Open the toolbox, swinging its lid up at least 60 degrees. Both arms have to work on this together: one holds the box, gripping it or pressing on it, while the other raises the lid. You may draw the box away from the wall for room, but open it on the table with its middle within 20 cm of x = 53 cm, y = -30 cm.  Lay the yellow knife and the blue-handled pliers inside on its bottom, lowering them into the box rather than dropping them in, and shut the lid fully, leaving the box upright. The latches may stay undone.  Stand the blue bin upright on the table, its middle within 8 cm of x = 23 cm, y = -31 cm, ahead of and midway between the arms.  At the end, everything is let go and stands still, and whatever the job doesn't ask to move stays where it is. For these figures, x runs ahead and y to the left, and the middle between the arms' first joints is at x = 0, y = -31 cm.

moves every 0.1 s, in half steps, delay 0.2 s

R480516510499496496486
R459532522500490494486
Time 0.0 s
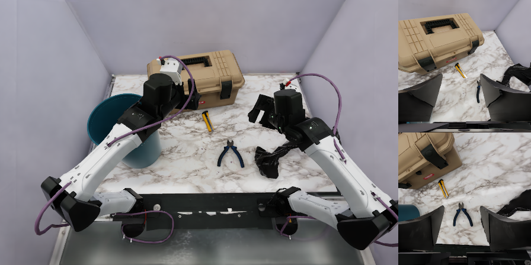C561 R560653357494560579595527487086 L490632369539531586591475467086

R441548533499486490490
R432552543503484489500
R432542551508484487500
R451518545512490492500
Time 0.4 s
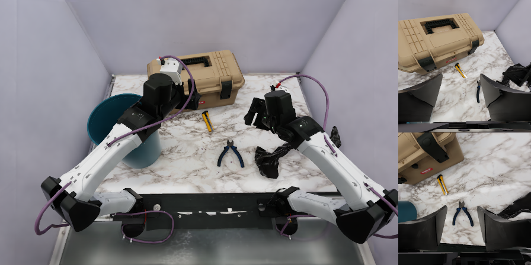C561 R553661358491566575597522492072 L490632369539531586591475467086

R451514545514490491500
R448516546514490491500
R437526552513488489500
R447522544512490490500
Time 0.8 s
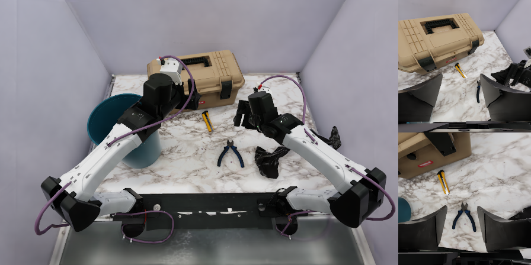C561 R545667363488566574598518499072 L490632369539531586591475467086

R446518547514490491500
R442512550517488493500
R432516555516486491500
R442508550515488493500
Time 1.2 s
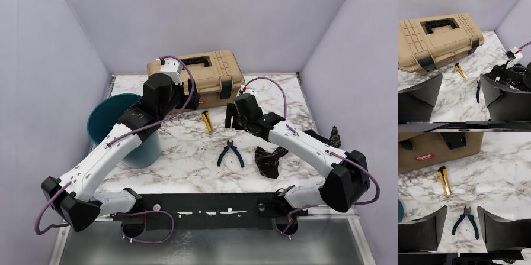C561 R538676367487568572599512506072 L490632369539531586591475467086

R439500553515488495500
R435492559518488496500
R420498565520484496500
R433498553518488496500
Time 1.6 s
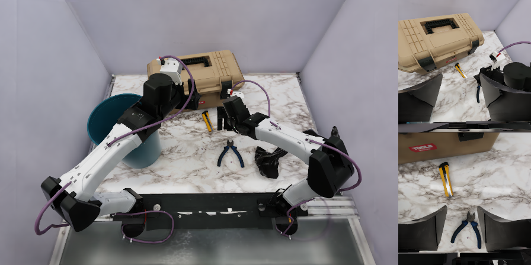C561 R530685371486570570599507513072 L490632369539531586591475467086

R439502547515488495500
R447492544516490497500
R445484551516490499500
R448488546516492499500
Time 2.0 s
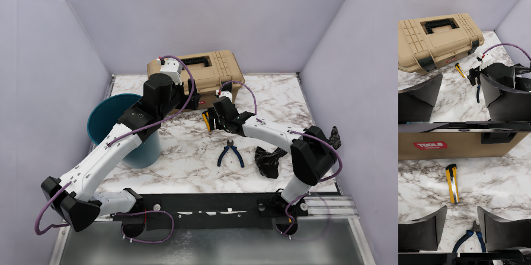C561 R522691375484571569598503520072 L490632369539531586591475467086

R459486536515494500500
R465486530513494500500
R469482529513496502500
R470482531513496502500
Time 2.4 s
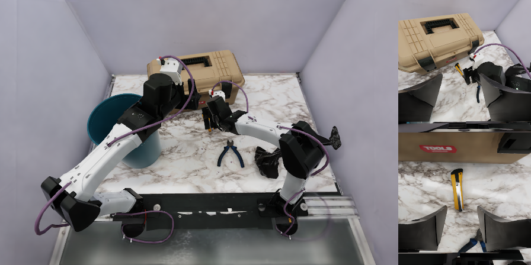C561 R518695378483571569597500524072 L490632369539531586591475467086

R469484529514498504500
R471486526513498502500
R471484526514498504500
R472482526514498504500
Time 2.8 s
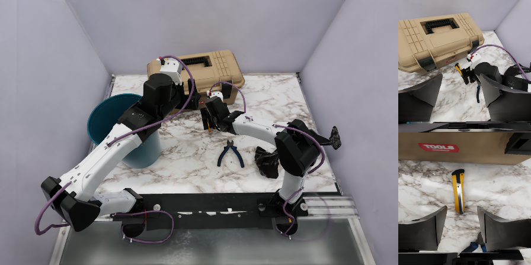C561 R517697379483571569597499526072 L490632369539531586591475467086

R474476525514498504500
R478474524514498504500
R478472524512498505500
R479472521512500505500
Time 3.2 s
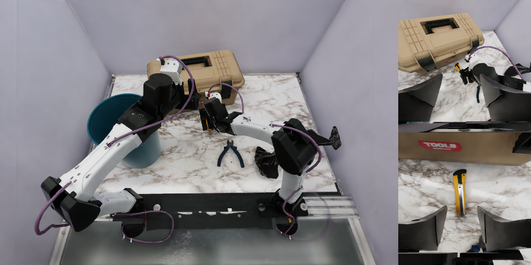C561 R516698380482570569596499526072 L490632369539531586591475467086

R481472521511500503500
R481472521511500503500
R483474518511500503500
R490482514507500502500
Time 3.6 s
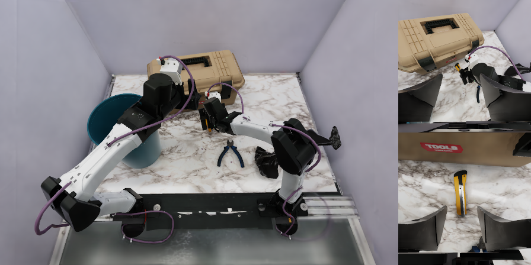C561 R514697381481569570596499527072 L490632369539531586591475467086

R498492507
R503498503
R504502501
R504502499
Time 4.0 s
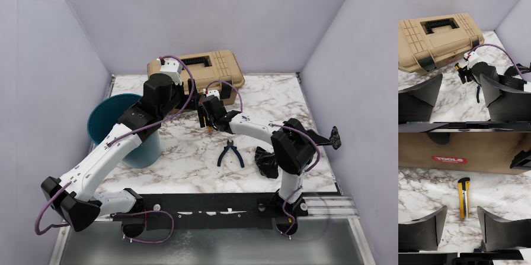C561 R513695382480566572596499527072 L490632369539531586591475467086

R502502499
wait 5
R501524504500498500500
R501546508500494500500
R500546506
R499556504498494501500
R501556502498494501500
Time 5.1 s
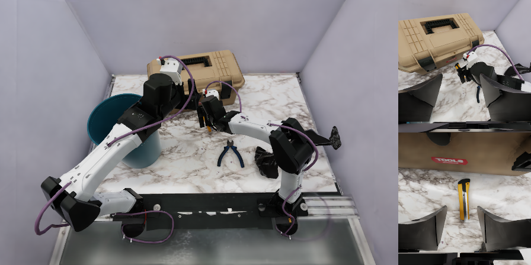C561 R512697384480566573596498528072 L490632369539531586591475467086

R501552504499494503500
R503552503496494501500
R506540500496494501500
R506534500
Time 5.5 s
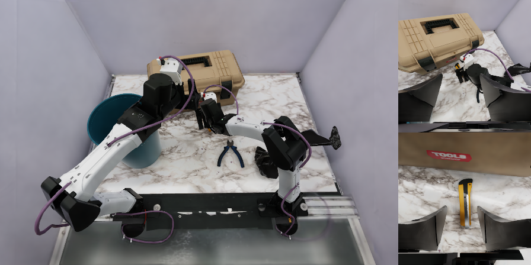C561 R511704385479566572595498530072 L490632369539531586591475467086

R506530498
R505534496
R507540496
R509542495
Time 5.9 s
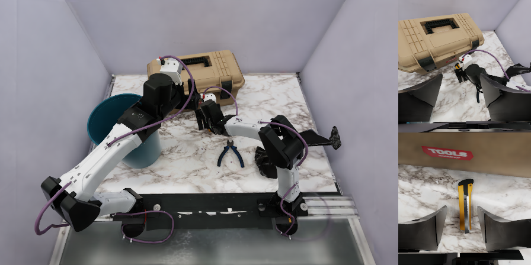C561 R510706386478565573595498531072 L490632369539531586591475467086

R509538495
R511530494
R510522493
R510520493
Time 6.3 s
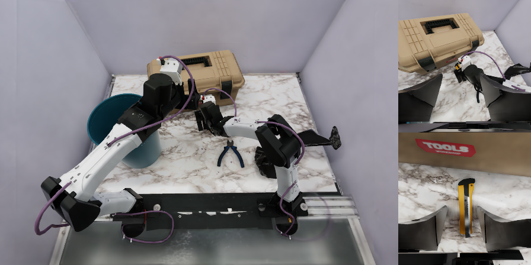C561 R510709386478565572595498531072 L490632369539531586591475467086

R512520492
R512520490
R510516493
R510514491
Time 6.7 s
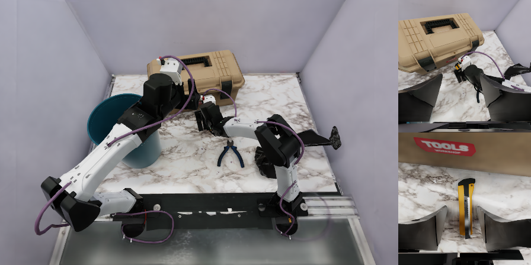C561 R510709387477565573595499531072 L490632369539531586591475467086

R509514489
R509514489495500497500
R509514489493500498500
R510514486492500496500
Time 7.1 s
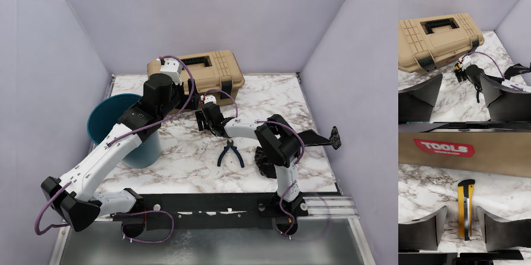C561 R510709387476564573595499532072 L490632369539531586591475467086

R510514486492502496500
R511504488492502496500
R511496488492502496500
R510496486492500496460
R510496486492500496460
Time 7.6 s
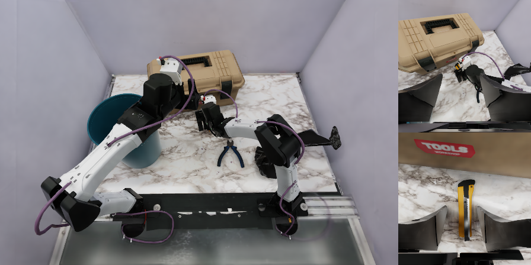C561 R510709387476564573595500532072 L490632369539531586591475467086

R506496487494500495460
R505496490495502497465
R501496489495500497469
R501496489495500497470
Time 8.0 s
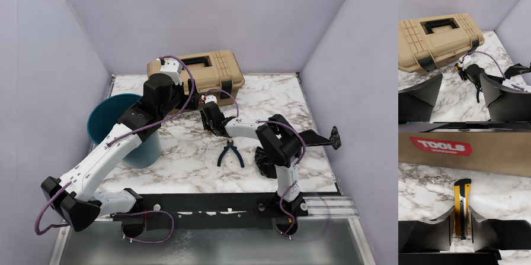C561 R511709387476565572595499532031 L490632369539531586591475467086

R501496491497500499470
R498496494
R497496499
R496496501
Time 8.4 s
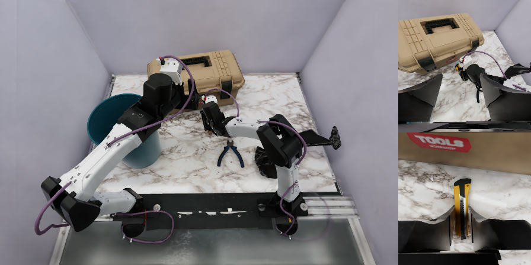C561 R512709386477567571595499532031 L490632369539531586591475467086

R498496501
R497496503
R499496503
R499496503
R499496503
R499496503
R499496503
R499496503
R499498503
R499496503
R499498503
R499498503
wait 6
R499498503
R499498503
hold
hold
R497478497
R496458493500498500490
R485450467500486500490
R472442446501476502490
R457446425503466503490
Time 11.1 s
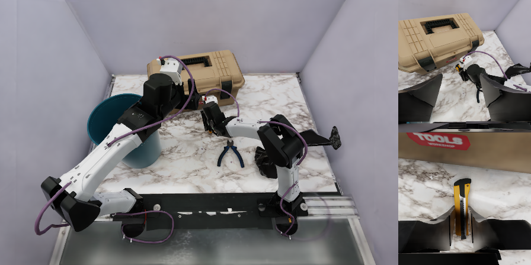C561 R513708384478568570595498532030 L490632369539531586591475467086

R447458414505458503490
R457472438505466503490
R458480440505464503490
R455476443506464505490
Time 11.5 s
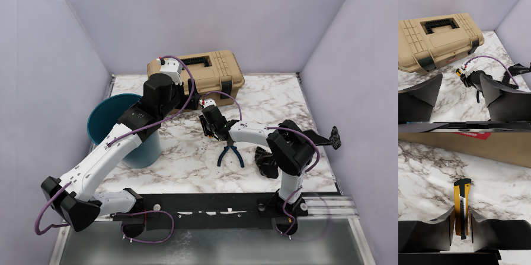C561 R509704371468569565589499545030 L490632369539531586591475467086

R458470455508468506490
R447464446509464510490
R443462440509460510490
R451468453509466510490
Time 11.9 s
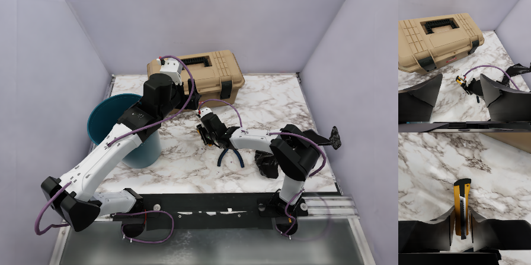C561 R506705362461571559583499556030 L490632369539531586591475467086

R446470444509464510490
R445472438509462510490
R453474452509468510490
R449472445509464510490
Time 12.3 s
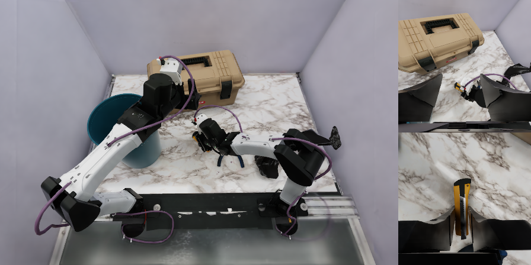C561 R503705352453571552574499567030 L490632369539531586591475467086

R448470447510464512490
R452470454510468512490
R452478456508470512490
R456484466508474512490
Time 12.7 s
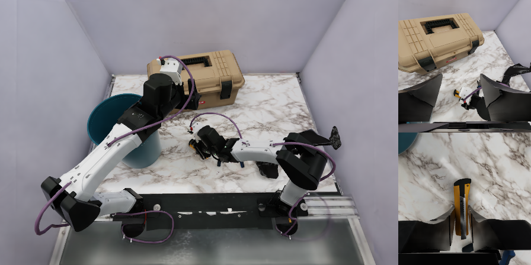C561 R499706343446571545564500577030 L490632369539531586591475467086

R460488473508476512490
R463490476507478510490
R464484484507482510490
R466488492507486510490
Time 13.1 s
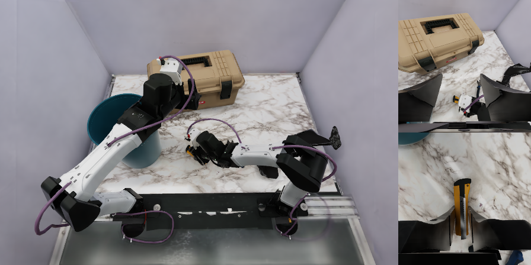C561 R497707338442571540557500582030 L490632369539531586591475467086

R470494497507488510490
R472500498507490508490
R474506498507490508490
R474510498506490506490
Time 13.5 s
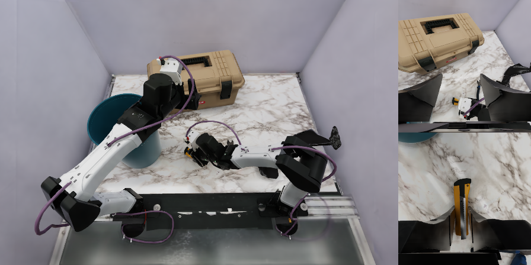C561 R496708337440569539555500584030 L490632369539531586591475467086

R474512498506490506490
R474508498504492505490
R475502500504492505490
R477500499504492505490
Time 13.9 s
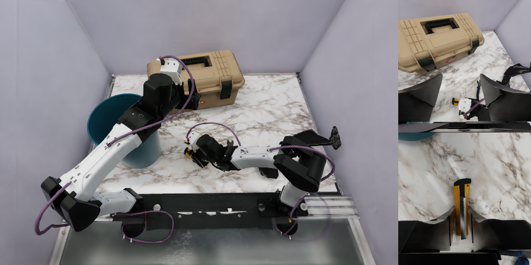C561 R495709336439568540554500584031 L490632369539531586591475467086

R477500499504492505490
R477500499504492505490
R480500498503492503490
R485498499503494501490
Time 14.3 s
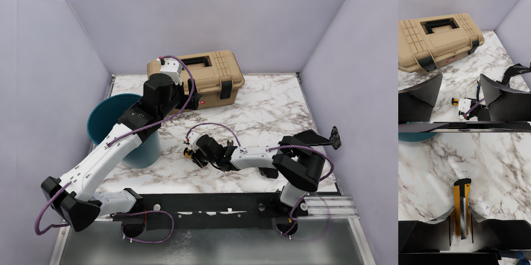C561 R494709337438567540553500584031 L490632369539531586591475467086

R491498499
R494498500
R496498501
hold
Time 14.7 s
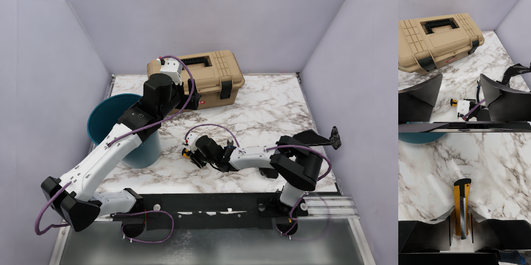C561 R493709336436566539551499586031 L490632369539531586591475467086

hold
hold
hold
hold
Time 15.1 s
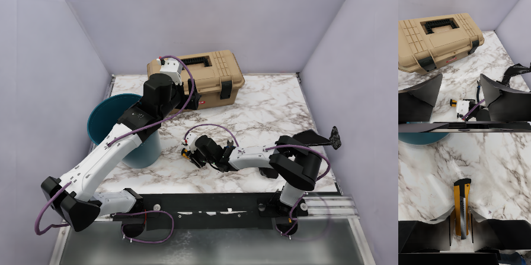C561 R492709336436566538551500586031 L490632369539531586591475467086

R502498499500502500520
R500498500500502500520
R502500499500502500519
hold
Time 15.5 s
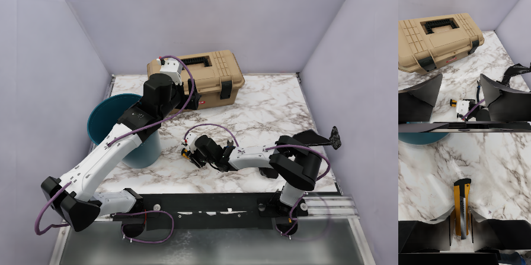C561 R492709336436567538551500586047 L490632369539531586591475467086

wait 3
R504472505
R507446508501504502500
R527422538508514506500
R547402567515526514500
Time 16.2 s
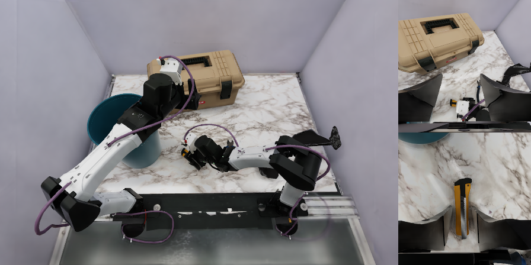C561 R493709336437568537551500586049 L490632369539531586591475467086

R559408586520534517536
R570432600521540514536
R572460588518538511526
R570474583516536510500
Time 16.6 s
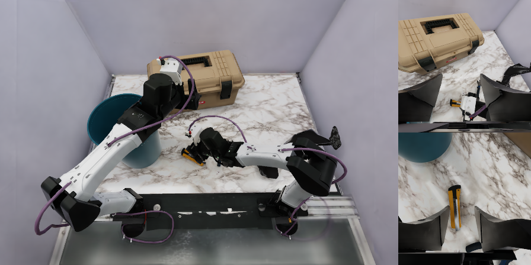C561 R498694346437559551561497579084 L490632369539531586591475467086

R572470582519536513500
R567458584522536516500
R567450586523538518500
R565450586525538519500
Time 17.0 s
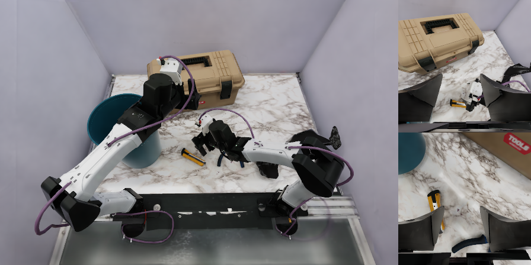C561 R506693356444555561571494570085 L490632369539531586591475467086

R565452584523538518500
R569456585523538518500
R569456585523538518500
R568458583523538518500
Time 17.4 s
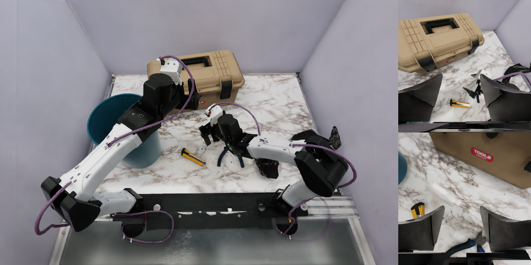C561 R514688367451546574581493558085 L490632369539531586591475467086

R570462583523538518500
R569466585523538518500
R568472583520536517500
R563474579518534515500
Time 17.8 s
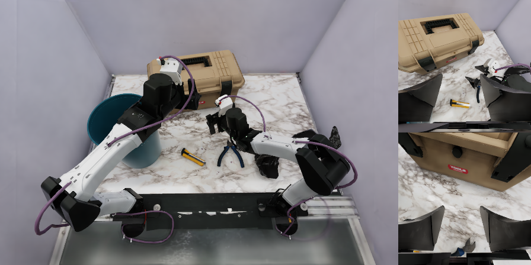C561 R522682378460535585589494545085 L490632369539531586591475467086

R555468573518532515500
R544460566519528515500
R536460560519524515500
R531468545514520512500
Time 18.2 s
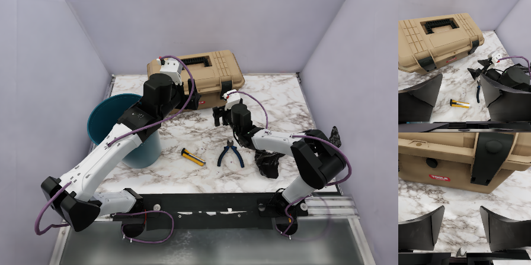C561 R529682387470530591594495533085 L490632369539531586591475467086

R526474542512516511500
R523476539511514509500
R521478539511514509500
R523482539509514510500
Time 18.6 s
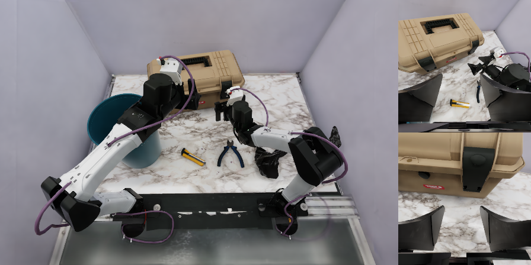C561 R531680392474525593596496528085 L490632369539531586591475467086

R522482537509512508500
R522480537509512508500
R522480535509512508500
R520482529509510508500
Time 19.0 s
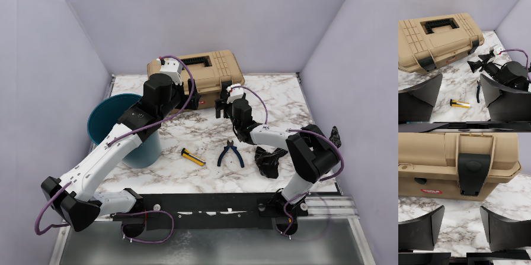C561 R531679395476524594597497526085 L490632369539531586591475467086

R518486524506510506500
R519486519506510506500
R518486517506508506500
R518486517506508506500
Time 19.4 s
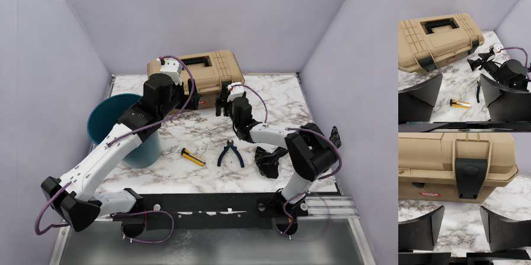C561 R532679396477523594597497525085 L490632369539531586591475467086

R518488515506508506500
R515488514506508505500
R509492510503506503500
R504494505
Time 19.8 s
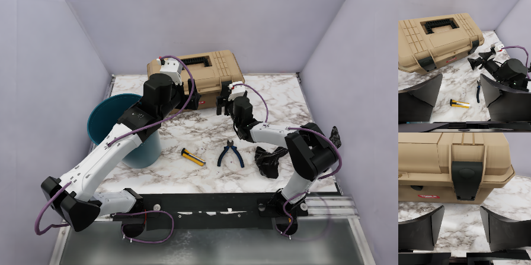C561 R533678398479521595597498522085 L490632369539531586591475467086

R501496502
hold
hold
hold
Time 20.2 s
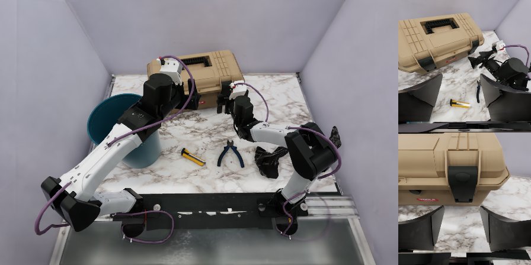C561 R534677398480520596598499521085 L490632369539531586591475467086

R499510517
R496516535500502500500
R496516533
R495516531
R493508525500502500500
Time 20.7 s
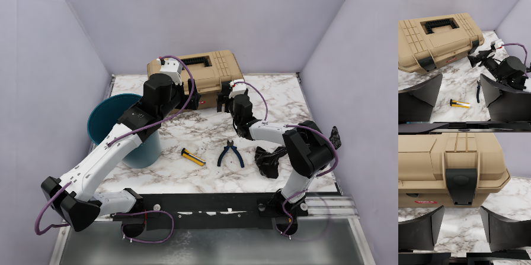C561 R534679403482520596598499519085 L490632369539531586591475467086

R493498530
R495500529
R497504516
R500506513
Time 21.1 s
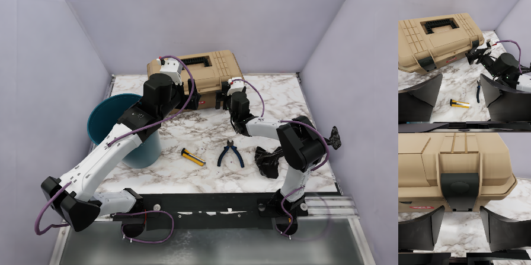C561 R533679407482520596598499518085 L490632369539531586591475467086

R497506511
R496506514
R495506516
R494508514
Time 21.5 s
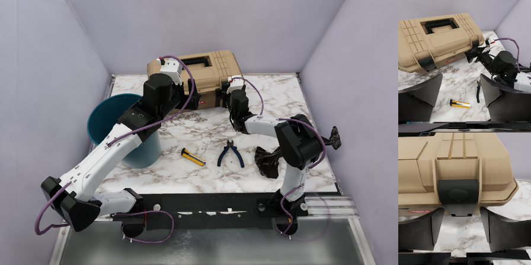C561 R533679410483519597599499517085 L490632369539531586591475467086

R494510508
R495510504
R496508501495498497482
R498508501497498499482
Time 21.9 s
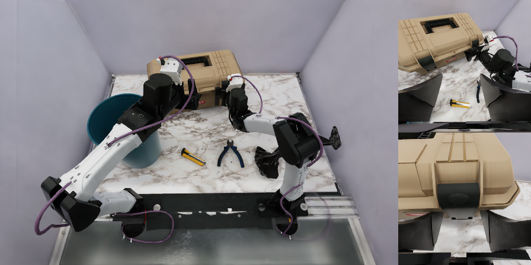C561 R532679411484519597599499517085 L490632369539531586591475467086

R498508501497498499486
R500508500
R500506500
R500504500
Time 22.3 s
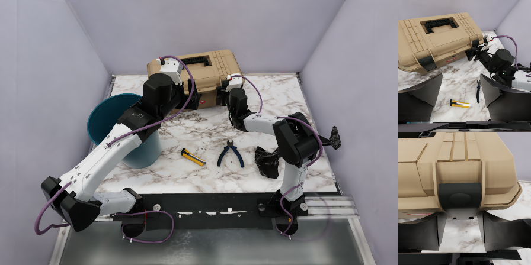C561 R532680411483519597598499517067 L490632369539531586591475467086

hold
R499504498497498499460
R499504498497498499460
R502502499497500499460
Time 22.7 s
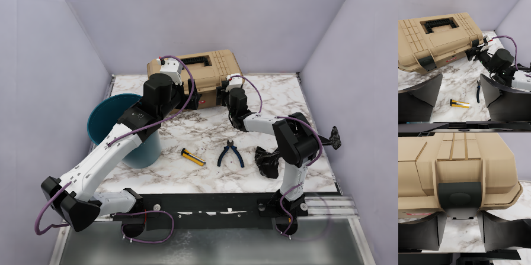C561 R532680411483520597598499518052 L490632369539531586591475467086

R499502498499500498460
R499502498499500498460
R499502498499498498460
hold
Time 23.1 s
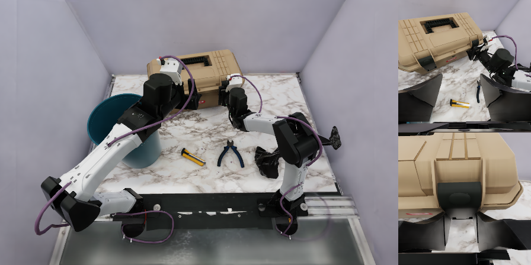C561 R532680412483520597598499518047 L490632369539531586591475467086

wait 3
R508508498497502499490 L501502497
R512512498 L503504497
R518516498497504497490 L505506494503500501500
R520518498497504497490 L506508494
R526522496495504497490 L508510491503500503500
R532524494494504495490 L508502491508500504500
R536526493494504495490 L506498492509500503500
R541528491494504495490 L506498492509500503500
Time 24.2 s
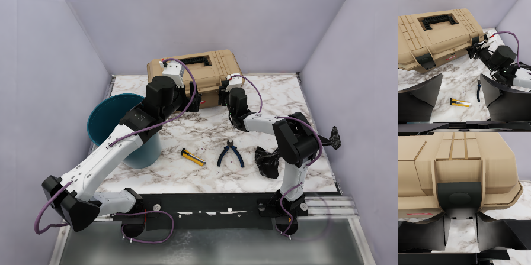C561 R532680412483520596598499518047 L492635368539533586592477467086

R546528487494504495490 L503496491511500503500
R552530485492504496490 L505492490513498502500
R559532481492502494490 L505494490513498502500
R564534477490504495490 L507492489513498502500
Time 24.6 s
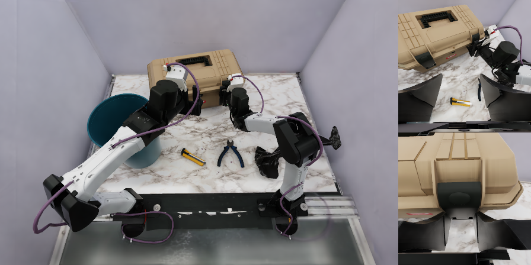C561 R533680412481518596598500520047 L493637366539533586592480466086

R570532476489504493490 L506494492513498502500
R571532473489504493490 L505496490514498504500
R573532472487504494490 L507496489514500504500
R573532472487504494490 L507496489514500504500
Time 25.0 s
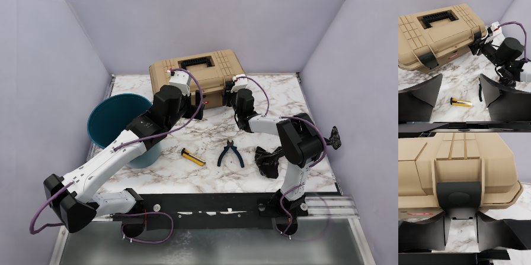C561 R537680411477517596597500523047 L495639364539532586592483465086

R573532472487504494490 L507494489513498502500
R571532473489504493490 L505494490513498502500
R571532471489502493490 L505494490513498502500
R571530471489502493490 L504494492511498503500
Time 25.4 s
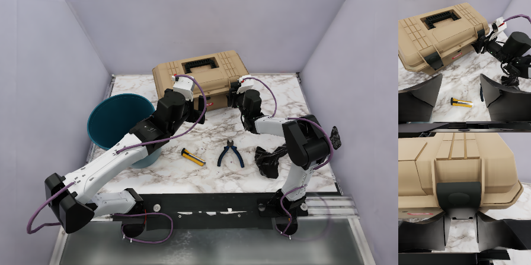C561 R544680409474518595596500527047 L497642362539531587592487463086

R571530471488502495490 L504494492511498503500
R569530472488502495490 L506494492511498503500
R566530471488502495490 L505498490511498503500
R564530469490504495490 L505498490511498503500
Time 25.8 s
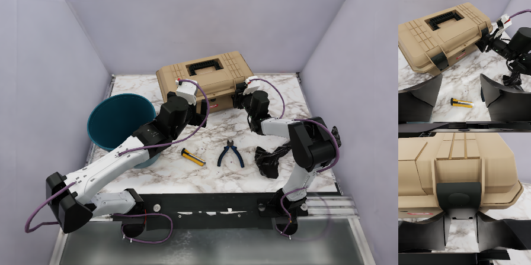C561 R549680408471518594595500530047 L498643361538529587592490463086

R564528469490504495490 L503496491511498503500
R564528469490502495490 L502492493511498503500
R564528471490502495490 L502490493511498501500
R562528470491502497490 L502492493511498501500
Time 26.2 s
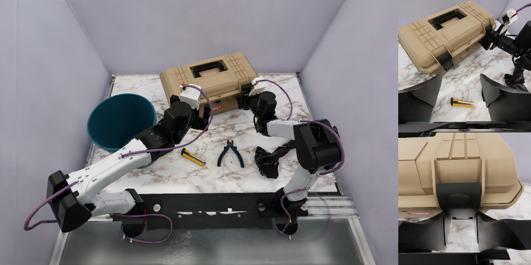C561 R554680406468518593595500532047 L500645359538529588592493462086

R560528470491502497490 L502494493511498501500
R560526470491502497490 L502494493511498501500
R560526470491500497490 L502494493511498501500
R559526469491500497490 L502492493509498501500
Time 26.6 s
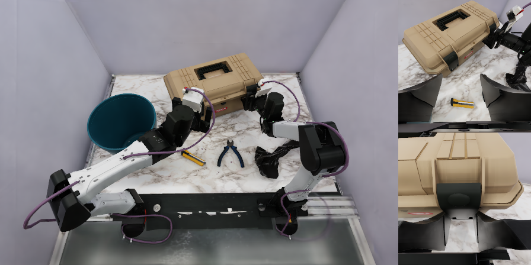C561 R560680404465517592594501535047 L501647358538527588592496462086

R557526469491500497490 L502494493508498499500
R555524468491500497490 L500492494508498499500
R553524468491500497490 L500496494508498499500
R551524469491500497490 L500496494509498501500
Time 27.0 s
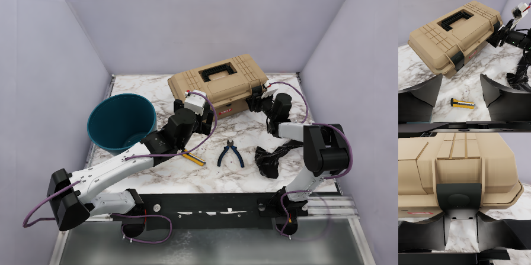C561 R566680403462517591592501539047 L502647357538526589592498461086

R541524472491502499490 L501492496508498499500
R536524474491502499490 L499490496506498500500
R534522475491504499490 L499490496506498500500
R533522473491502499490 L499494496506498500500
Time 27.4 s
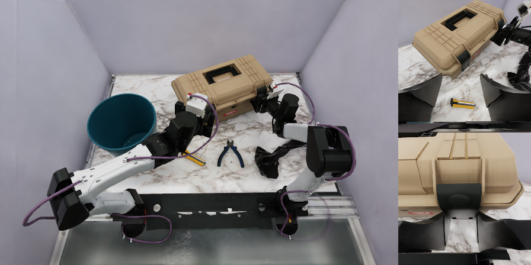C561 R570680401459517590591500541047 L502648356538525589592500461086

R531522473491502499490 L501496496506500500500
R522520476491500499490 L501496496506498500500
R510516480494496500490 L499496496
R502512480494494500490 L501494496
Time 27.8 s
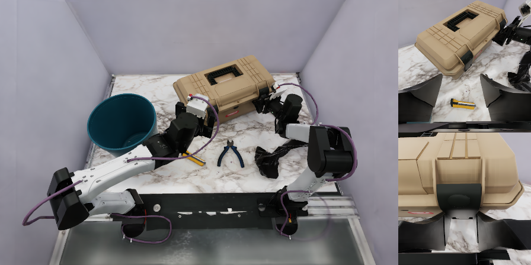C561 R572680401458517589590500543047 L503649356538525589592501461086

R503512482494496500490 L499494498
R503512482494496500490 L497496499
R503512482494496500490 L497494499
R503512482494498500490 L497496499
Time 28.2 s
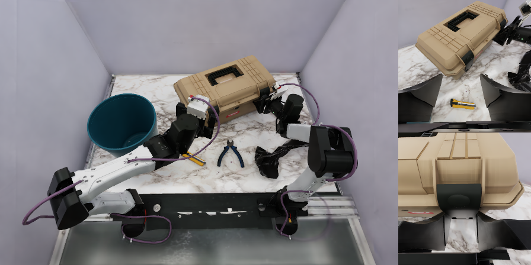C561 R573680401457517589590500543047 L503648355537524590592501461086

R503512482494498500490 L497496499
R501512483494498500490 L497494499
R501512483494498500490 L498494501
R501512485 L498494501
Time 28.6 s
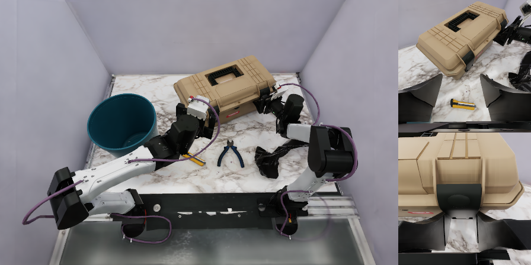C561 R573680400457518589590500544047 L503649355537523590592502462086

R500512485
R497512490
R494512494
R494510495
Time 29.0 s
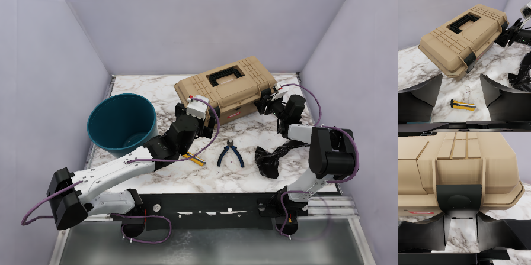C561 R574680399457519588590500544047 L503648355537522590593501462086

R495512497
R495510497
R497506497 L501530508504496499500
R497504499500500500490 L500558519510492497500
R500500500 L500578527513488496500
L502558527511490496500
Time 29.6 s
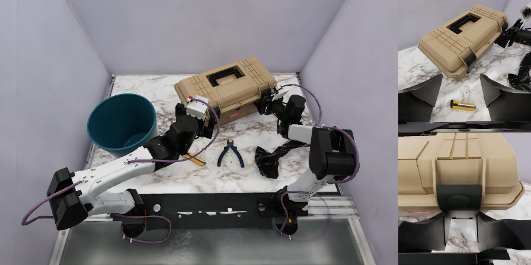C561 R574680399457519588590500544047 L502651355536521591593501463086

L506536532516494491500
L504514532519496488500
L502514533519496488500
L500520532516498491500
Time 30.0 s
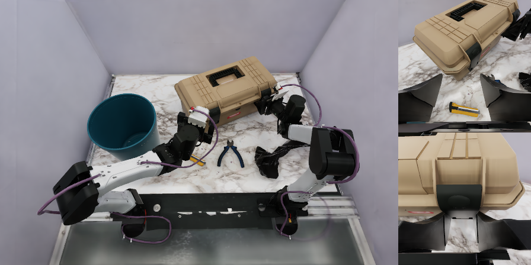C561 R574680399457519588590500544047 L503661358534517593594503465086

L502514527513500494500
L503508524507500496500
L505506522503500497500
L509512520497502499500
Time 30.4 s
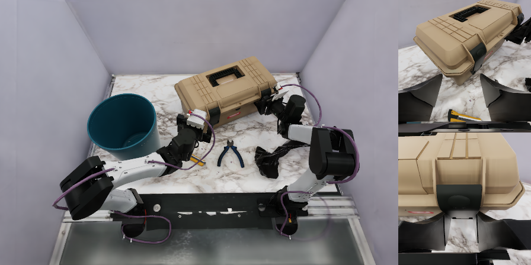C561 R574680399457519588590500544047 L501665361532511594595502468086

L508514518
L512514519485502505500
L517510520475502506500
L516506518475502506500
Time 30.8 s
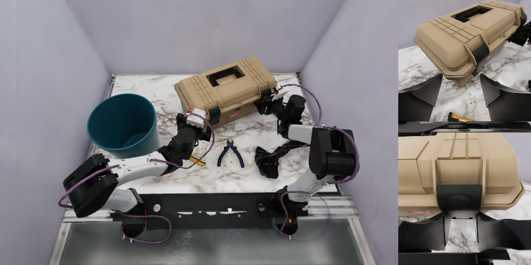C561 R574680399457519588590500544047 L501667363531511594595503468086

L512512513478502505500
L505530503483502505500
L503532501485502507500
L503522503490502503500
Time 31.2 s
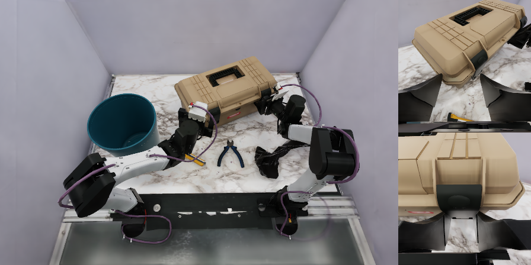C561 R574680399457519588590500544047 L503665365531518593595502468086

L506516505492502502500
L506510505494502502500
L506502505
L503496503
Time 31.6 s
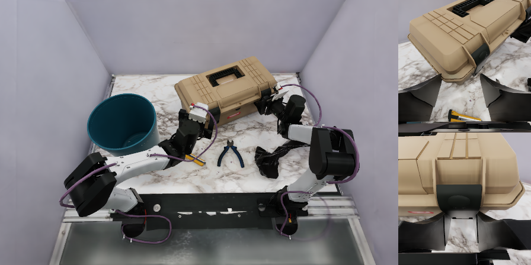C561 R574680399457519588590500544047 L503668365531522592594503467086

L501494502
hold
hold
R497502499498498501490 L509494508
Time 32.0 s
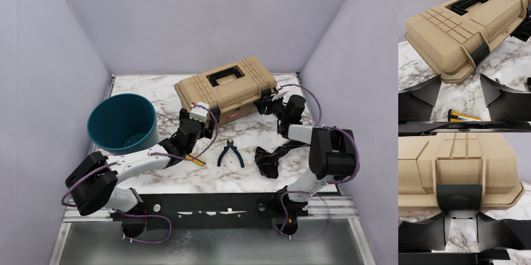C561 R574680399457519588590500544047 L503668365532523592594502467086

R492504496 L519492515501502497500
R482512489494492502490 L529486512503506495500
R472520484490486503490 L534486502504512492500
R461530477487480504490 L546476494505520488500
R450538470483474505490 L557470488505526484500
R450542468481472506490 L560462489508526481500
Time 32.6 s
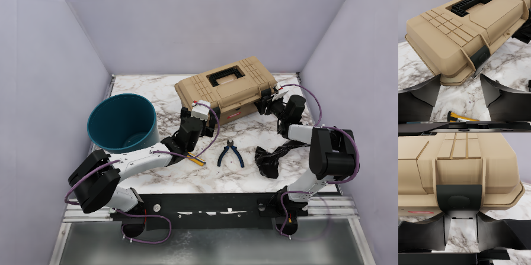C561 R574680399457519588590500544047 L504668367531523592595502468086

R452542467481470506490 L562452491510526480500
R449544466482470508490 L561436493511524475500
R449546466480468509490 L560420498510524472500
R449548466480468509490 L557410501507524468500
R449548466478468509490 L557402501504524467500
R447550466477468507490 L557392501500524468500
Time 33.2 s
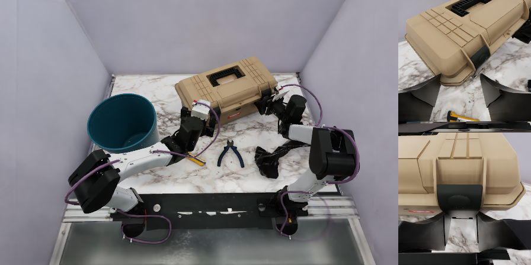C561 R574680398456519588589500545047 L504667367531525592595501468086

R446550469477470507490 L557384501499522469500
R446548469477470507490 L556376503496522474500
R443548468478470509490 L556374505495522477500
R443548468480470509490 L555380508492522482500
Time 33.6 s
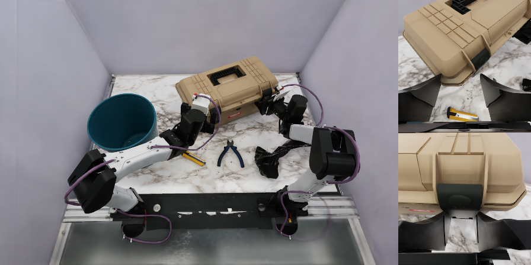C561 R575680398455519587589500546047 L504664368531534589595498468087

R443548468480472509490 L554394510489522487500
R443548468480472509490 L556418510489522493500
R443548468480472509490 L557436509489522497500
R443548468480472509490 L559446506493522498500
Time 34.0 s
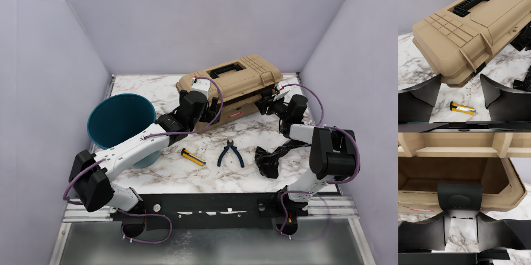C561 R575680398455519587589500546047 L503652371528545585595498470087

R443548468480472509490 L559446506497520497500
R443548468480472509490 L557442509503520495500
R443548468480472509490 L557438513506518494500
R443548468480472509490 L555434516510518493500
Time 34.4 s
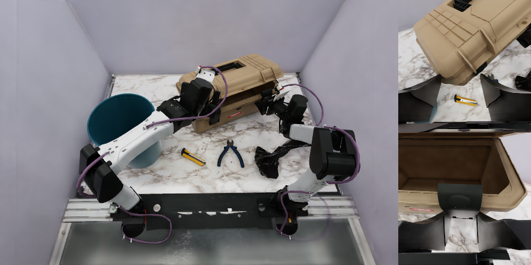C561 R575680398455519587589500546047 L503651372523555580595503470087

R443548468480472509490 L555432520512518492500
R443548468480472509490 L553430521517518488500
R443548468480472509490 L552428523521518487500
R442550468478470509490 L548426527524518484500
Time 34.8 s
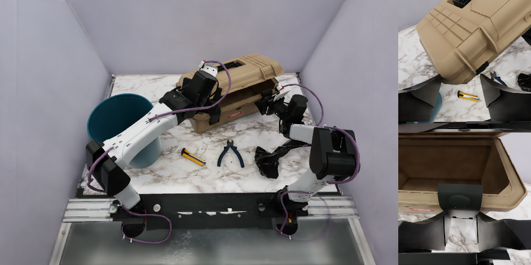C561 R575680398455519587589500546047 L503648373520560578595508470087

R441550466478470509490 L546422532524518484500
R438550465478470509490 L539418536526518483492
R438552465478470509490 L532416542526518483492
R438550465478470509490 L524422543527518487480
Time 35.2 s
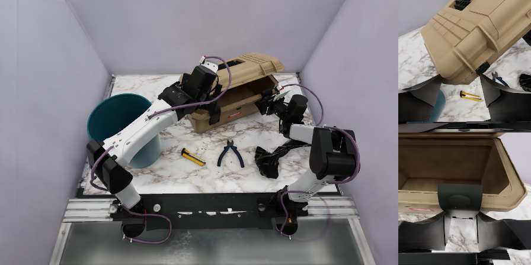C561 R575680398455519587589500546047 L501644376519558579595510469085

R441550466478470509490 L520428542528518489485
R444548470480472509490 L513436542527516493474
R449544472482474508490 L511436543526514496483
R455540477483478507490 L505434542528510497476
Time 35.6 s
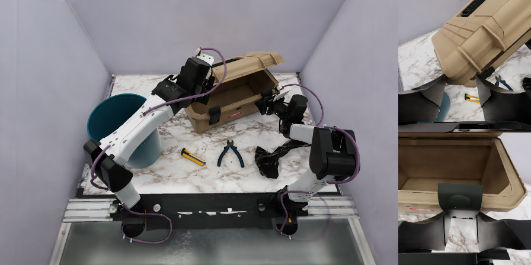C561 R575680398455519587589500546047 L497640379519556581594513469062

R462536481485480507490 L503434543531508499486
R469532487487484506490 L485442551534502500487
R474528491489486506490 L468446563538494500493
R477526493489488506490 L464448564539490498494
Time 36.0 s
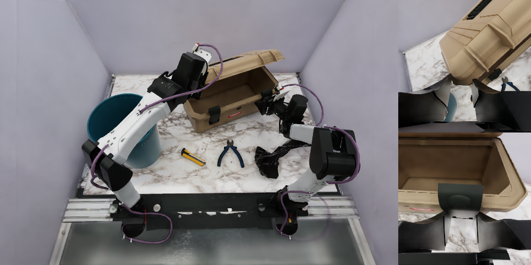C561 R575680398455519587589500546047 L494637383518553583593519468040

R482524495490490503490 L459450568540492500507
R485522499492492502490 L454452565537494505509
R487518500492494502490 L451448564538498509518
R490516501494494502490 L454446559538500509511
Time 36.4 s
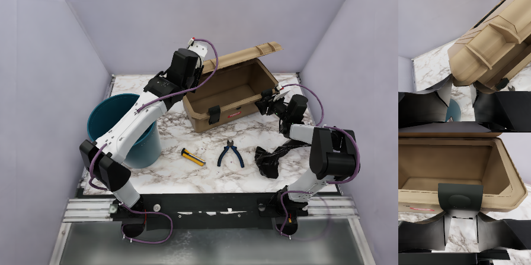C561 R575680398455519587589500546047 L489633391516542589593523472044

R490516503494496502490 L465456543532500507508
R490516503494494502490 L477460534528504508506
R490516503494494502490 L484460528525506507506
R490516501495494504490 L486462528525508507500
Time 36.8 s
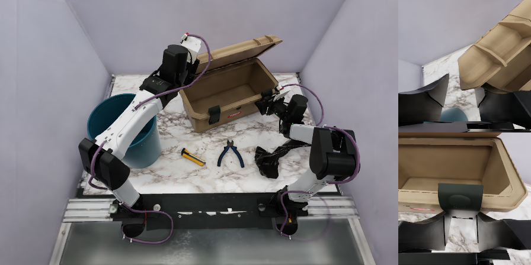C561 R575680398455519587589500546047 L484630399515533593593529475056

R490516503495494504490 L490468520523506505500
R490516501494494502490 L492472519520506504500
R490516503494494502490 L493474517520504504500
R490516503494496502490 L489476518520504502500
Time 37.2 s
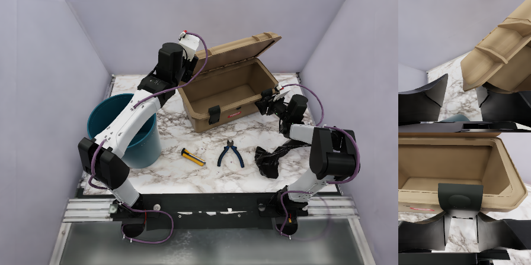C561 R575680398455519587589500546047 L482627402517527595591533475060

R490514503494496502490 L489478518518504503500
R492514501494496502490 L490478516518504503500
R494514500 L490478514516502505500
R493514498 L493482511516502503500
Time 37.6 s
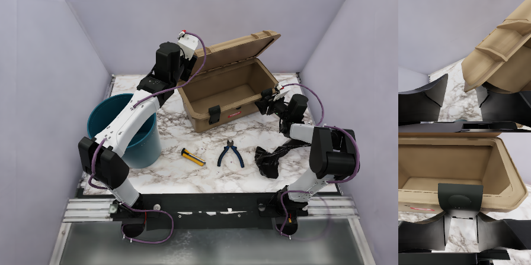C561 R575680399454519587588500547047 L481626404518523596590535474060

R493514498 L494484506513500502500
R493514498 L495486506511500501500
R495514497 L497486503509500501500
R495514497 L496488501509500501500
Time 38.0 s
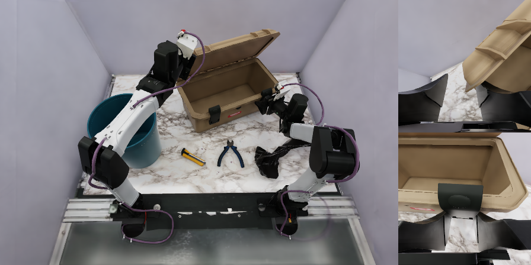C561 R575680399454519586588500547047 L481625405519520596590536475060

R495514497 L496488501509500501500
R495514497 L496488501509500501500
R493514498 L496488499506500500500
R495514497 L497486497
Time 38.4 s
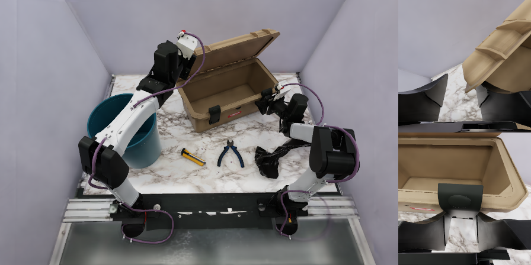C561 R575680399453519586588500547047 L481626406519519596589538475060

R495514497 L496486495
R495514497 L496488495
R493514498 L498488494
R493514498 L498488494
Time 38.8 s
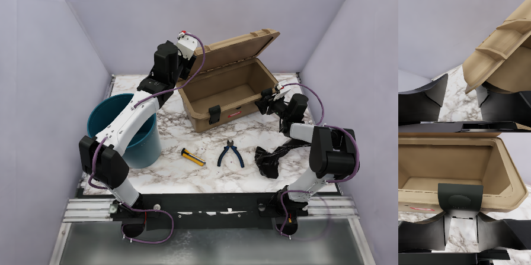C561 R575680399453519586588500547047 L481625406519518597589538475060

R495514497 L499492496
R495514497 L499496498
R495514497
R495514497
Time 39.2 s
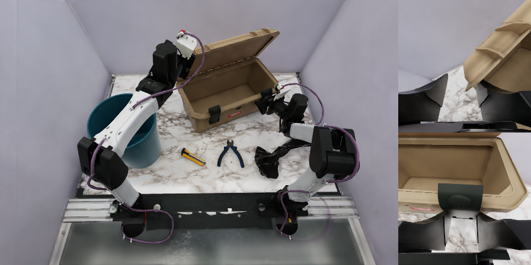C561 R575680399453519586588500547047 L480624405519516597589538476060

R495514497
R495514497
R495514497
R495514497
R495514497
R495514497
R495514497
R495514497
R504492507504504501539
R511470515512508498539
R511472515512508498537
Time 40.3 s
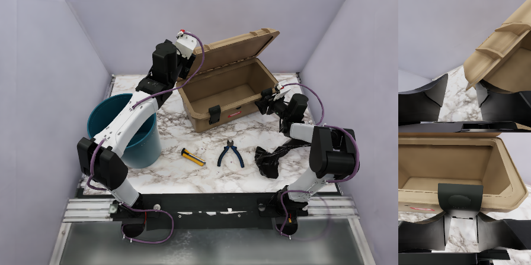C561 R575680399453519586588500548048 L480623405519516597589538476060

R513448521520510498500
R522436503526512496500
R532436481526512496500
R537438457523514495500
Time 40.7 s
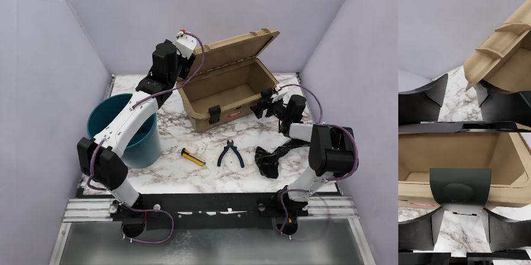C561 R574685398452525584587505549085 L480623405519516597589538476060

R542428442523516493500
R526424443516520491500
R507436443505520488500
R485456446493526485500
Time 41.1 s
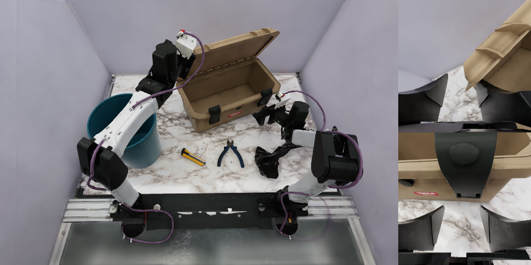C561 R576687386453529584588508546085 L480623405519516597589538476060

R472474446482530485500
R478482463487528485500
R482484464485534486500
R485484465485538486500
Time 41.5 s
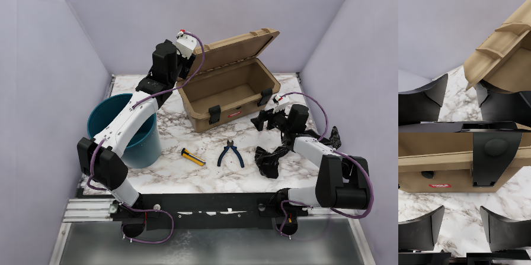C561 R568685375456541580589510544085 L480623405519516597589538476060

R488476475489538487500
R478462476492538488500
R479454481494542487500
R487444500503540489500
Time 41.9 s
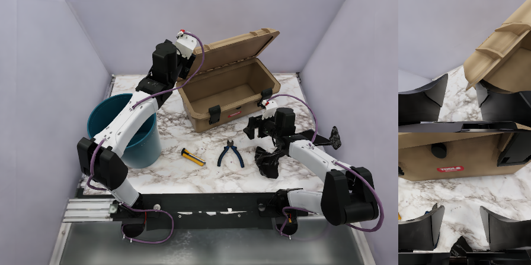C561 R562691365464559572592511536085 L480623405519516597589538476060

R479438500505540490500
R480440498503544489500
R470444491498546488500
R455450485494544489500
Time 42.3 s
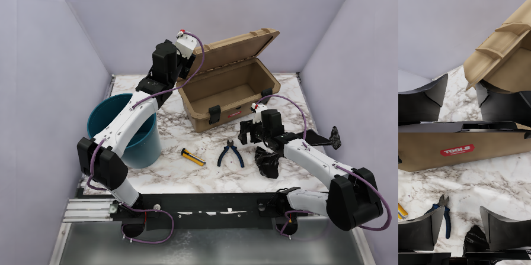C561 R556692357476572565596508527085 L480623405519516597589538476060

R460464481491548490500
R467470481493548490500
R477468493499542492500
R482464502506540494500
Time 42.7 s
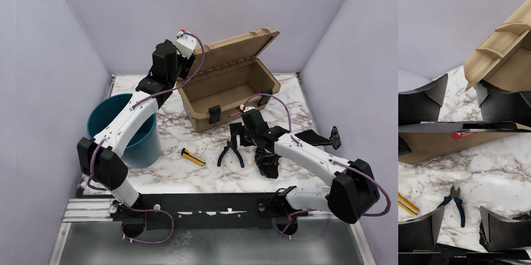C561 R546692348487584554598504517085 L480623405519516597589538476060

R482464510511536494500
R478462516514532498500
R477462520516526499500
R482466529521524500500
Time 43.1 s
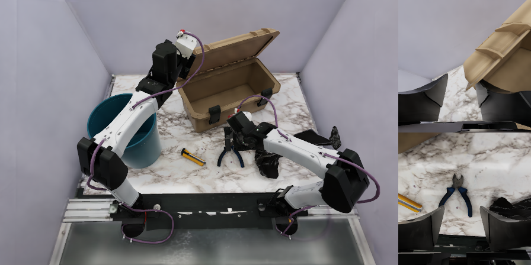C561 R542693342498590544600499506085 L480623405519516597589538476060

R486468534523520501500
R485472538526518502500
R483472539528516502500
R480472542528514504500
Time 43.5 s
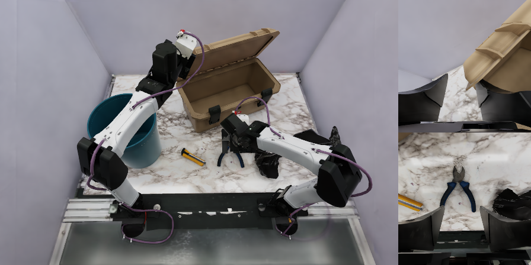C561 R541695339503592539600497501085 L480623405519516597589538476060

R480472542528512504500
R482466548531512505500
R484462549531510505500
R485460551533510504500
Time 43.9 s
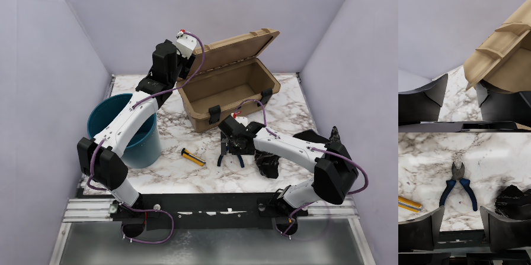C561 R540697338504593537600496498085 L480623405519516597589538476060

R485460551533508504500
R485460551533508504500
R485458551533508504500
R486460549531508505500
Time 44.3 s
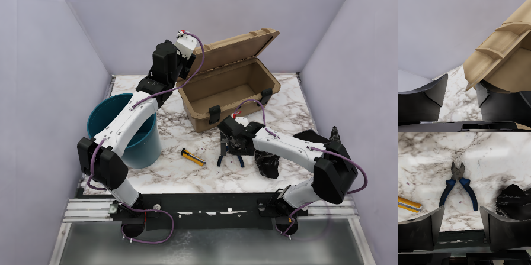C561 R540697338505593537600496498085 L480624405519517597589538476060

R491466543527506504500
R496476533522506503500
R499482523515504501500
R500486515511502501500
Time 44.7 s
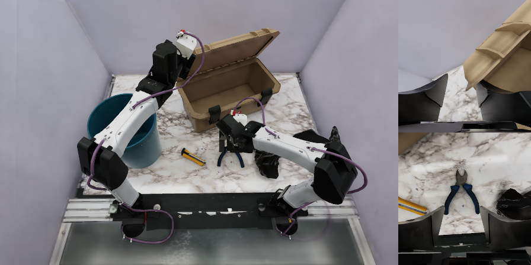C561 R538694342505589546600497495085 L480624405519517597589538476060

R502494506
hold
R501502496
R501504496
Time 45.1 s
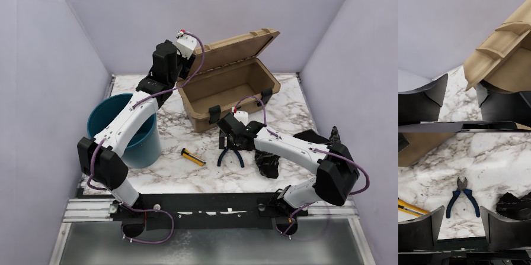C561 R538692345505586551600498493085 L480624405519517597589538476060

R501504496
R503504495
R503504495
R503504495
R503504495
R503502495
R503502495
R501502496
R501504496
R503504495
R501528504
R499550511
R499550511
R497560511
R495562512
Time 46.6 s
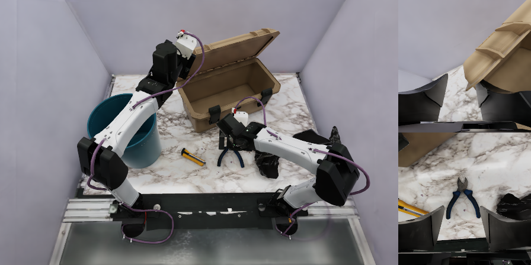C561 R538695345505586551600498494085 L480624405519517597589538476060

R497564511
R499560509
R497546509
R499538511
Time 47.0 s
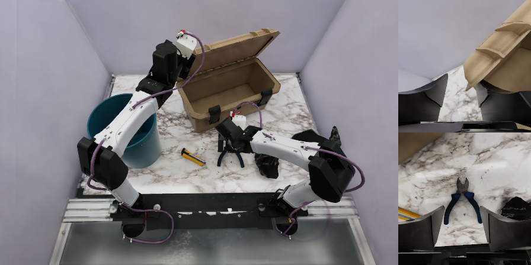C561 R538701345505586550600498495085 L480624405519517597589538476060

R499538509
R502540506
R503544503
R505542503
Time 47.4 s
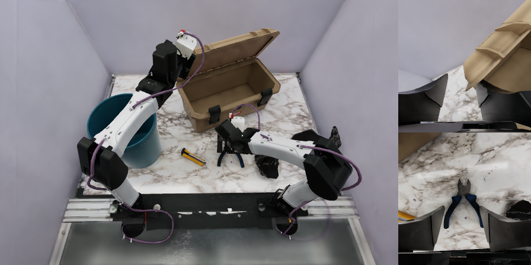C561 R537703345504586551600499495085 L480624405519517597589538476060

R505542503
R505534503
R503530503
R505524503
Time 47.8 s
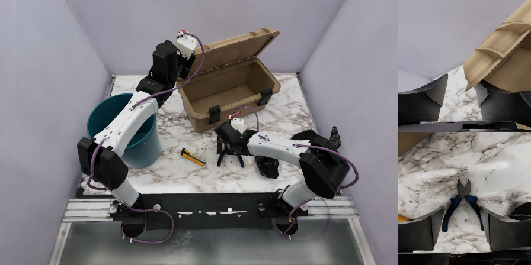C561 R537706345504586551600499495085 L480624405519517597589538476060

R505524503
R505524503
R505524503
R505522503
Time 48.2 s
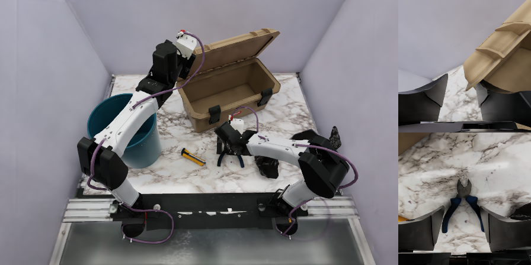C561 R537707346504586551600499495085 L480624405519517597589538476060

R504514501
R501504502
hold
hold
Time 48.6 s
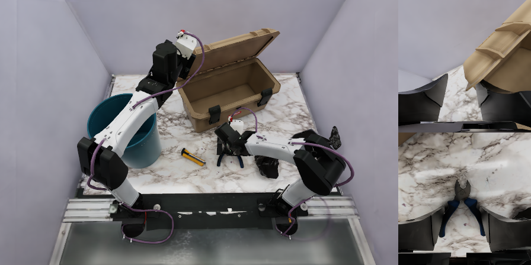C561 R538710346505587550600498494085 L480624405519517597589538476060

hold
R500498500500502500460
R500498500500502500460
R500498500500502500460
R502498499500500500460
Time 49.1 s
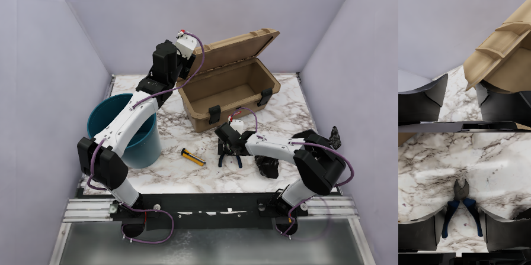C561 R538710346504587550600498495047 L480624405519517597589538476060

R500498500500500500460
R502498499500500500460
R502498499500502500460
R502498499500502500460
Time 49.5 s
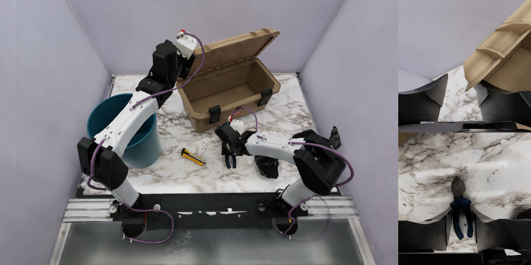C561 R538710346504587550600498495042 L480624405519517597589538476060

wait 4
R504472499
R506446500503504501490
R516408499506508505490
R519372507514514510490
R524338517523520518490
R532328521527526519490
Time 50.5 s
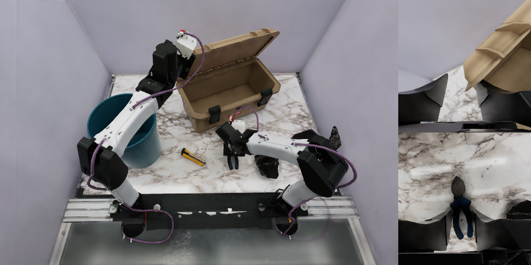C561 R541704344506588548600497493042 L480624405519517597589538476060

R543332524526530515490
R548340527525532513490
R546354540523530512490
R541362550523530512490
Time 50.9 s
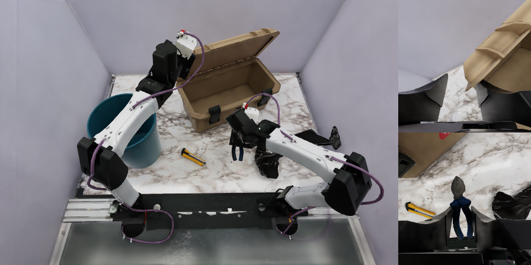C561 R544680347503582557598509481042 L480624405519517597589538476060

R529376572523528514490
R520386588523526514490
R509412600521524512490
R499434601518520511490
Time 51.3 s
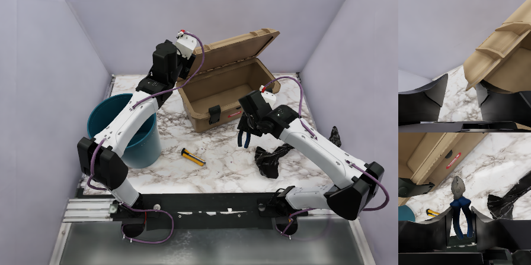C561 R550659357506577564593519468042 L480624405519517597589538476060

R494446599516516512490
R491454572516510510490
R489452577516510512490
R484452583519510513490
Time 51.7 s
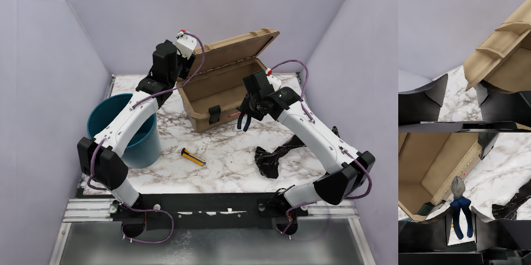C561 R550656369510576565590521461042 L480624405519517597589538476060

R480448603520512517490
R482458581519508515490
R481462584520508517490
R480460588522508516490
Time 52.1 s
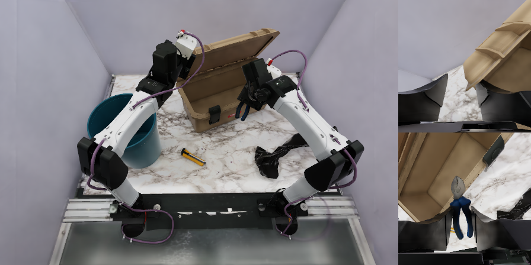C561 R550653380512574566587524457042 L480624405519517597589538476060

R476452602525510519490
R480456614525510519490
R482462615527510519490
R483462617528510521490
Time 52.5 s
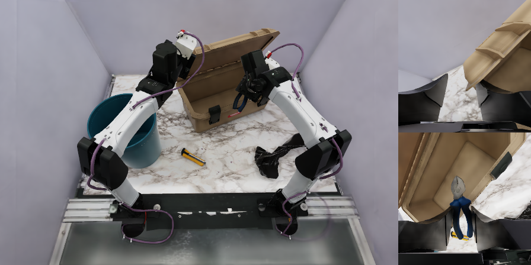C561 R549653390513573567584528453042 L480624405519517597589538476060

R487470617529510520490
R493478616532508521490
R496482606531506519490
R498498593526500515490
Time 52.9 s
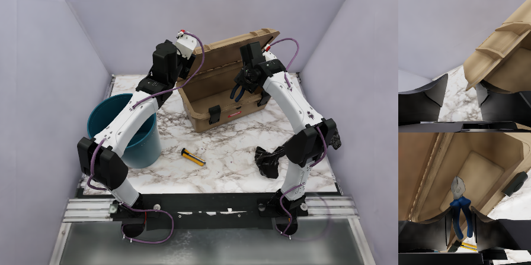C561 R549656404514571569580533450042 L480624405519517597589538476060

R498510585522496510490
R493512576519492507490
R492528566513486500490
R494542559507482496490
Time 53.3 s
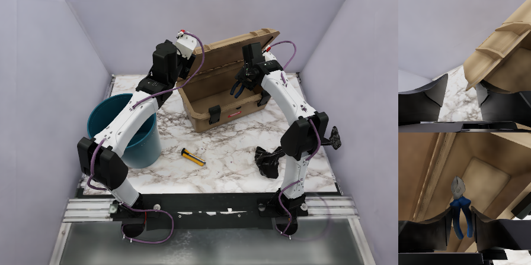C561 R552663413513571569577536448042 L480624405519517597589538476060

R493538551507482496490
R496544547504480492490
R498550545501480489490
R496532539504482492490
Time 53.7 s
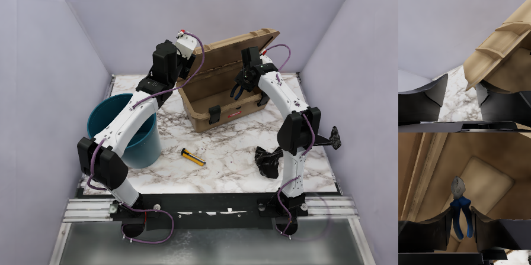C561 R553675417512575566582530451042 L480624405519517597589538476060

R495540537501480491490
R495536537501478489490
R500540538498476488490
R500548540498476486490
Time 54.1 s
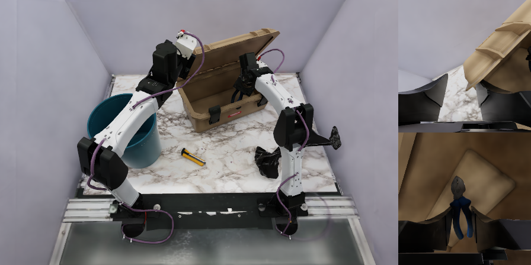C561 R555686417512579560586522454042 L480624405519517597589538476060

R505552534493476485490
R505546528493476483490
R502522525498480488490
R500514521499482490490
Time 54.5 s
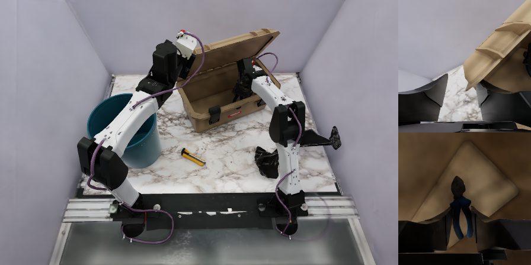C561 R556699419513584553591511460042 L480624405519517597589538476060

R500506519501484491490
R500504521501484491490
R500506521502486493490
R500500519503488495490
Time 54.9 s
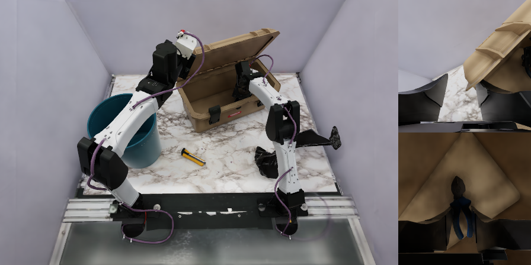C561 R557704419514586550594505466042 L480624405519517597589538476060

R500496521503490497490
R500492521505490496490
R499492523505490496490
R498496520505490496490
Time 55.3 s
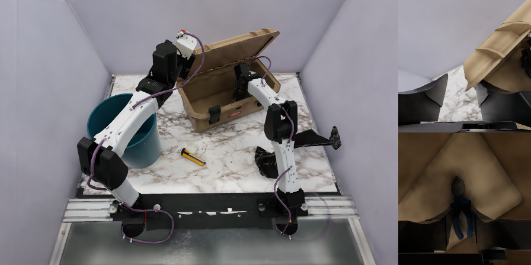C561 R558707419515587547595501469042 L480624405519517597589538476060

R498500520503490495490
R498496520503492497490
R497496518506494498490
R499496515506494498490
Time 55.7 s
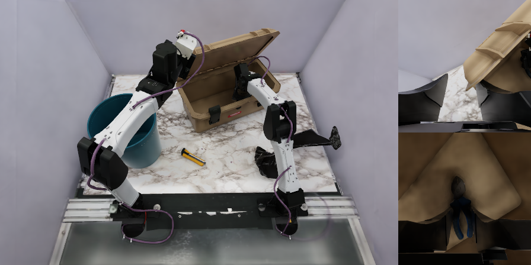C561 R558708420515587546596499471042 L480624405519517597589538476060

R498496513504496499490
R498496513504496499490
R498496513506496498490
R498496513506496498490
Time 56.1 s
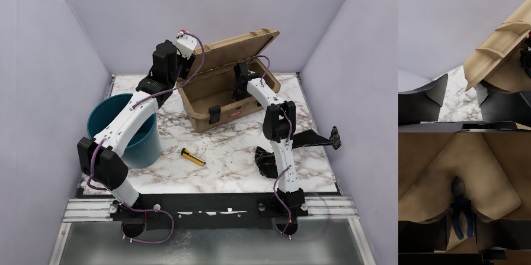C561 R558708420515587546596499471042 L480624405519517597589538476060

R497496511
R497496511
R499496509
R499496509
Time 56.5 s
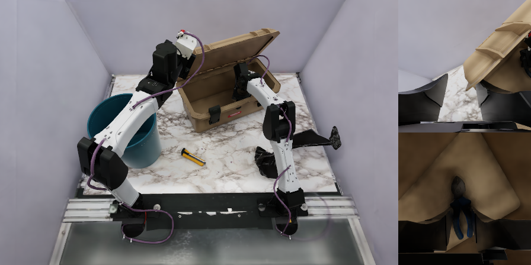C561 R558708420515587547596498473042 L480624405519517597589538476060

R500496506
R499496503
hold
hold
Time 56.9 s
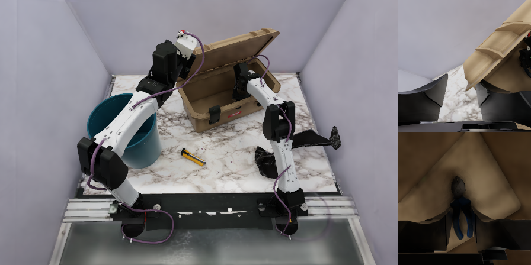C561 R558708421515586548596499473042 L480624405519517597589538476060

hold
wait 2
R500498500500500500522
R500498500500500500522
R500498500500500500521
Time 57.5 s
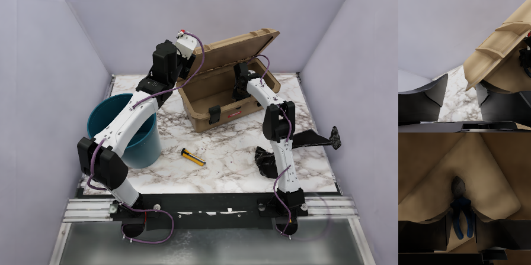C561 R558708422515586548596499473042 L480624405519517597589538476060

hold
hold
hold
hold
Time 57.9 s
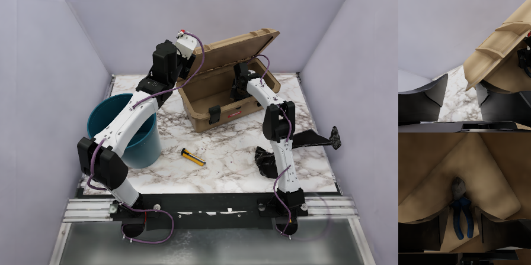C561 R558708422515586549596499473063 L480624405519517597589538476060

R496478499504504505500
R490456501509506510500
R484438503515510514500
R477420505521514521500
R471406507527516525500
R466400507530518528500
R464402505533518530500
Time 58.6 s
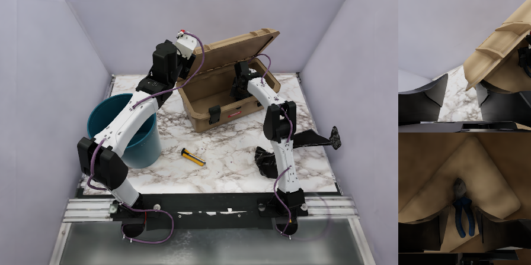C561 R557703423513584553595505469063 L480624405519517597589538476060

R461410502531516530500
R455410496531514530500
R448404494533512531500
R445396486531510530500
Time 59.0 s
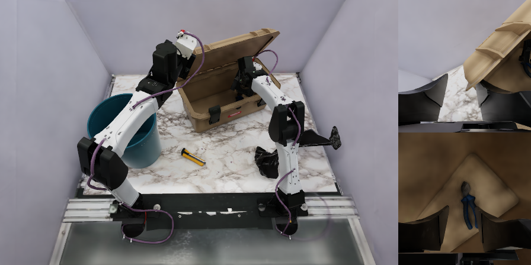C561 R555692424511577563590519462063 L480624405519517597589538476060

R448386481531508530500
R452382473527504525500
R459386463523502520500
R463390449517496514500
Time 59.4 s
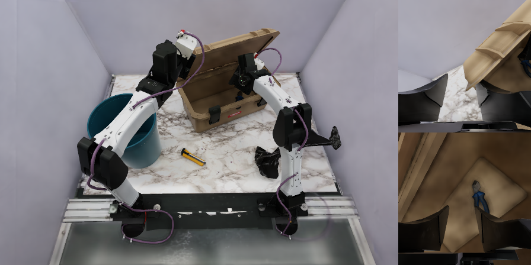C561 R549676422505569573586535462063 L480624405519517597589538476060

R465394436511490509500
R468400418505484503500
R468410399499478498500
R467436389494470494500
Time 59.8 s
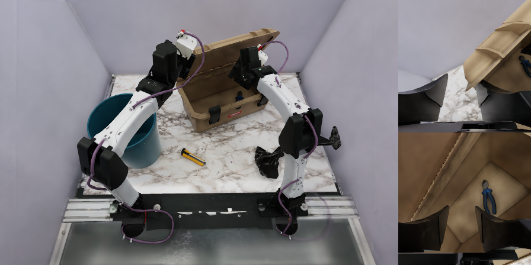C561 R545661417500562578585541467063 L480624405519517597589538476060

R465460383490464488500
R463482384489460485500
R459506385488458483500
R455522386488456483500
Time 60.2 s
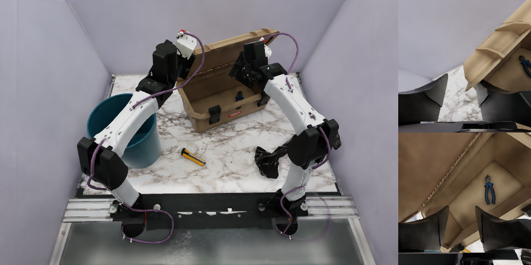C561 R542649404494561579589539477063 L480624405519517597589538476060

R455526393489456485500
R456526394491454486509
R456524394493454485509
R461524403494456487506
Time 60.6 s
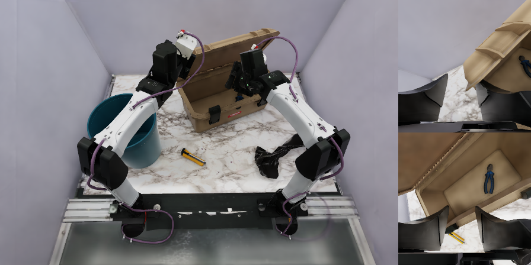C561 R536651390486565575595531491065 L480624405519517597589538476060

R459522404496454487500
R458524402493454485500
R465524417494460487500
R460528414494458487500
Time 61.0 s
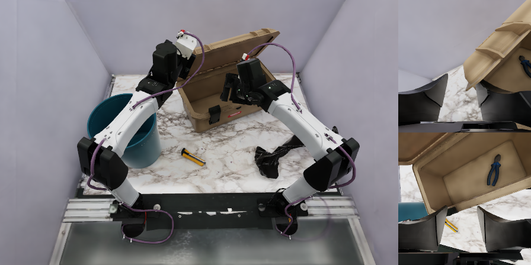C561 R532653377477567570597524508071 L480624405519517597589538476060

R461534410491456486500
R470534426492464488500
R462538422491462486500
R460544420491460484500
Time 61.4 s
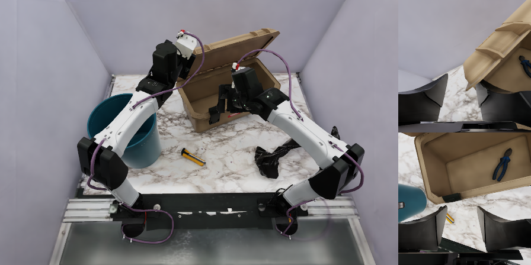C561 R526655367470570565595518524071 L480624405519517597589538476060

R470542432492466488500
R464548427491462486500
R464552426491460486500
R469542436494466489500
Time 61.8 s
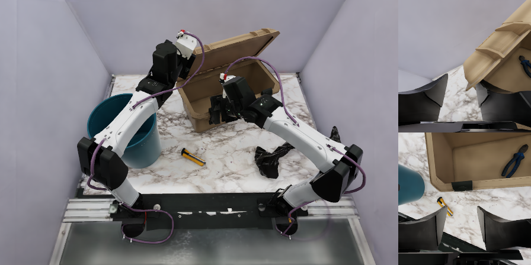C561 R521659360466573559592513537071 L480624405519517597589538476060

R460548429494462487500
R459552431494460489500
R462546439495464491500
R455554437494460489500
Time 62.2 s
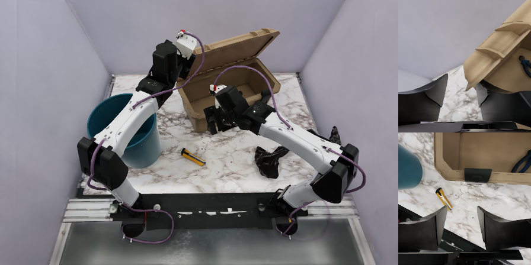C561 R517665352463577553586507550071 L480624405519517597589538476060

R448558437494460489500
R450562441494460489500
R445578440491458486500
R444586442488456483500
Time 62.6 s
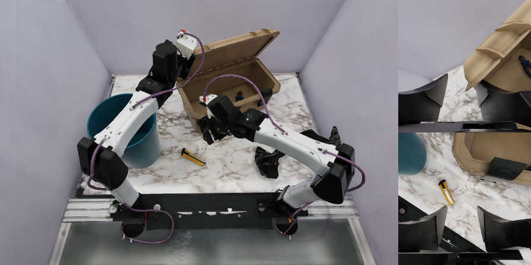C561 R510669345459578547577503563071 L480624405519517597589538476060

R449580451489460485500
R450576455489462487500
R454564462491466490500
R458554467492470494500
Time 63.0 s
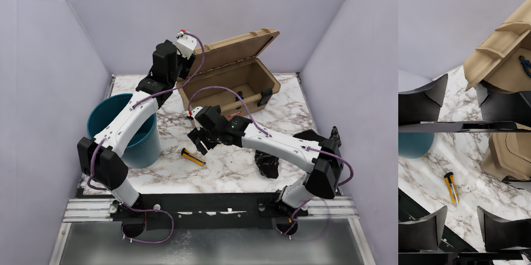C561 R504680339460584537566499575071 L480624405519517597589538476060

R461546470492472496500
R466538473493476498500
R470532478494480500500
R472528479494484502500
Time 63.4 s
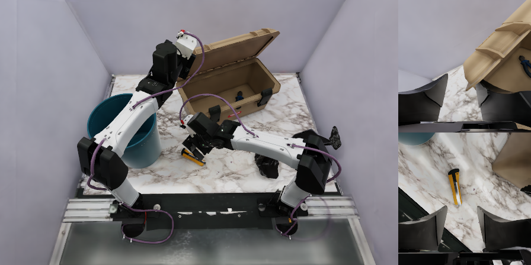C561 R500686337460586531559498581071 L480624405519517597589538476060

R475528481494486502500
R475528481494486502500
R476530478494486502500
R480532477494486500500
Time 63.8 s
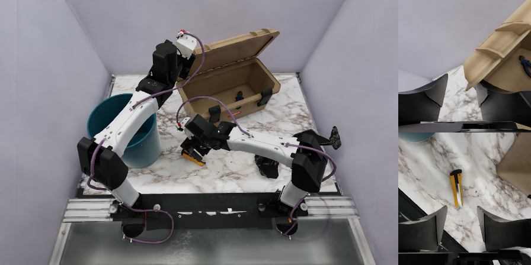C561 R499688337460586530556497583071 L480624405519517597589538476060

R483526478494488500500
R486524477494488500500
R489520478494490500500
R489520478494490500500
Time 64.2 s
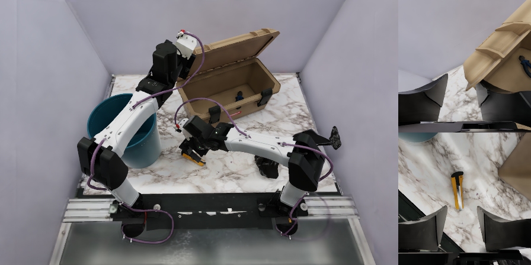C561 R497690337460586530555497584071 L480624405519517597589538476060

R491520478494490500500
R491520478494490500500
R493518479494492500500
R499516484494494500500
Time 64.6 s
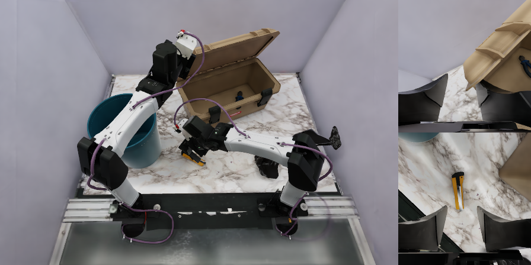C561 R496690336458586529553497585071 L480624405519517597589538476060

R503514491
R505510496
R504504501
hold
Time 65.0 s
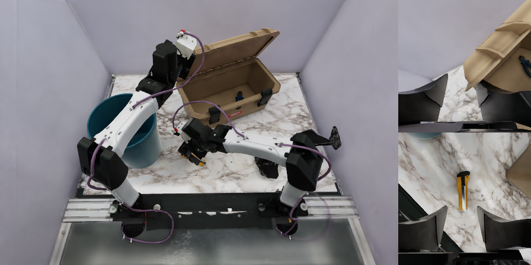C561 R496692334457587525550500586071 L480624405519517597589538476060

R503500503
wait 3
R499524503
R496548501
R496546501
R493548504
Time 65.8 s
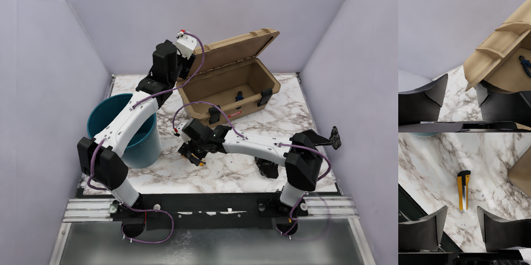C561 R496695334457587525550500586071 L480624405519517597589538476060

R488538508
R484534509
R488534508
R489522506
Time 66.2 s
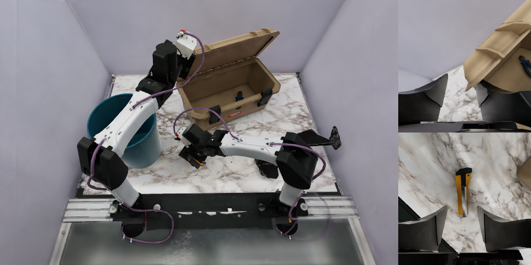C561 R496703333459588524550500586071 L480624405519517597589538476060

R492518507
R491512505
R492516507
R493520504
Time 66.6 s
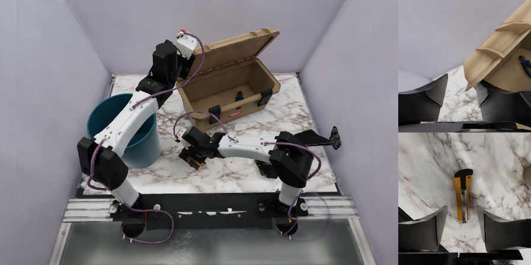C561 R495706334458587525550500586071 L480624405519517597589538476060

R495520504
R497520503
R497512503
R497506503
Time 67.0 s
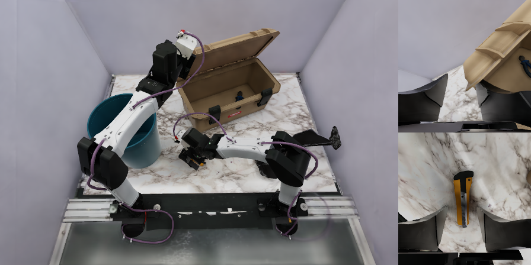C561 R495709334458587524550500586071 L480624405519517597589538476060

R497502503
hold
hold
hold
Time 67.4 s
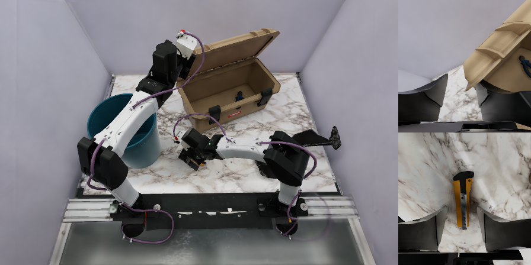C561 R494710334457587525550500586071 L480624405519517597589538476060

hold
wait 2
R500500500500500500460
R500500500500500500460
R500500500500500500460
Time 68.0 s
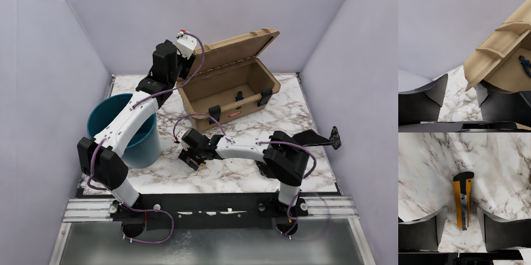C561 R494710334457587525550500586060 L480624405519517597589538476060

R500498500500500500466
R500500500500500500470
R500500500500500500470
R500500500500500500470
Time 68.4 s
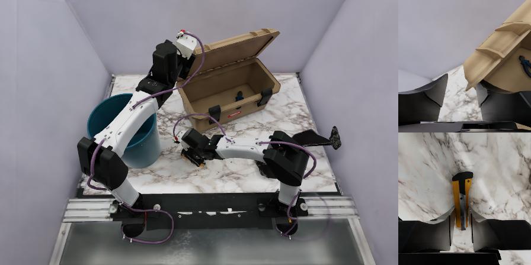C561 R494710334457587525550500586030 L480624405519517597589538476060

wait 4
R504474499500502500490
R506448498501504502490
R518414492502514506490
R532378488503522510490
R544342488506536519490
R553324489508546525490
R562332491506552525490
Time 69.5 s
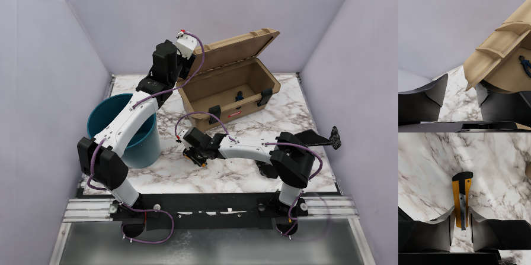C561 R497701333457586527555501584030 L480624405519517597589538476060

R571350492503556522490
R568374502502556518490
R561382512501556516490
R548384533502554520490
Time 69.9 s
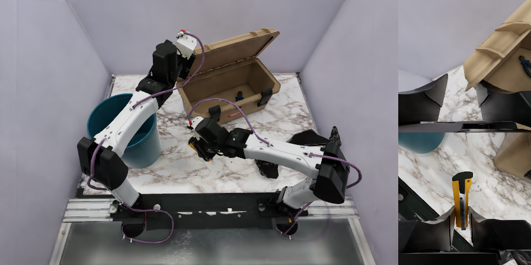C561 R505678331454580539571507570030 L480624405519517597589538476060

R542384547505554522490
R541392569505556523490
R539400582505556523490
R530410589505554523490
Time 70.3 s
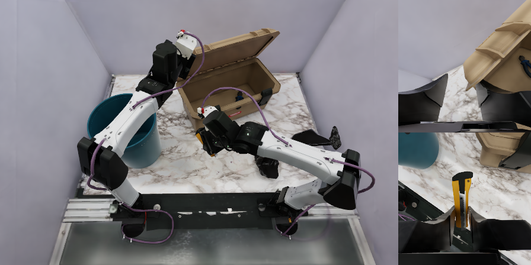C561 R509666336457576549583512554030 L480624405519517597589538476060

R523422593505550522490
R515444575503540516490
R514456577502538514490
R515456579502540514490
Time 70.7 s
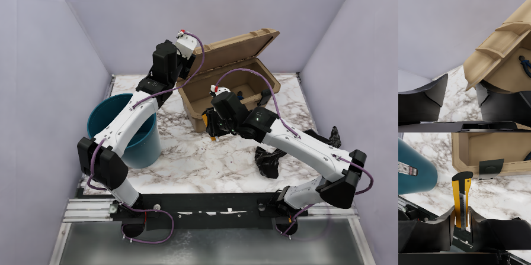C561 R512655349461571559591521535030 L480624405519517597589538476060

R515450579505538515490
R515448587505540517490
R518450589504542518490
R516452583505540515490
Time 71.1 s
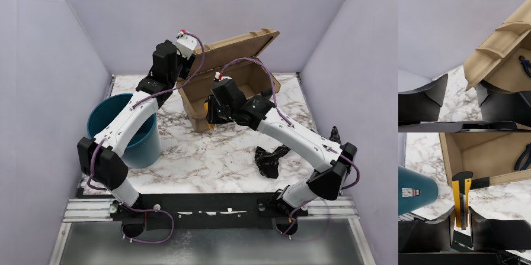C561 R512653359467570563594525521030 L480624405519517597589538476060

R518458589505542517490
R520464590503542516490
R520464577505538515490
R525470584505542517490
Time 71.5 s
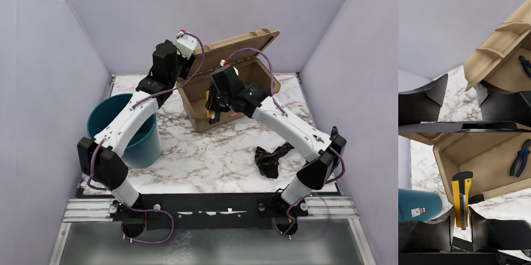C561 R512650372473568568595531506030 L480624405519517597589538476060

R527478584505544517490
R524474568507536515490
R526486574507538515490
R528498575506540513490
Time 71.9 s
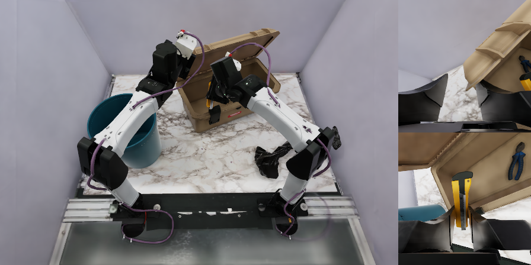C561 R514651384480567571593537491030 L480624405519517597589538476060

R524494574509538514490
R525508578507536510490
R526520576507532508490
R524514570509528508490
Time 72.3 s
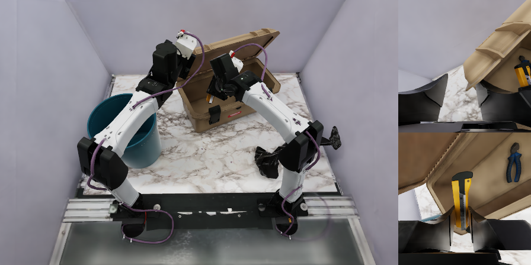C561 R516657392488569571590538478030 L480624405519517597589538476060

R524522568508524504490
R523528564504520501490
R519522559506518500490
R520530555503514497490
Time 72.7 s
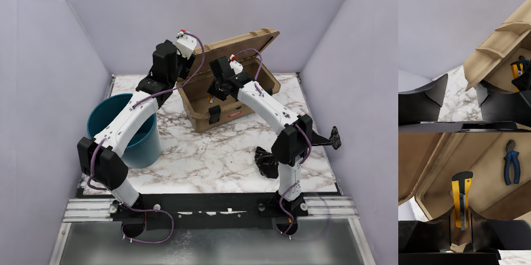C561 R518667399494572569588536470030 L480624405519517597589538476060

R523536552500512494490
R520516544505510494490
R522524541502508493490
R524532534498504488490
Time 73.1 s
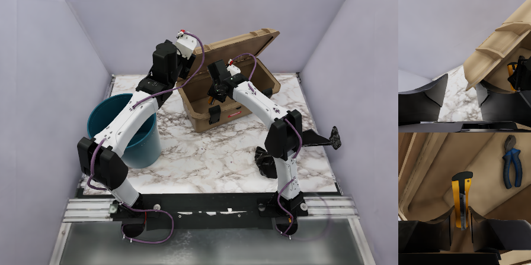C561 R520678404499576565589531465030 L480624405519517597589538476060

R526546536495500485490
R528560535491498480490
R533568525486496477490
R533560519486494477490
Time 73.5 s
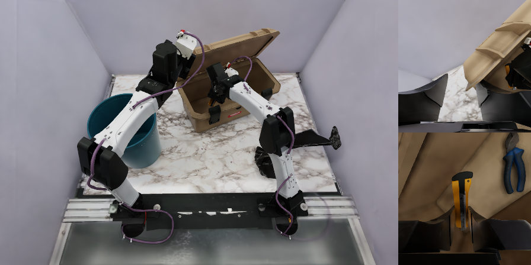C561 R522691408504580560591523465030 L480624405519517597589538476060

R529536512490496482490
R528524508493496483490
R526512509493496485490
R524510509495496485490
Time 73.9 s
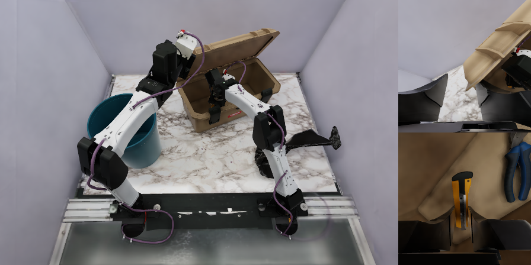C561 R524701408508584554593513466030 L480624405519517597589538476060

R524510509496496487490
R525506505496498489490
R523500505496500489490
R523496507497500490490
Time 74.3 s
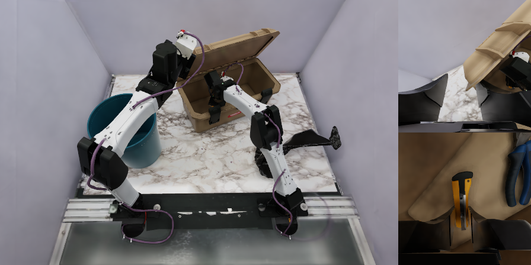C561 R524706408510585552595508469030 L480624405519517597589538476060

R522496510499500490490
R525500507496500489490
R525502505496500489490
R523496507499502490490
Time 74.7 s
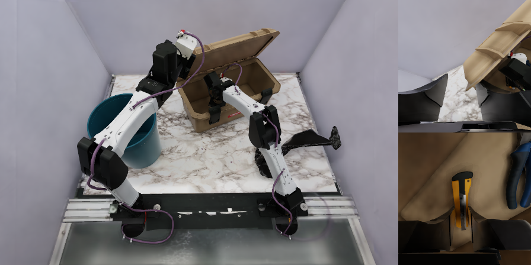C561 R525708408511586550595505470030 L480624405519517597589538476060

R523496505499502492490
R523494505499504492490
R523494505499504492490
R523494505499504492490
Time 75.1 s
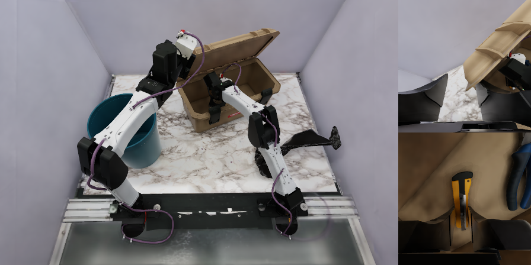C561 R525708409511586549596504471030 L480624405519517597589538476060

R523494505499504492490
R523494505499504492490
R520494504500504494490
R513494502
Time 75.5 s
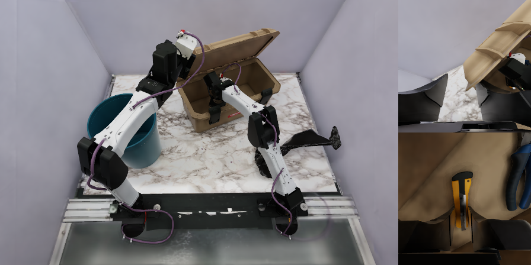C561 R526709409513587549596503471030 L480624405519517597589538476060

R504494501
R496494499
R494494500
R494494500
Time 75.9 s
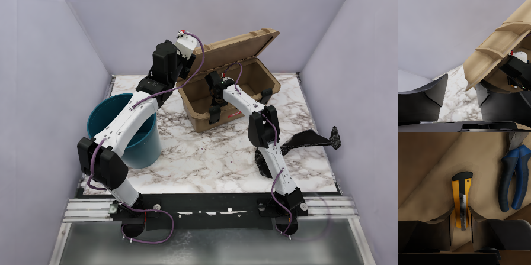C561 R529709409516586548595500469030 L480624405519517597589538476060

R494494500
R494494500
R494494500
R494494500
R496494501
R496494501
R498494501
R496494501
R499496503
R499496503
R499496503
R496496501
R496496501
R498496501503500501520
R499496503503500501520
R499496503503498501519
hold
R501498496
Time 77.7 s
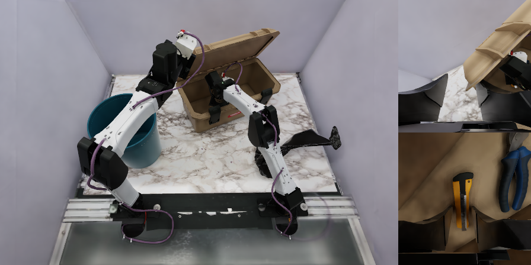C561 R528708410515586549595501469049 L480624405519517597589538476060

R503498495
R503496495
R501476502503502503500
R498456507509506508500
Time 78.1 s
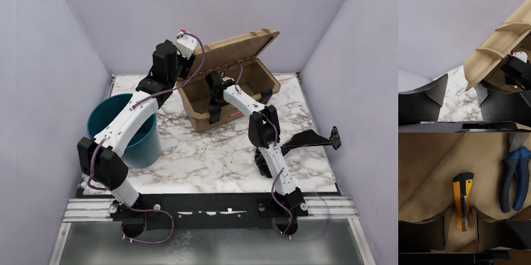C561 R529709410515586549595501469049 L480624405519517597589538476060

R498440513515510514500
R499430517520512517500
R498432520524516522500
R498438526526518523500
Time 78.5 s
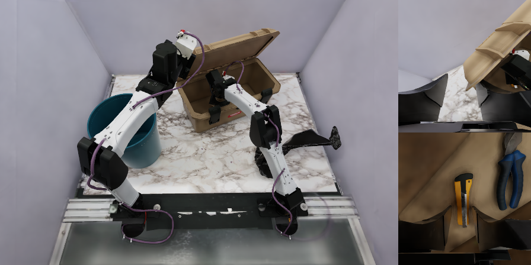C561 R528702410513584553595505469049 L480624405519517597589538476060

R499446530527520525500
R501448531527520525500
R507444534529522524500
R509438535531522526500
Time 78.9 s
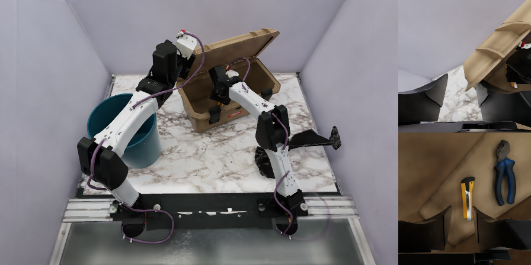C561 R527693411508579561592517465049 L480624405519517597589538476060

R512422536534524527500
R515412533534524529500
R519400527533522525500
R524396522531518524500
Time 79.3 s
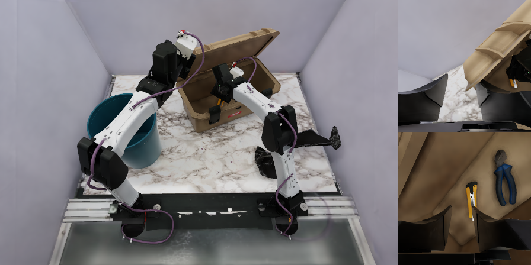C561 R528684413506571570587531461049 L480624405519517597589538476060

R530394509524514517500
R535398499518510511500
R545404484511502503537
R552410471505496496537
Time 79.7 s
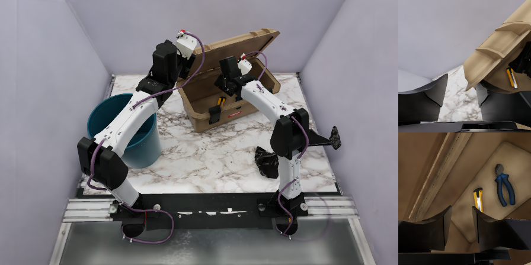C561 R531667414503561579582544463049 L480624405519517597589538476060

R568424451500486485526
R579436437495476478500
R579466431493468473500
R575490434493464471500
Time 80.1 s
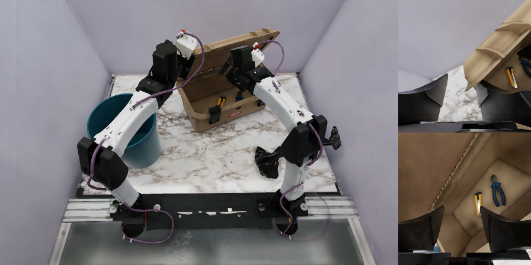C561 R540651408503556583583545467085 L480624405519517597589538476060

R555514449492464475500
R549518455491462473500
R548512460491460473500
R538508467493464477500
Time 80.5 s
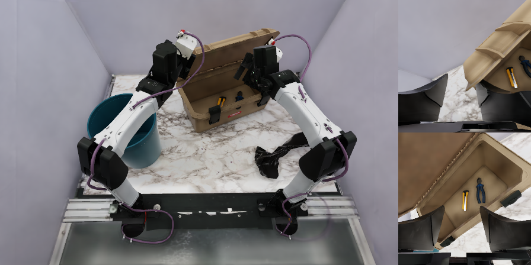C561 R552646398499557582592534478085 L480624405519517597589538476060

R544502461495462477500
R547502456494460475500
R538512461491464478500
R544510459493462477500
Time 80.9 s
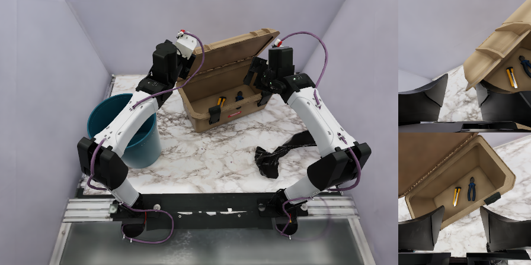C561 R560643391493557582597523492085 L480624405519517597589538476060

R540512460491462478500
R537520463490464480500
R531516467490466482500
R523518472491468484500
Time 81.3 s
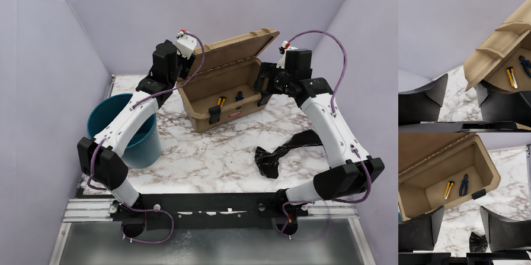C561 R570641385489559580599512504085 L480624405519517597589538476060

R519520475491472486500
R515522481491476490500
R508522487492480494500
R504520492492482496500
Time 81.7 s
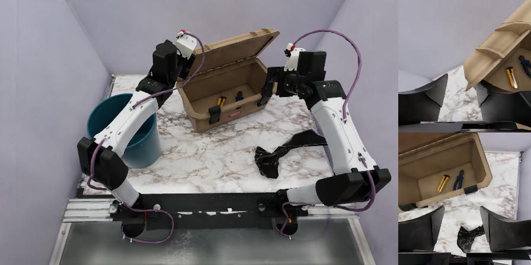C561 R574640380486560579599504515085 L480624405519517597589538476060

R504520492492484496500
R504518492492486496500
R508518491492486496500
R508516491493486498500
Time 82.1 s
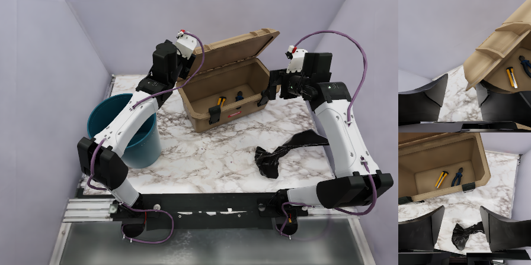C561 R576640378484561578598500520085 L480624405519517597589538476060

R505518496491488499500
R500520500492490501500
R493520504492492502500
R494518506493492504500
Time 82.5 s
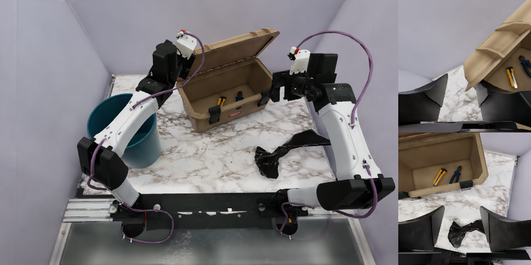C561 R578639376483562577597498523085 L480624405519517597589538476060

R494518506493494504500
R494518506493494504500
R494518508493496504500
R494516508494498502500
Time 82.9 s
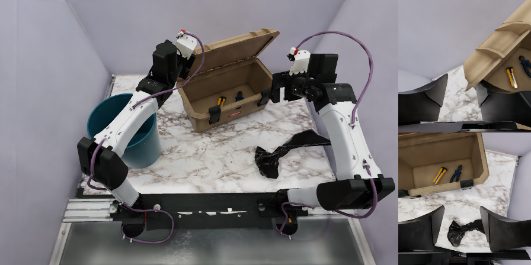C561 R578640376481562576597498525085 L480624405519517597589538476060

R497514509
R500510506
hold
R500496500
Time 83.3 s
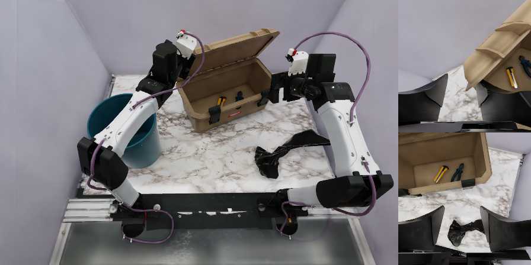C561 R577642377480564574597500526085 L480624405519517597589538476060

R500496500
R500496500
R500496500
R500496500
R500496500
R500496500
R500496500
R500496500
R500496500
R500496500
R500496500
R500496500
R500496500
hold
L506506492505502503500
L514510483510502505500
L522522457515504514500
L529520432519504521500
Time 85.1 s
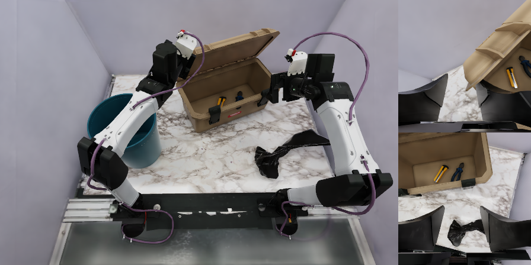C561 R577642377480564574597500526085 L481625406519516597589538476060

L524498436521504519500
L521484434526500517500
L514482439530496514500
L511494436530494514500
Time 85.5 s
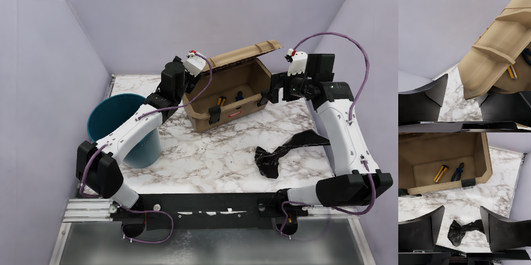C561 R577642377480564574597500526085 L488634395523515596582550473060

L515506434528494516500
L516510438530494516500
L513510441530494516500
L512514446529494518500
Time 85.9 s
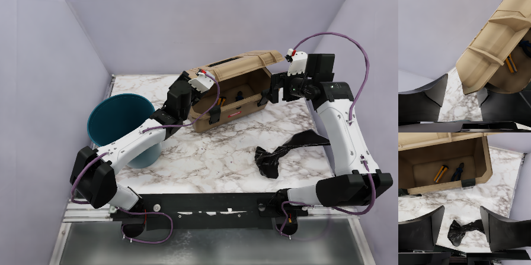C561 R577642377480564574597500526085 L491641386522511597576560476060

L509514451527492519500
L504504461526490515500
L502512466521488512500
L502528472518488511500
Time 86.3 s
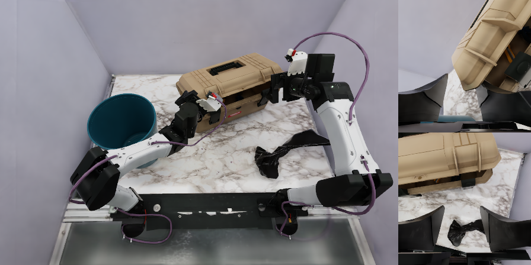C561 R577642377480564574597500526085 L495650378522507597567571480060

L501544477514490510500
L502556480509492510500
L499540484508494504500
L497520484508494498500
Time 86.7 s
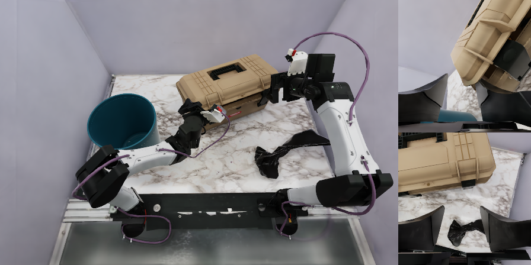C561 R577642377480564574597500526085 L496658374519505598561577485060

L493514477506496498500
L494516468
L491516459
L487516454497498505500
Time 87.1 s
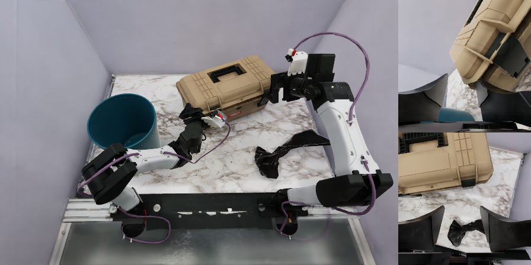C561 R577642377480564574597500526085 L496659371517500599563577489060

L488512449495496506500
L491510451495494506500
L490508457495490506500
L488512462494490508500
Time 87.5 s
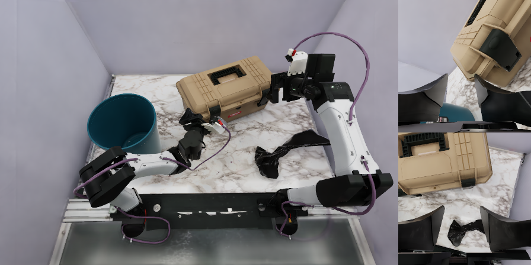C561 R577642377480564574597500526085 L497659365517498599564576490060

L486512469494492506500
L485512473493494504500
L486510475494496502500
L488512475494498500500
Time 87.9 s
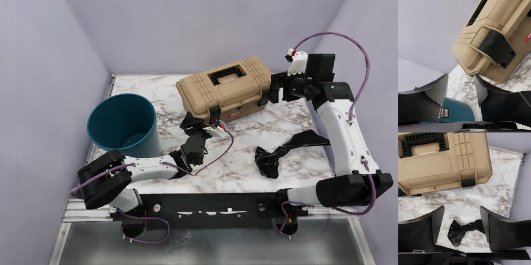C561 R577642377480564574597500526085 L497657360514498599565576492060

L490514474494498500500
L490516480492498502500
L491516484493498504500
L491520490494500506500
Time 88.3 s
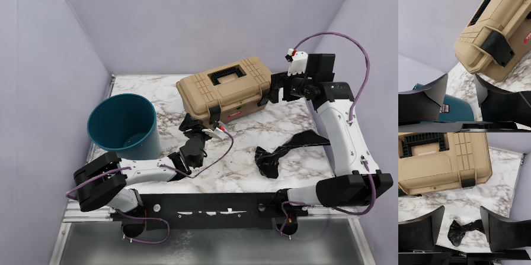C561 R577642377480564574597500526085 L497656358513498599568573492060

L493520492494500506500
L493520492494500506500
L493518492494500506500
L494516494495500506500
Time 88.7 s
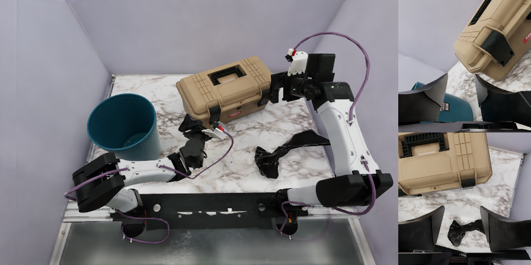C561 R577642377480564574597500526085 L496657357513499599568573492060

L496512495
L497508499
L499502498
hold
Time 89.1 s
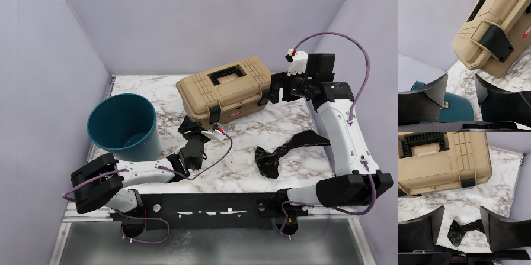C561 R577642377480564574597500526085 L495659356513501599566574491060

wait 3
L498476488497500497500
L497454476492500496500
L480438464479498488500
L465430463469494481500
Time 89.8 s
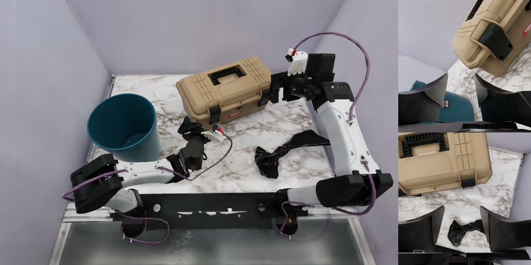C561 R577642377480564574597500526085 L495658355513503599566575489060

L447444466457492478500
L437472466448492483500
L436498464442494489505
L435510462437496493505
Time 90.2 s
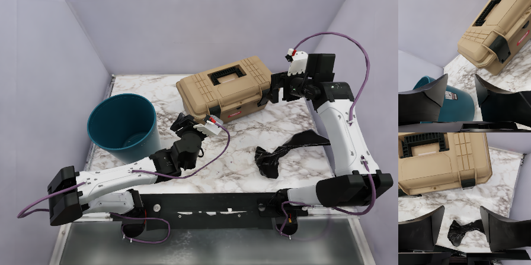C561 R577642377480564574597500526085 L490641349513512598578560482060

L433510461437496493500
L430504457438496488500
L431502455441496487500
L435502454443498485500
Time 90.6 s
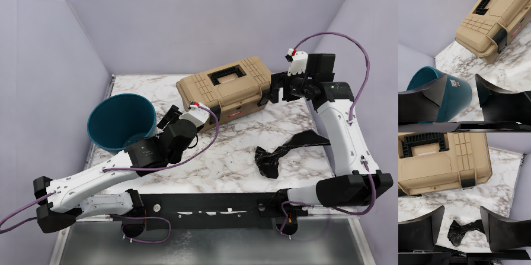C561 R577642377480564574597500526085 L481637345514535593583547470065

L439504454446498483500
L444504455446500483500
L446504454448500481500
L452502456450502482500
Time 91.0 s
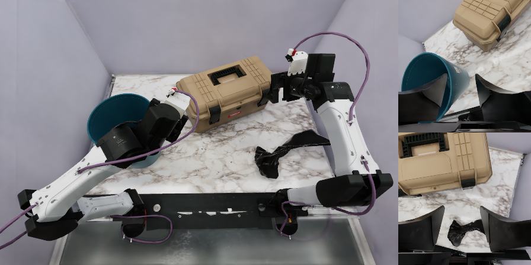C561 R577642377480564574597500526085 L469634340514556582589529465065

L469504462460504486500
L478506465464506486500
L486506471469508489500
L485504480474506490500
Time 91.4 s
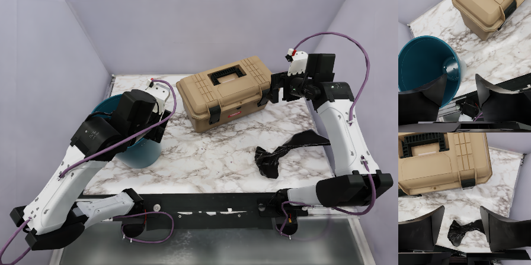C561 R577642377480564574597500526085 L462633335518568571592515463065

L491500484476506491500
L499500490482508495500
L499500492484508497500
L498500492486508496500
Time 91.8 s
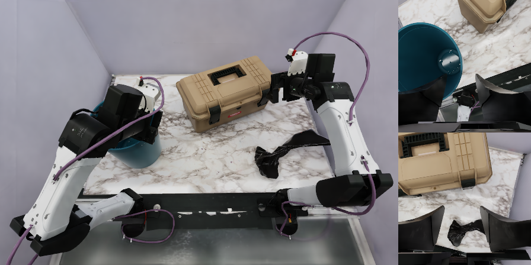C561 R577642377480564574597500526085 L458633333520573566593507464065

L492496494486506494500
L490494495487506494500
L497494499490508495500
L504498499493508498500
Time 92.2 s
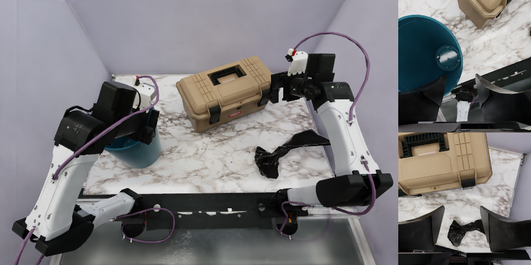C561 R577642377480564574597500526085 L456633332522576561593502464065

L509498501496508499500
L508498506498508501500
L508496506498508501500
L507496508498506501500
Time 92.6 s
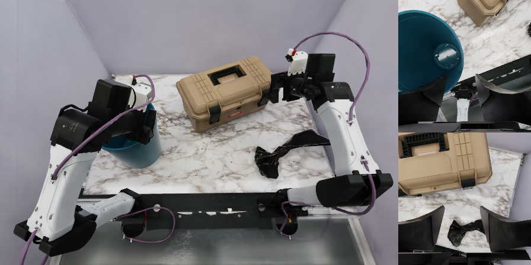C561 R577642377480564574597500526085 L456633331522577560593501464065

L506496506
L503498503
hold
hold
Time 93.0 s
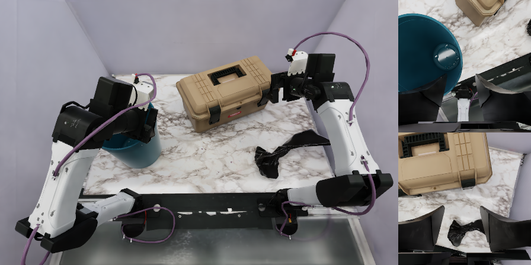C561 R577642377480564574597500526085 L457633332524578558592501461065

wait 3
L501516510
L504534520
L506556525
L509564527
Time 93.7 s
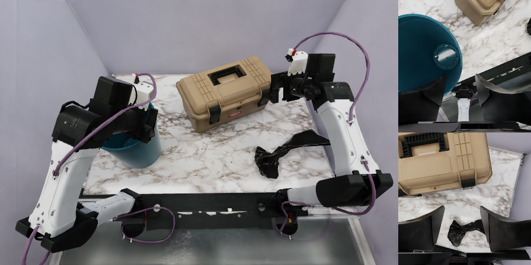C561 R577642377480564574597500526085 L457636332523579557592501461065

L510548526507502496500
L510534524511502494500
L509524522511502494500
L509524520510500497500
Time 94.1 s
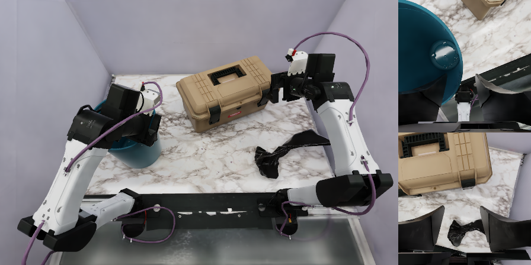C561 R577642377480564574597500526085 L457644333523581555592501461065

L507524517508500498500
L507518517508500498500
L506516513508500498500
L506514513508500498500
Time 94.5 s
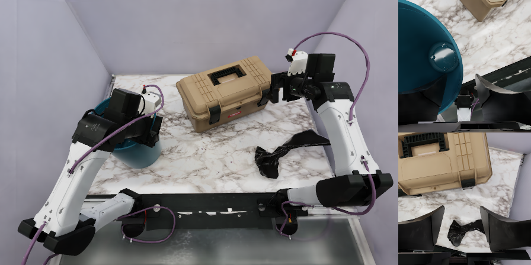C561 R577642377480564574597500526085 L457648334523580556592501461065

L506518511508500498500
L505522509
L505516509
L505510509506500498475
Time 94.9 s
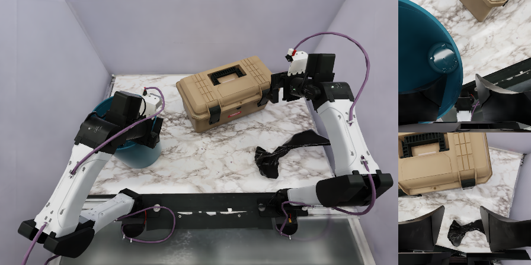C561 R577642377480564574597500526085 L457650334523579556592500461065

L506502511506500498475
L505504509506500498482
L505504509
L505504509
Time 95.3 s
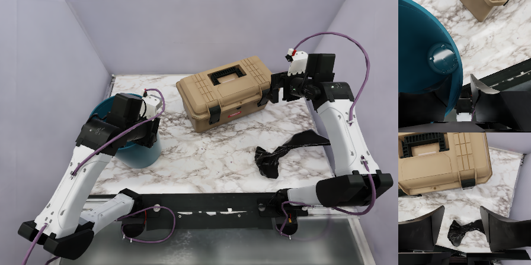C561 R577642377480564574597500526085 L457651335524579557592500461040

L504504507
L502502506
L501500502502500499460
L498498501500500500460
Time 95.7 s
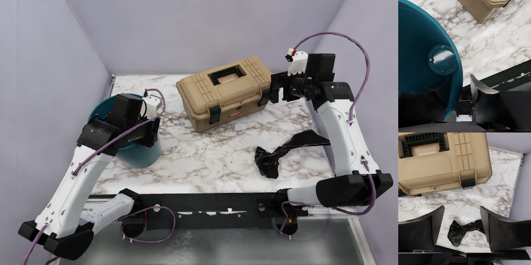C561 R577642377480564574597500526085 L458651336524578558592500461040

L500500500500500500474
L502504493495498497493
L502504493495498497493
L502504493495498497493
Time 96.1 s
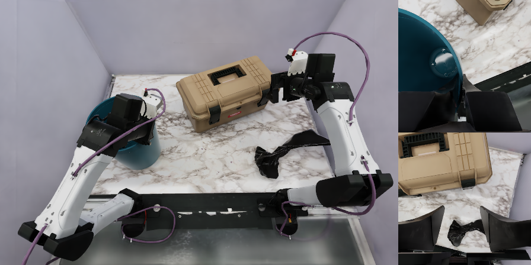C561 R577642377480564574597500526085 L457651337524577560592502460008

L502504493
L502504493
L502504493
L502504493
L503504495
L503504495
L501504496
L501504496
L501504496
L503502495
L503502495
L501502496
L501502496
L501502496
L500504494
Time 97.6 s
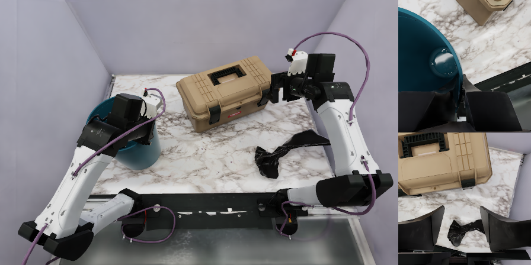C561 R577642377480564574597500526085 L458651337524577560592502461008

L500504494
L501504496
L501504496
L501504496
L501504496
L501504496
L501504496
L501502496
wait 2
L498474501504500507493
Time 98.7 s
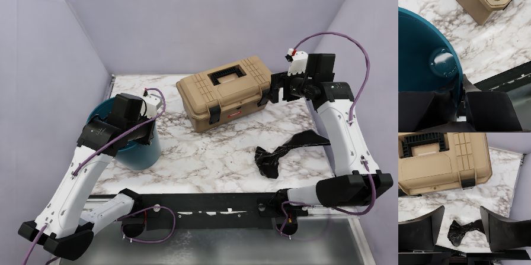C561 R577642377480564574597500526085 L458651336524577559592501461008

L499444503508500512493
L504416501512504517493
L509394503522510522493
L524404497529520520494
L534414493537528518494
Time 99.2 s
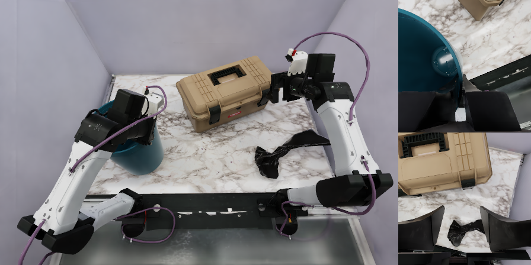C561 R577642377480564574597500526085 L462645331525582551591498459007

L516436510541522516494
L521446512540522513494
L531450513541526510494
L526448521542522508494
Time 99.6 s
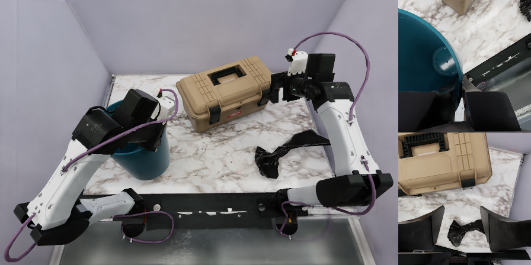C561 R577642377480564574597500526085 L469640322531584545583499444007

L543444516543528503494
L549442516544528499494
L543444522544524499494
L555444516543530497494
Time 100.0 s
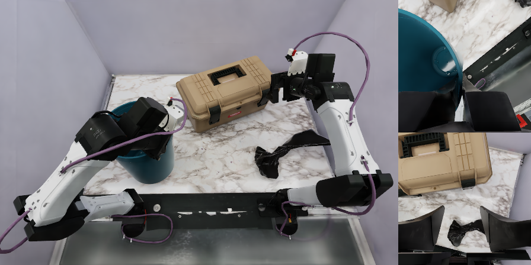C561 R577642377480564574597500526085 L474640316536584541575500434007

L560444517542530495494
L552446525544524492494
L562448518543530490494
L567448514542530487494
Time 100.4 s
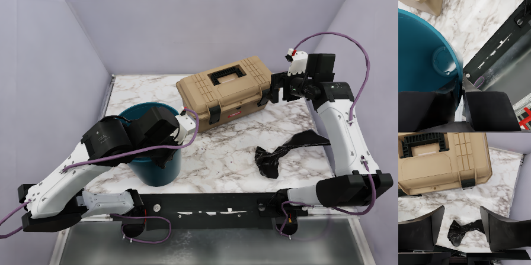C561 R577642377480564574597500526085 L482639308542584533562500421007

L564446522542526487494
L578444515541532483494
L586442513541534478494
L578442519541530476494
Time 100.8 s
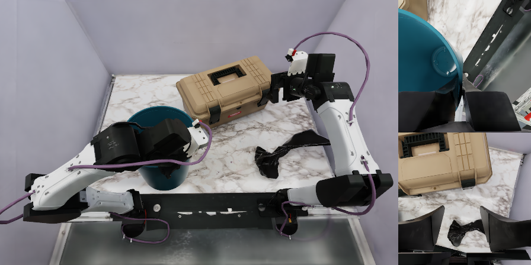C561 R577642377480564574597500526085 L488640302545585527550501414007

L592442513540536475494
L601440514540540473494
L613440519539546471494
L623442524538552469494
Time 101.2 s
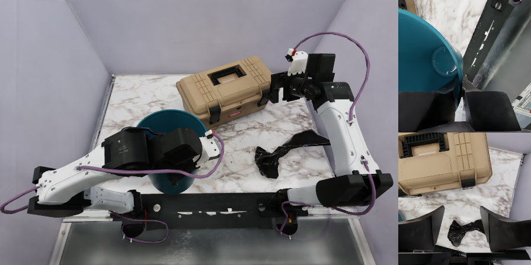C561 R577642377480564574597500526085 L494640297548586520539501408007

L623444545537552465494
L621446558539552464494
L612454569540546462494
L604460576543538463494
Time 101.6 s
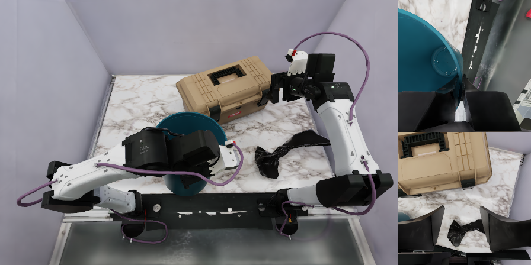C561 R577642377480564574597500526085 L505641294551585507519497402007

L588470571543530463494
L578484566542522466494
L566498561539516471494
L559496559539512471494
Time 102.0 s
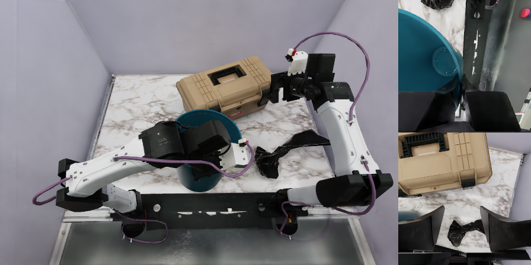C561 R577642377480564574597500526085 L512644297555583501507497400007

L552492557537510471494
L544494551533508477494
L538494547527506481493
L534496542524506484493
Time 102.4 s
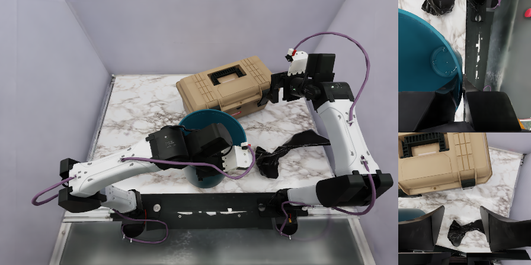C561 R577642377480564574597500526085 L515648299558581503504500400008

L529500539523506486493
L526498536523506486493
L523500533520506490493
L520504529516506491493
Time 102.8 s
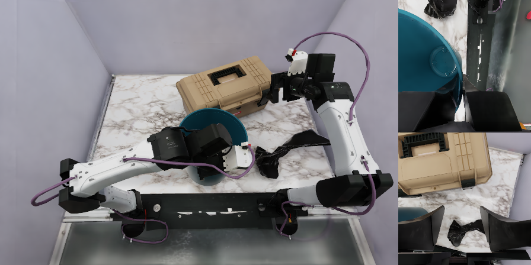C561 R577642377480564574597500526085 L516650300560580503504501400008

L520506529515506493493
L519506527515508493493
L519504526515508493493
L519506526515508495493
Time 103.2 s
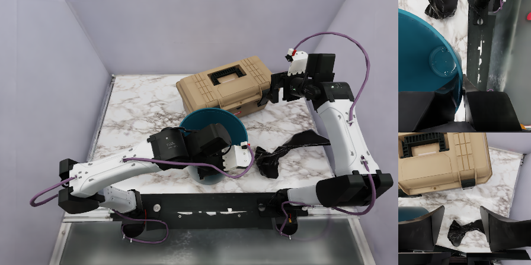C561 R577642377480564574597500526085 L517650301561579503505501400008

L519504526517508495493
L518504524517508495493
L518504524517508495493
L518502524515506495493
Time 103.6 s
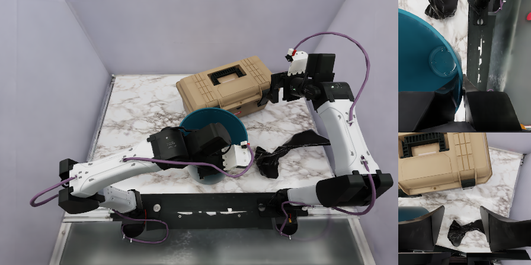C561 R577642377480564574597500526085 L517650301561579503504501400008

L516500522515504493493
L515498520513504494493
L514496519511502494493
L509494514510502497493
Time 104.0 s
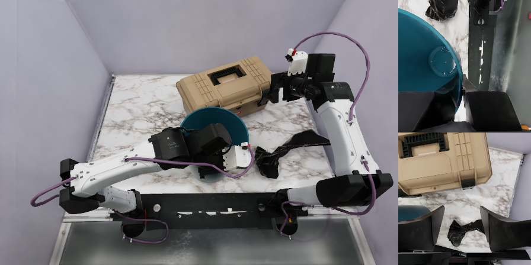C561 R577642377480564574597500526085 L518651302562579504502503400008

L508494512510502497538
L508496512508500498538
L508494512508500498533
L507484510506498494500
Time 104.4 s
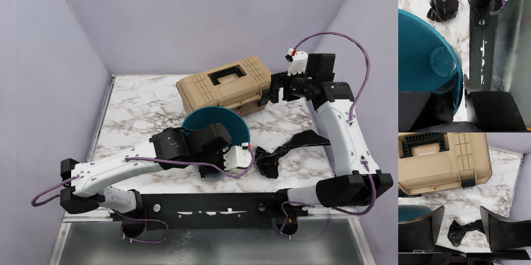C561 R577642377480564574597500526085 L518652302561579504501504400043

L505480509506498492500
L504480505506498492500
L501482504505498494500
L498464501501500489500
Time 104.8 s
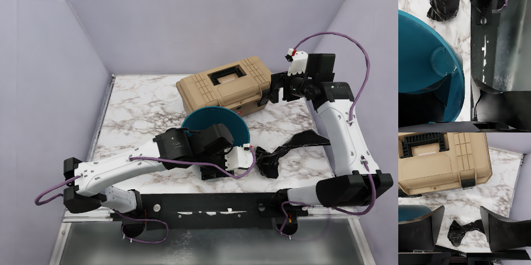C561 R577642377480564574597500526085 L519653304561579505501506400045

L497444499498500486500
L494412495495500477500
L489392491490502470500
L477398482486504469540
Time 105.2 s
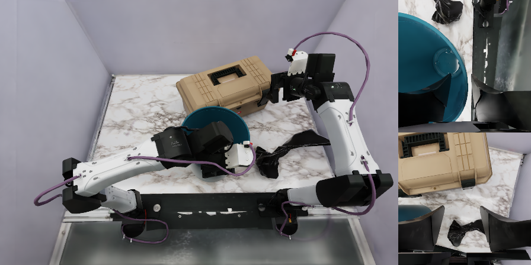C561 R577642377480564574597500526085 L520647306565575508503508400045

L469410476483506472540
L464430472484508482529
L463442470485508492500
L472466471485506500500
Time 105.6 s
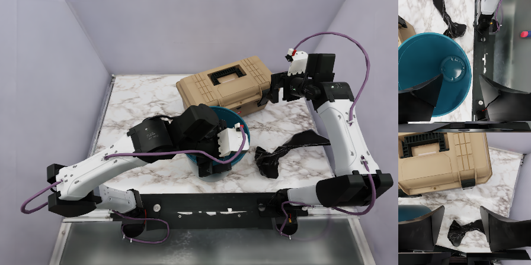C561 R577642377480564574597500526085 L517632307577563507505506400084

L479488473487506504500
L484508478487506506500
L488514481488504508500
L491512484489504506500
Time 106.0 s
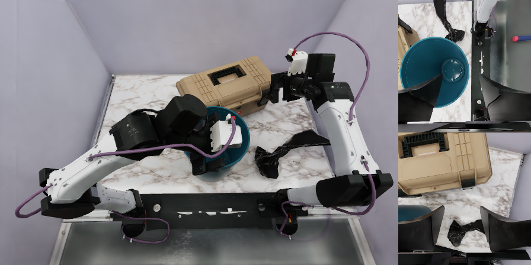C561 R577642377480564575597500526085 L515626305579561506503505400085

L493512483489504506500
L495508485491504505500
L497506490492502502500
L498504494
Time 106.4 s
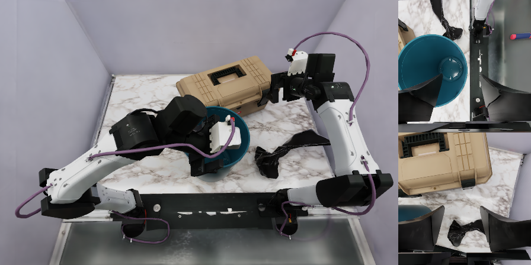C561 R577642377480564575597500526085 L514627304578562503502502400085

hold
hold
hold
hold
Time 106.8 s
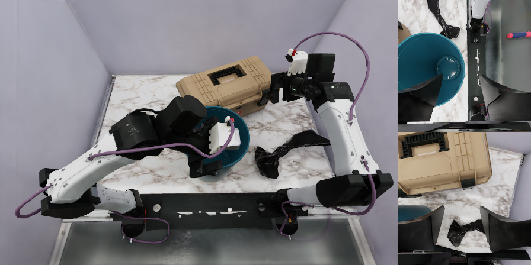C561 R577642377480564575597500526085 L514627303578563501501499400085

hold
hold
hold
hold
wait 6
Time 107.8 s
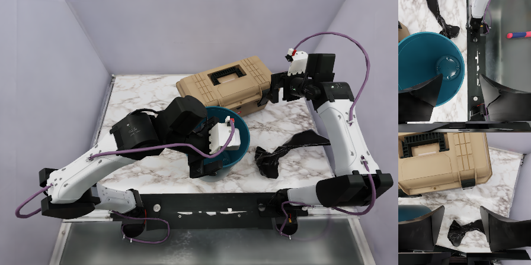C561 R577642377480564575597500526085 L514628303578563501501499400085

done
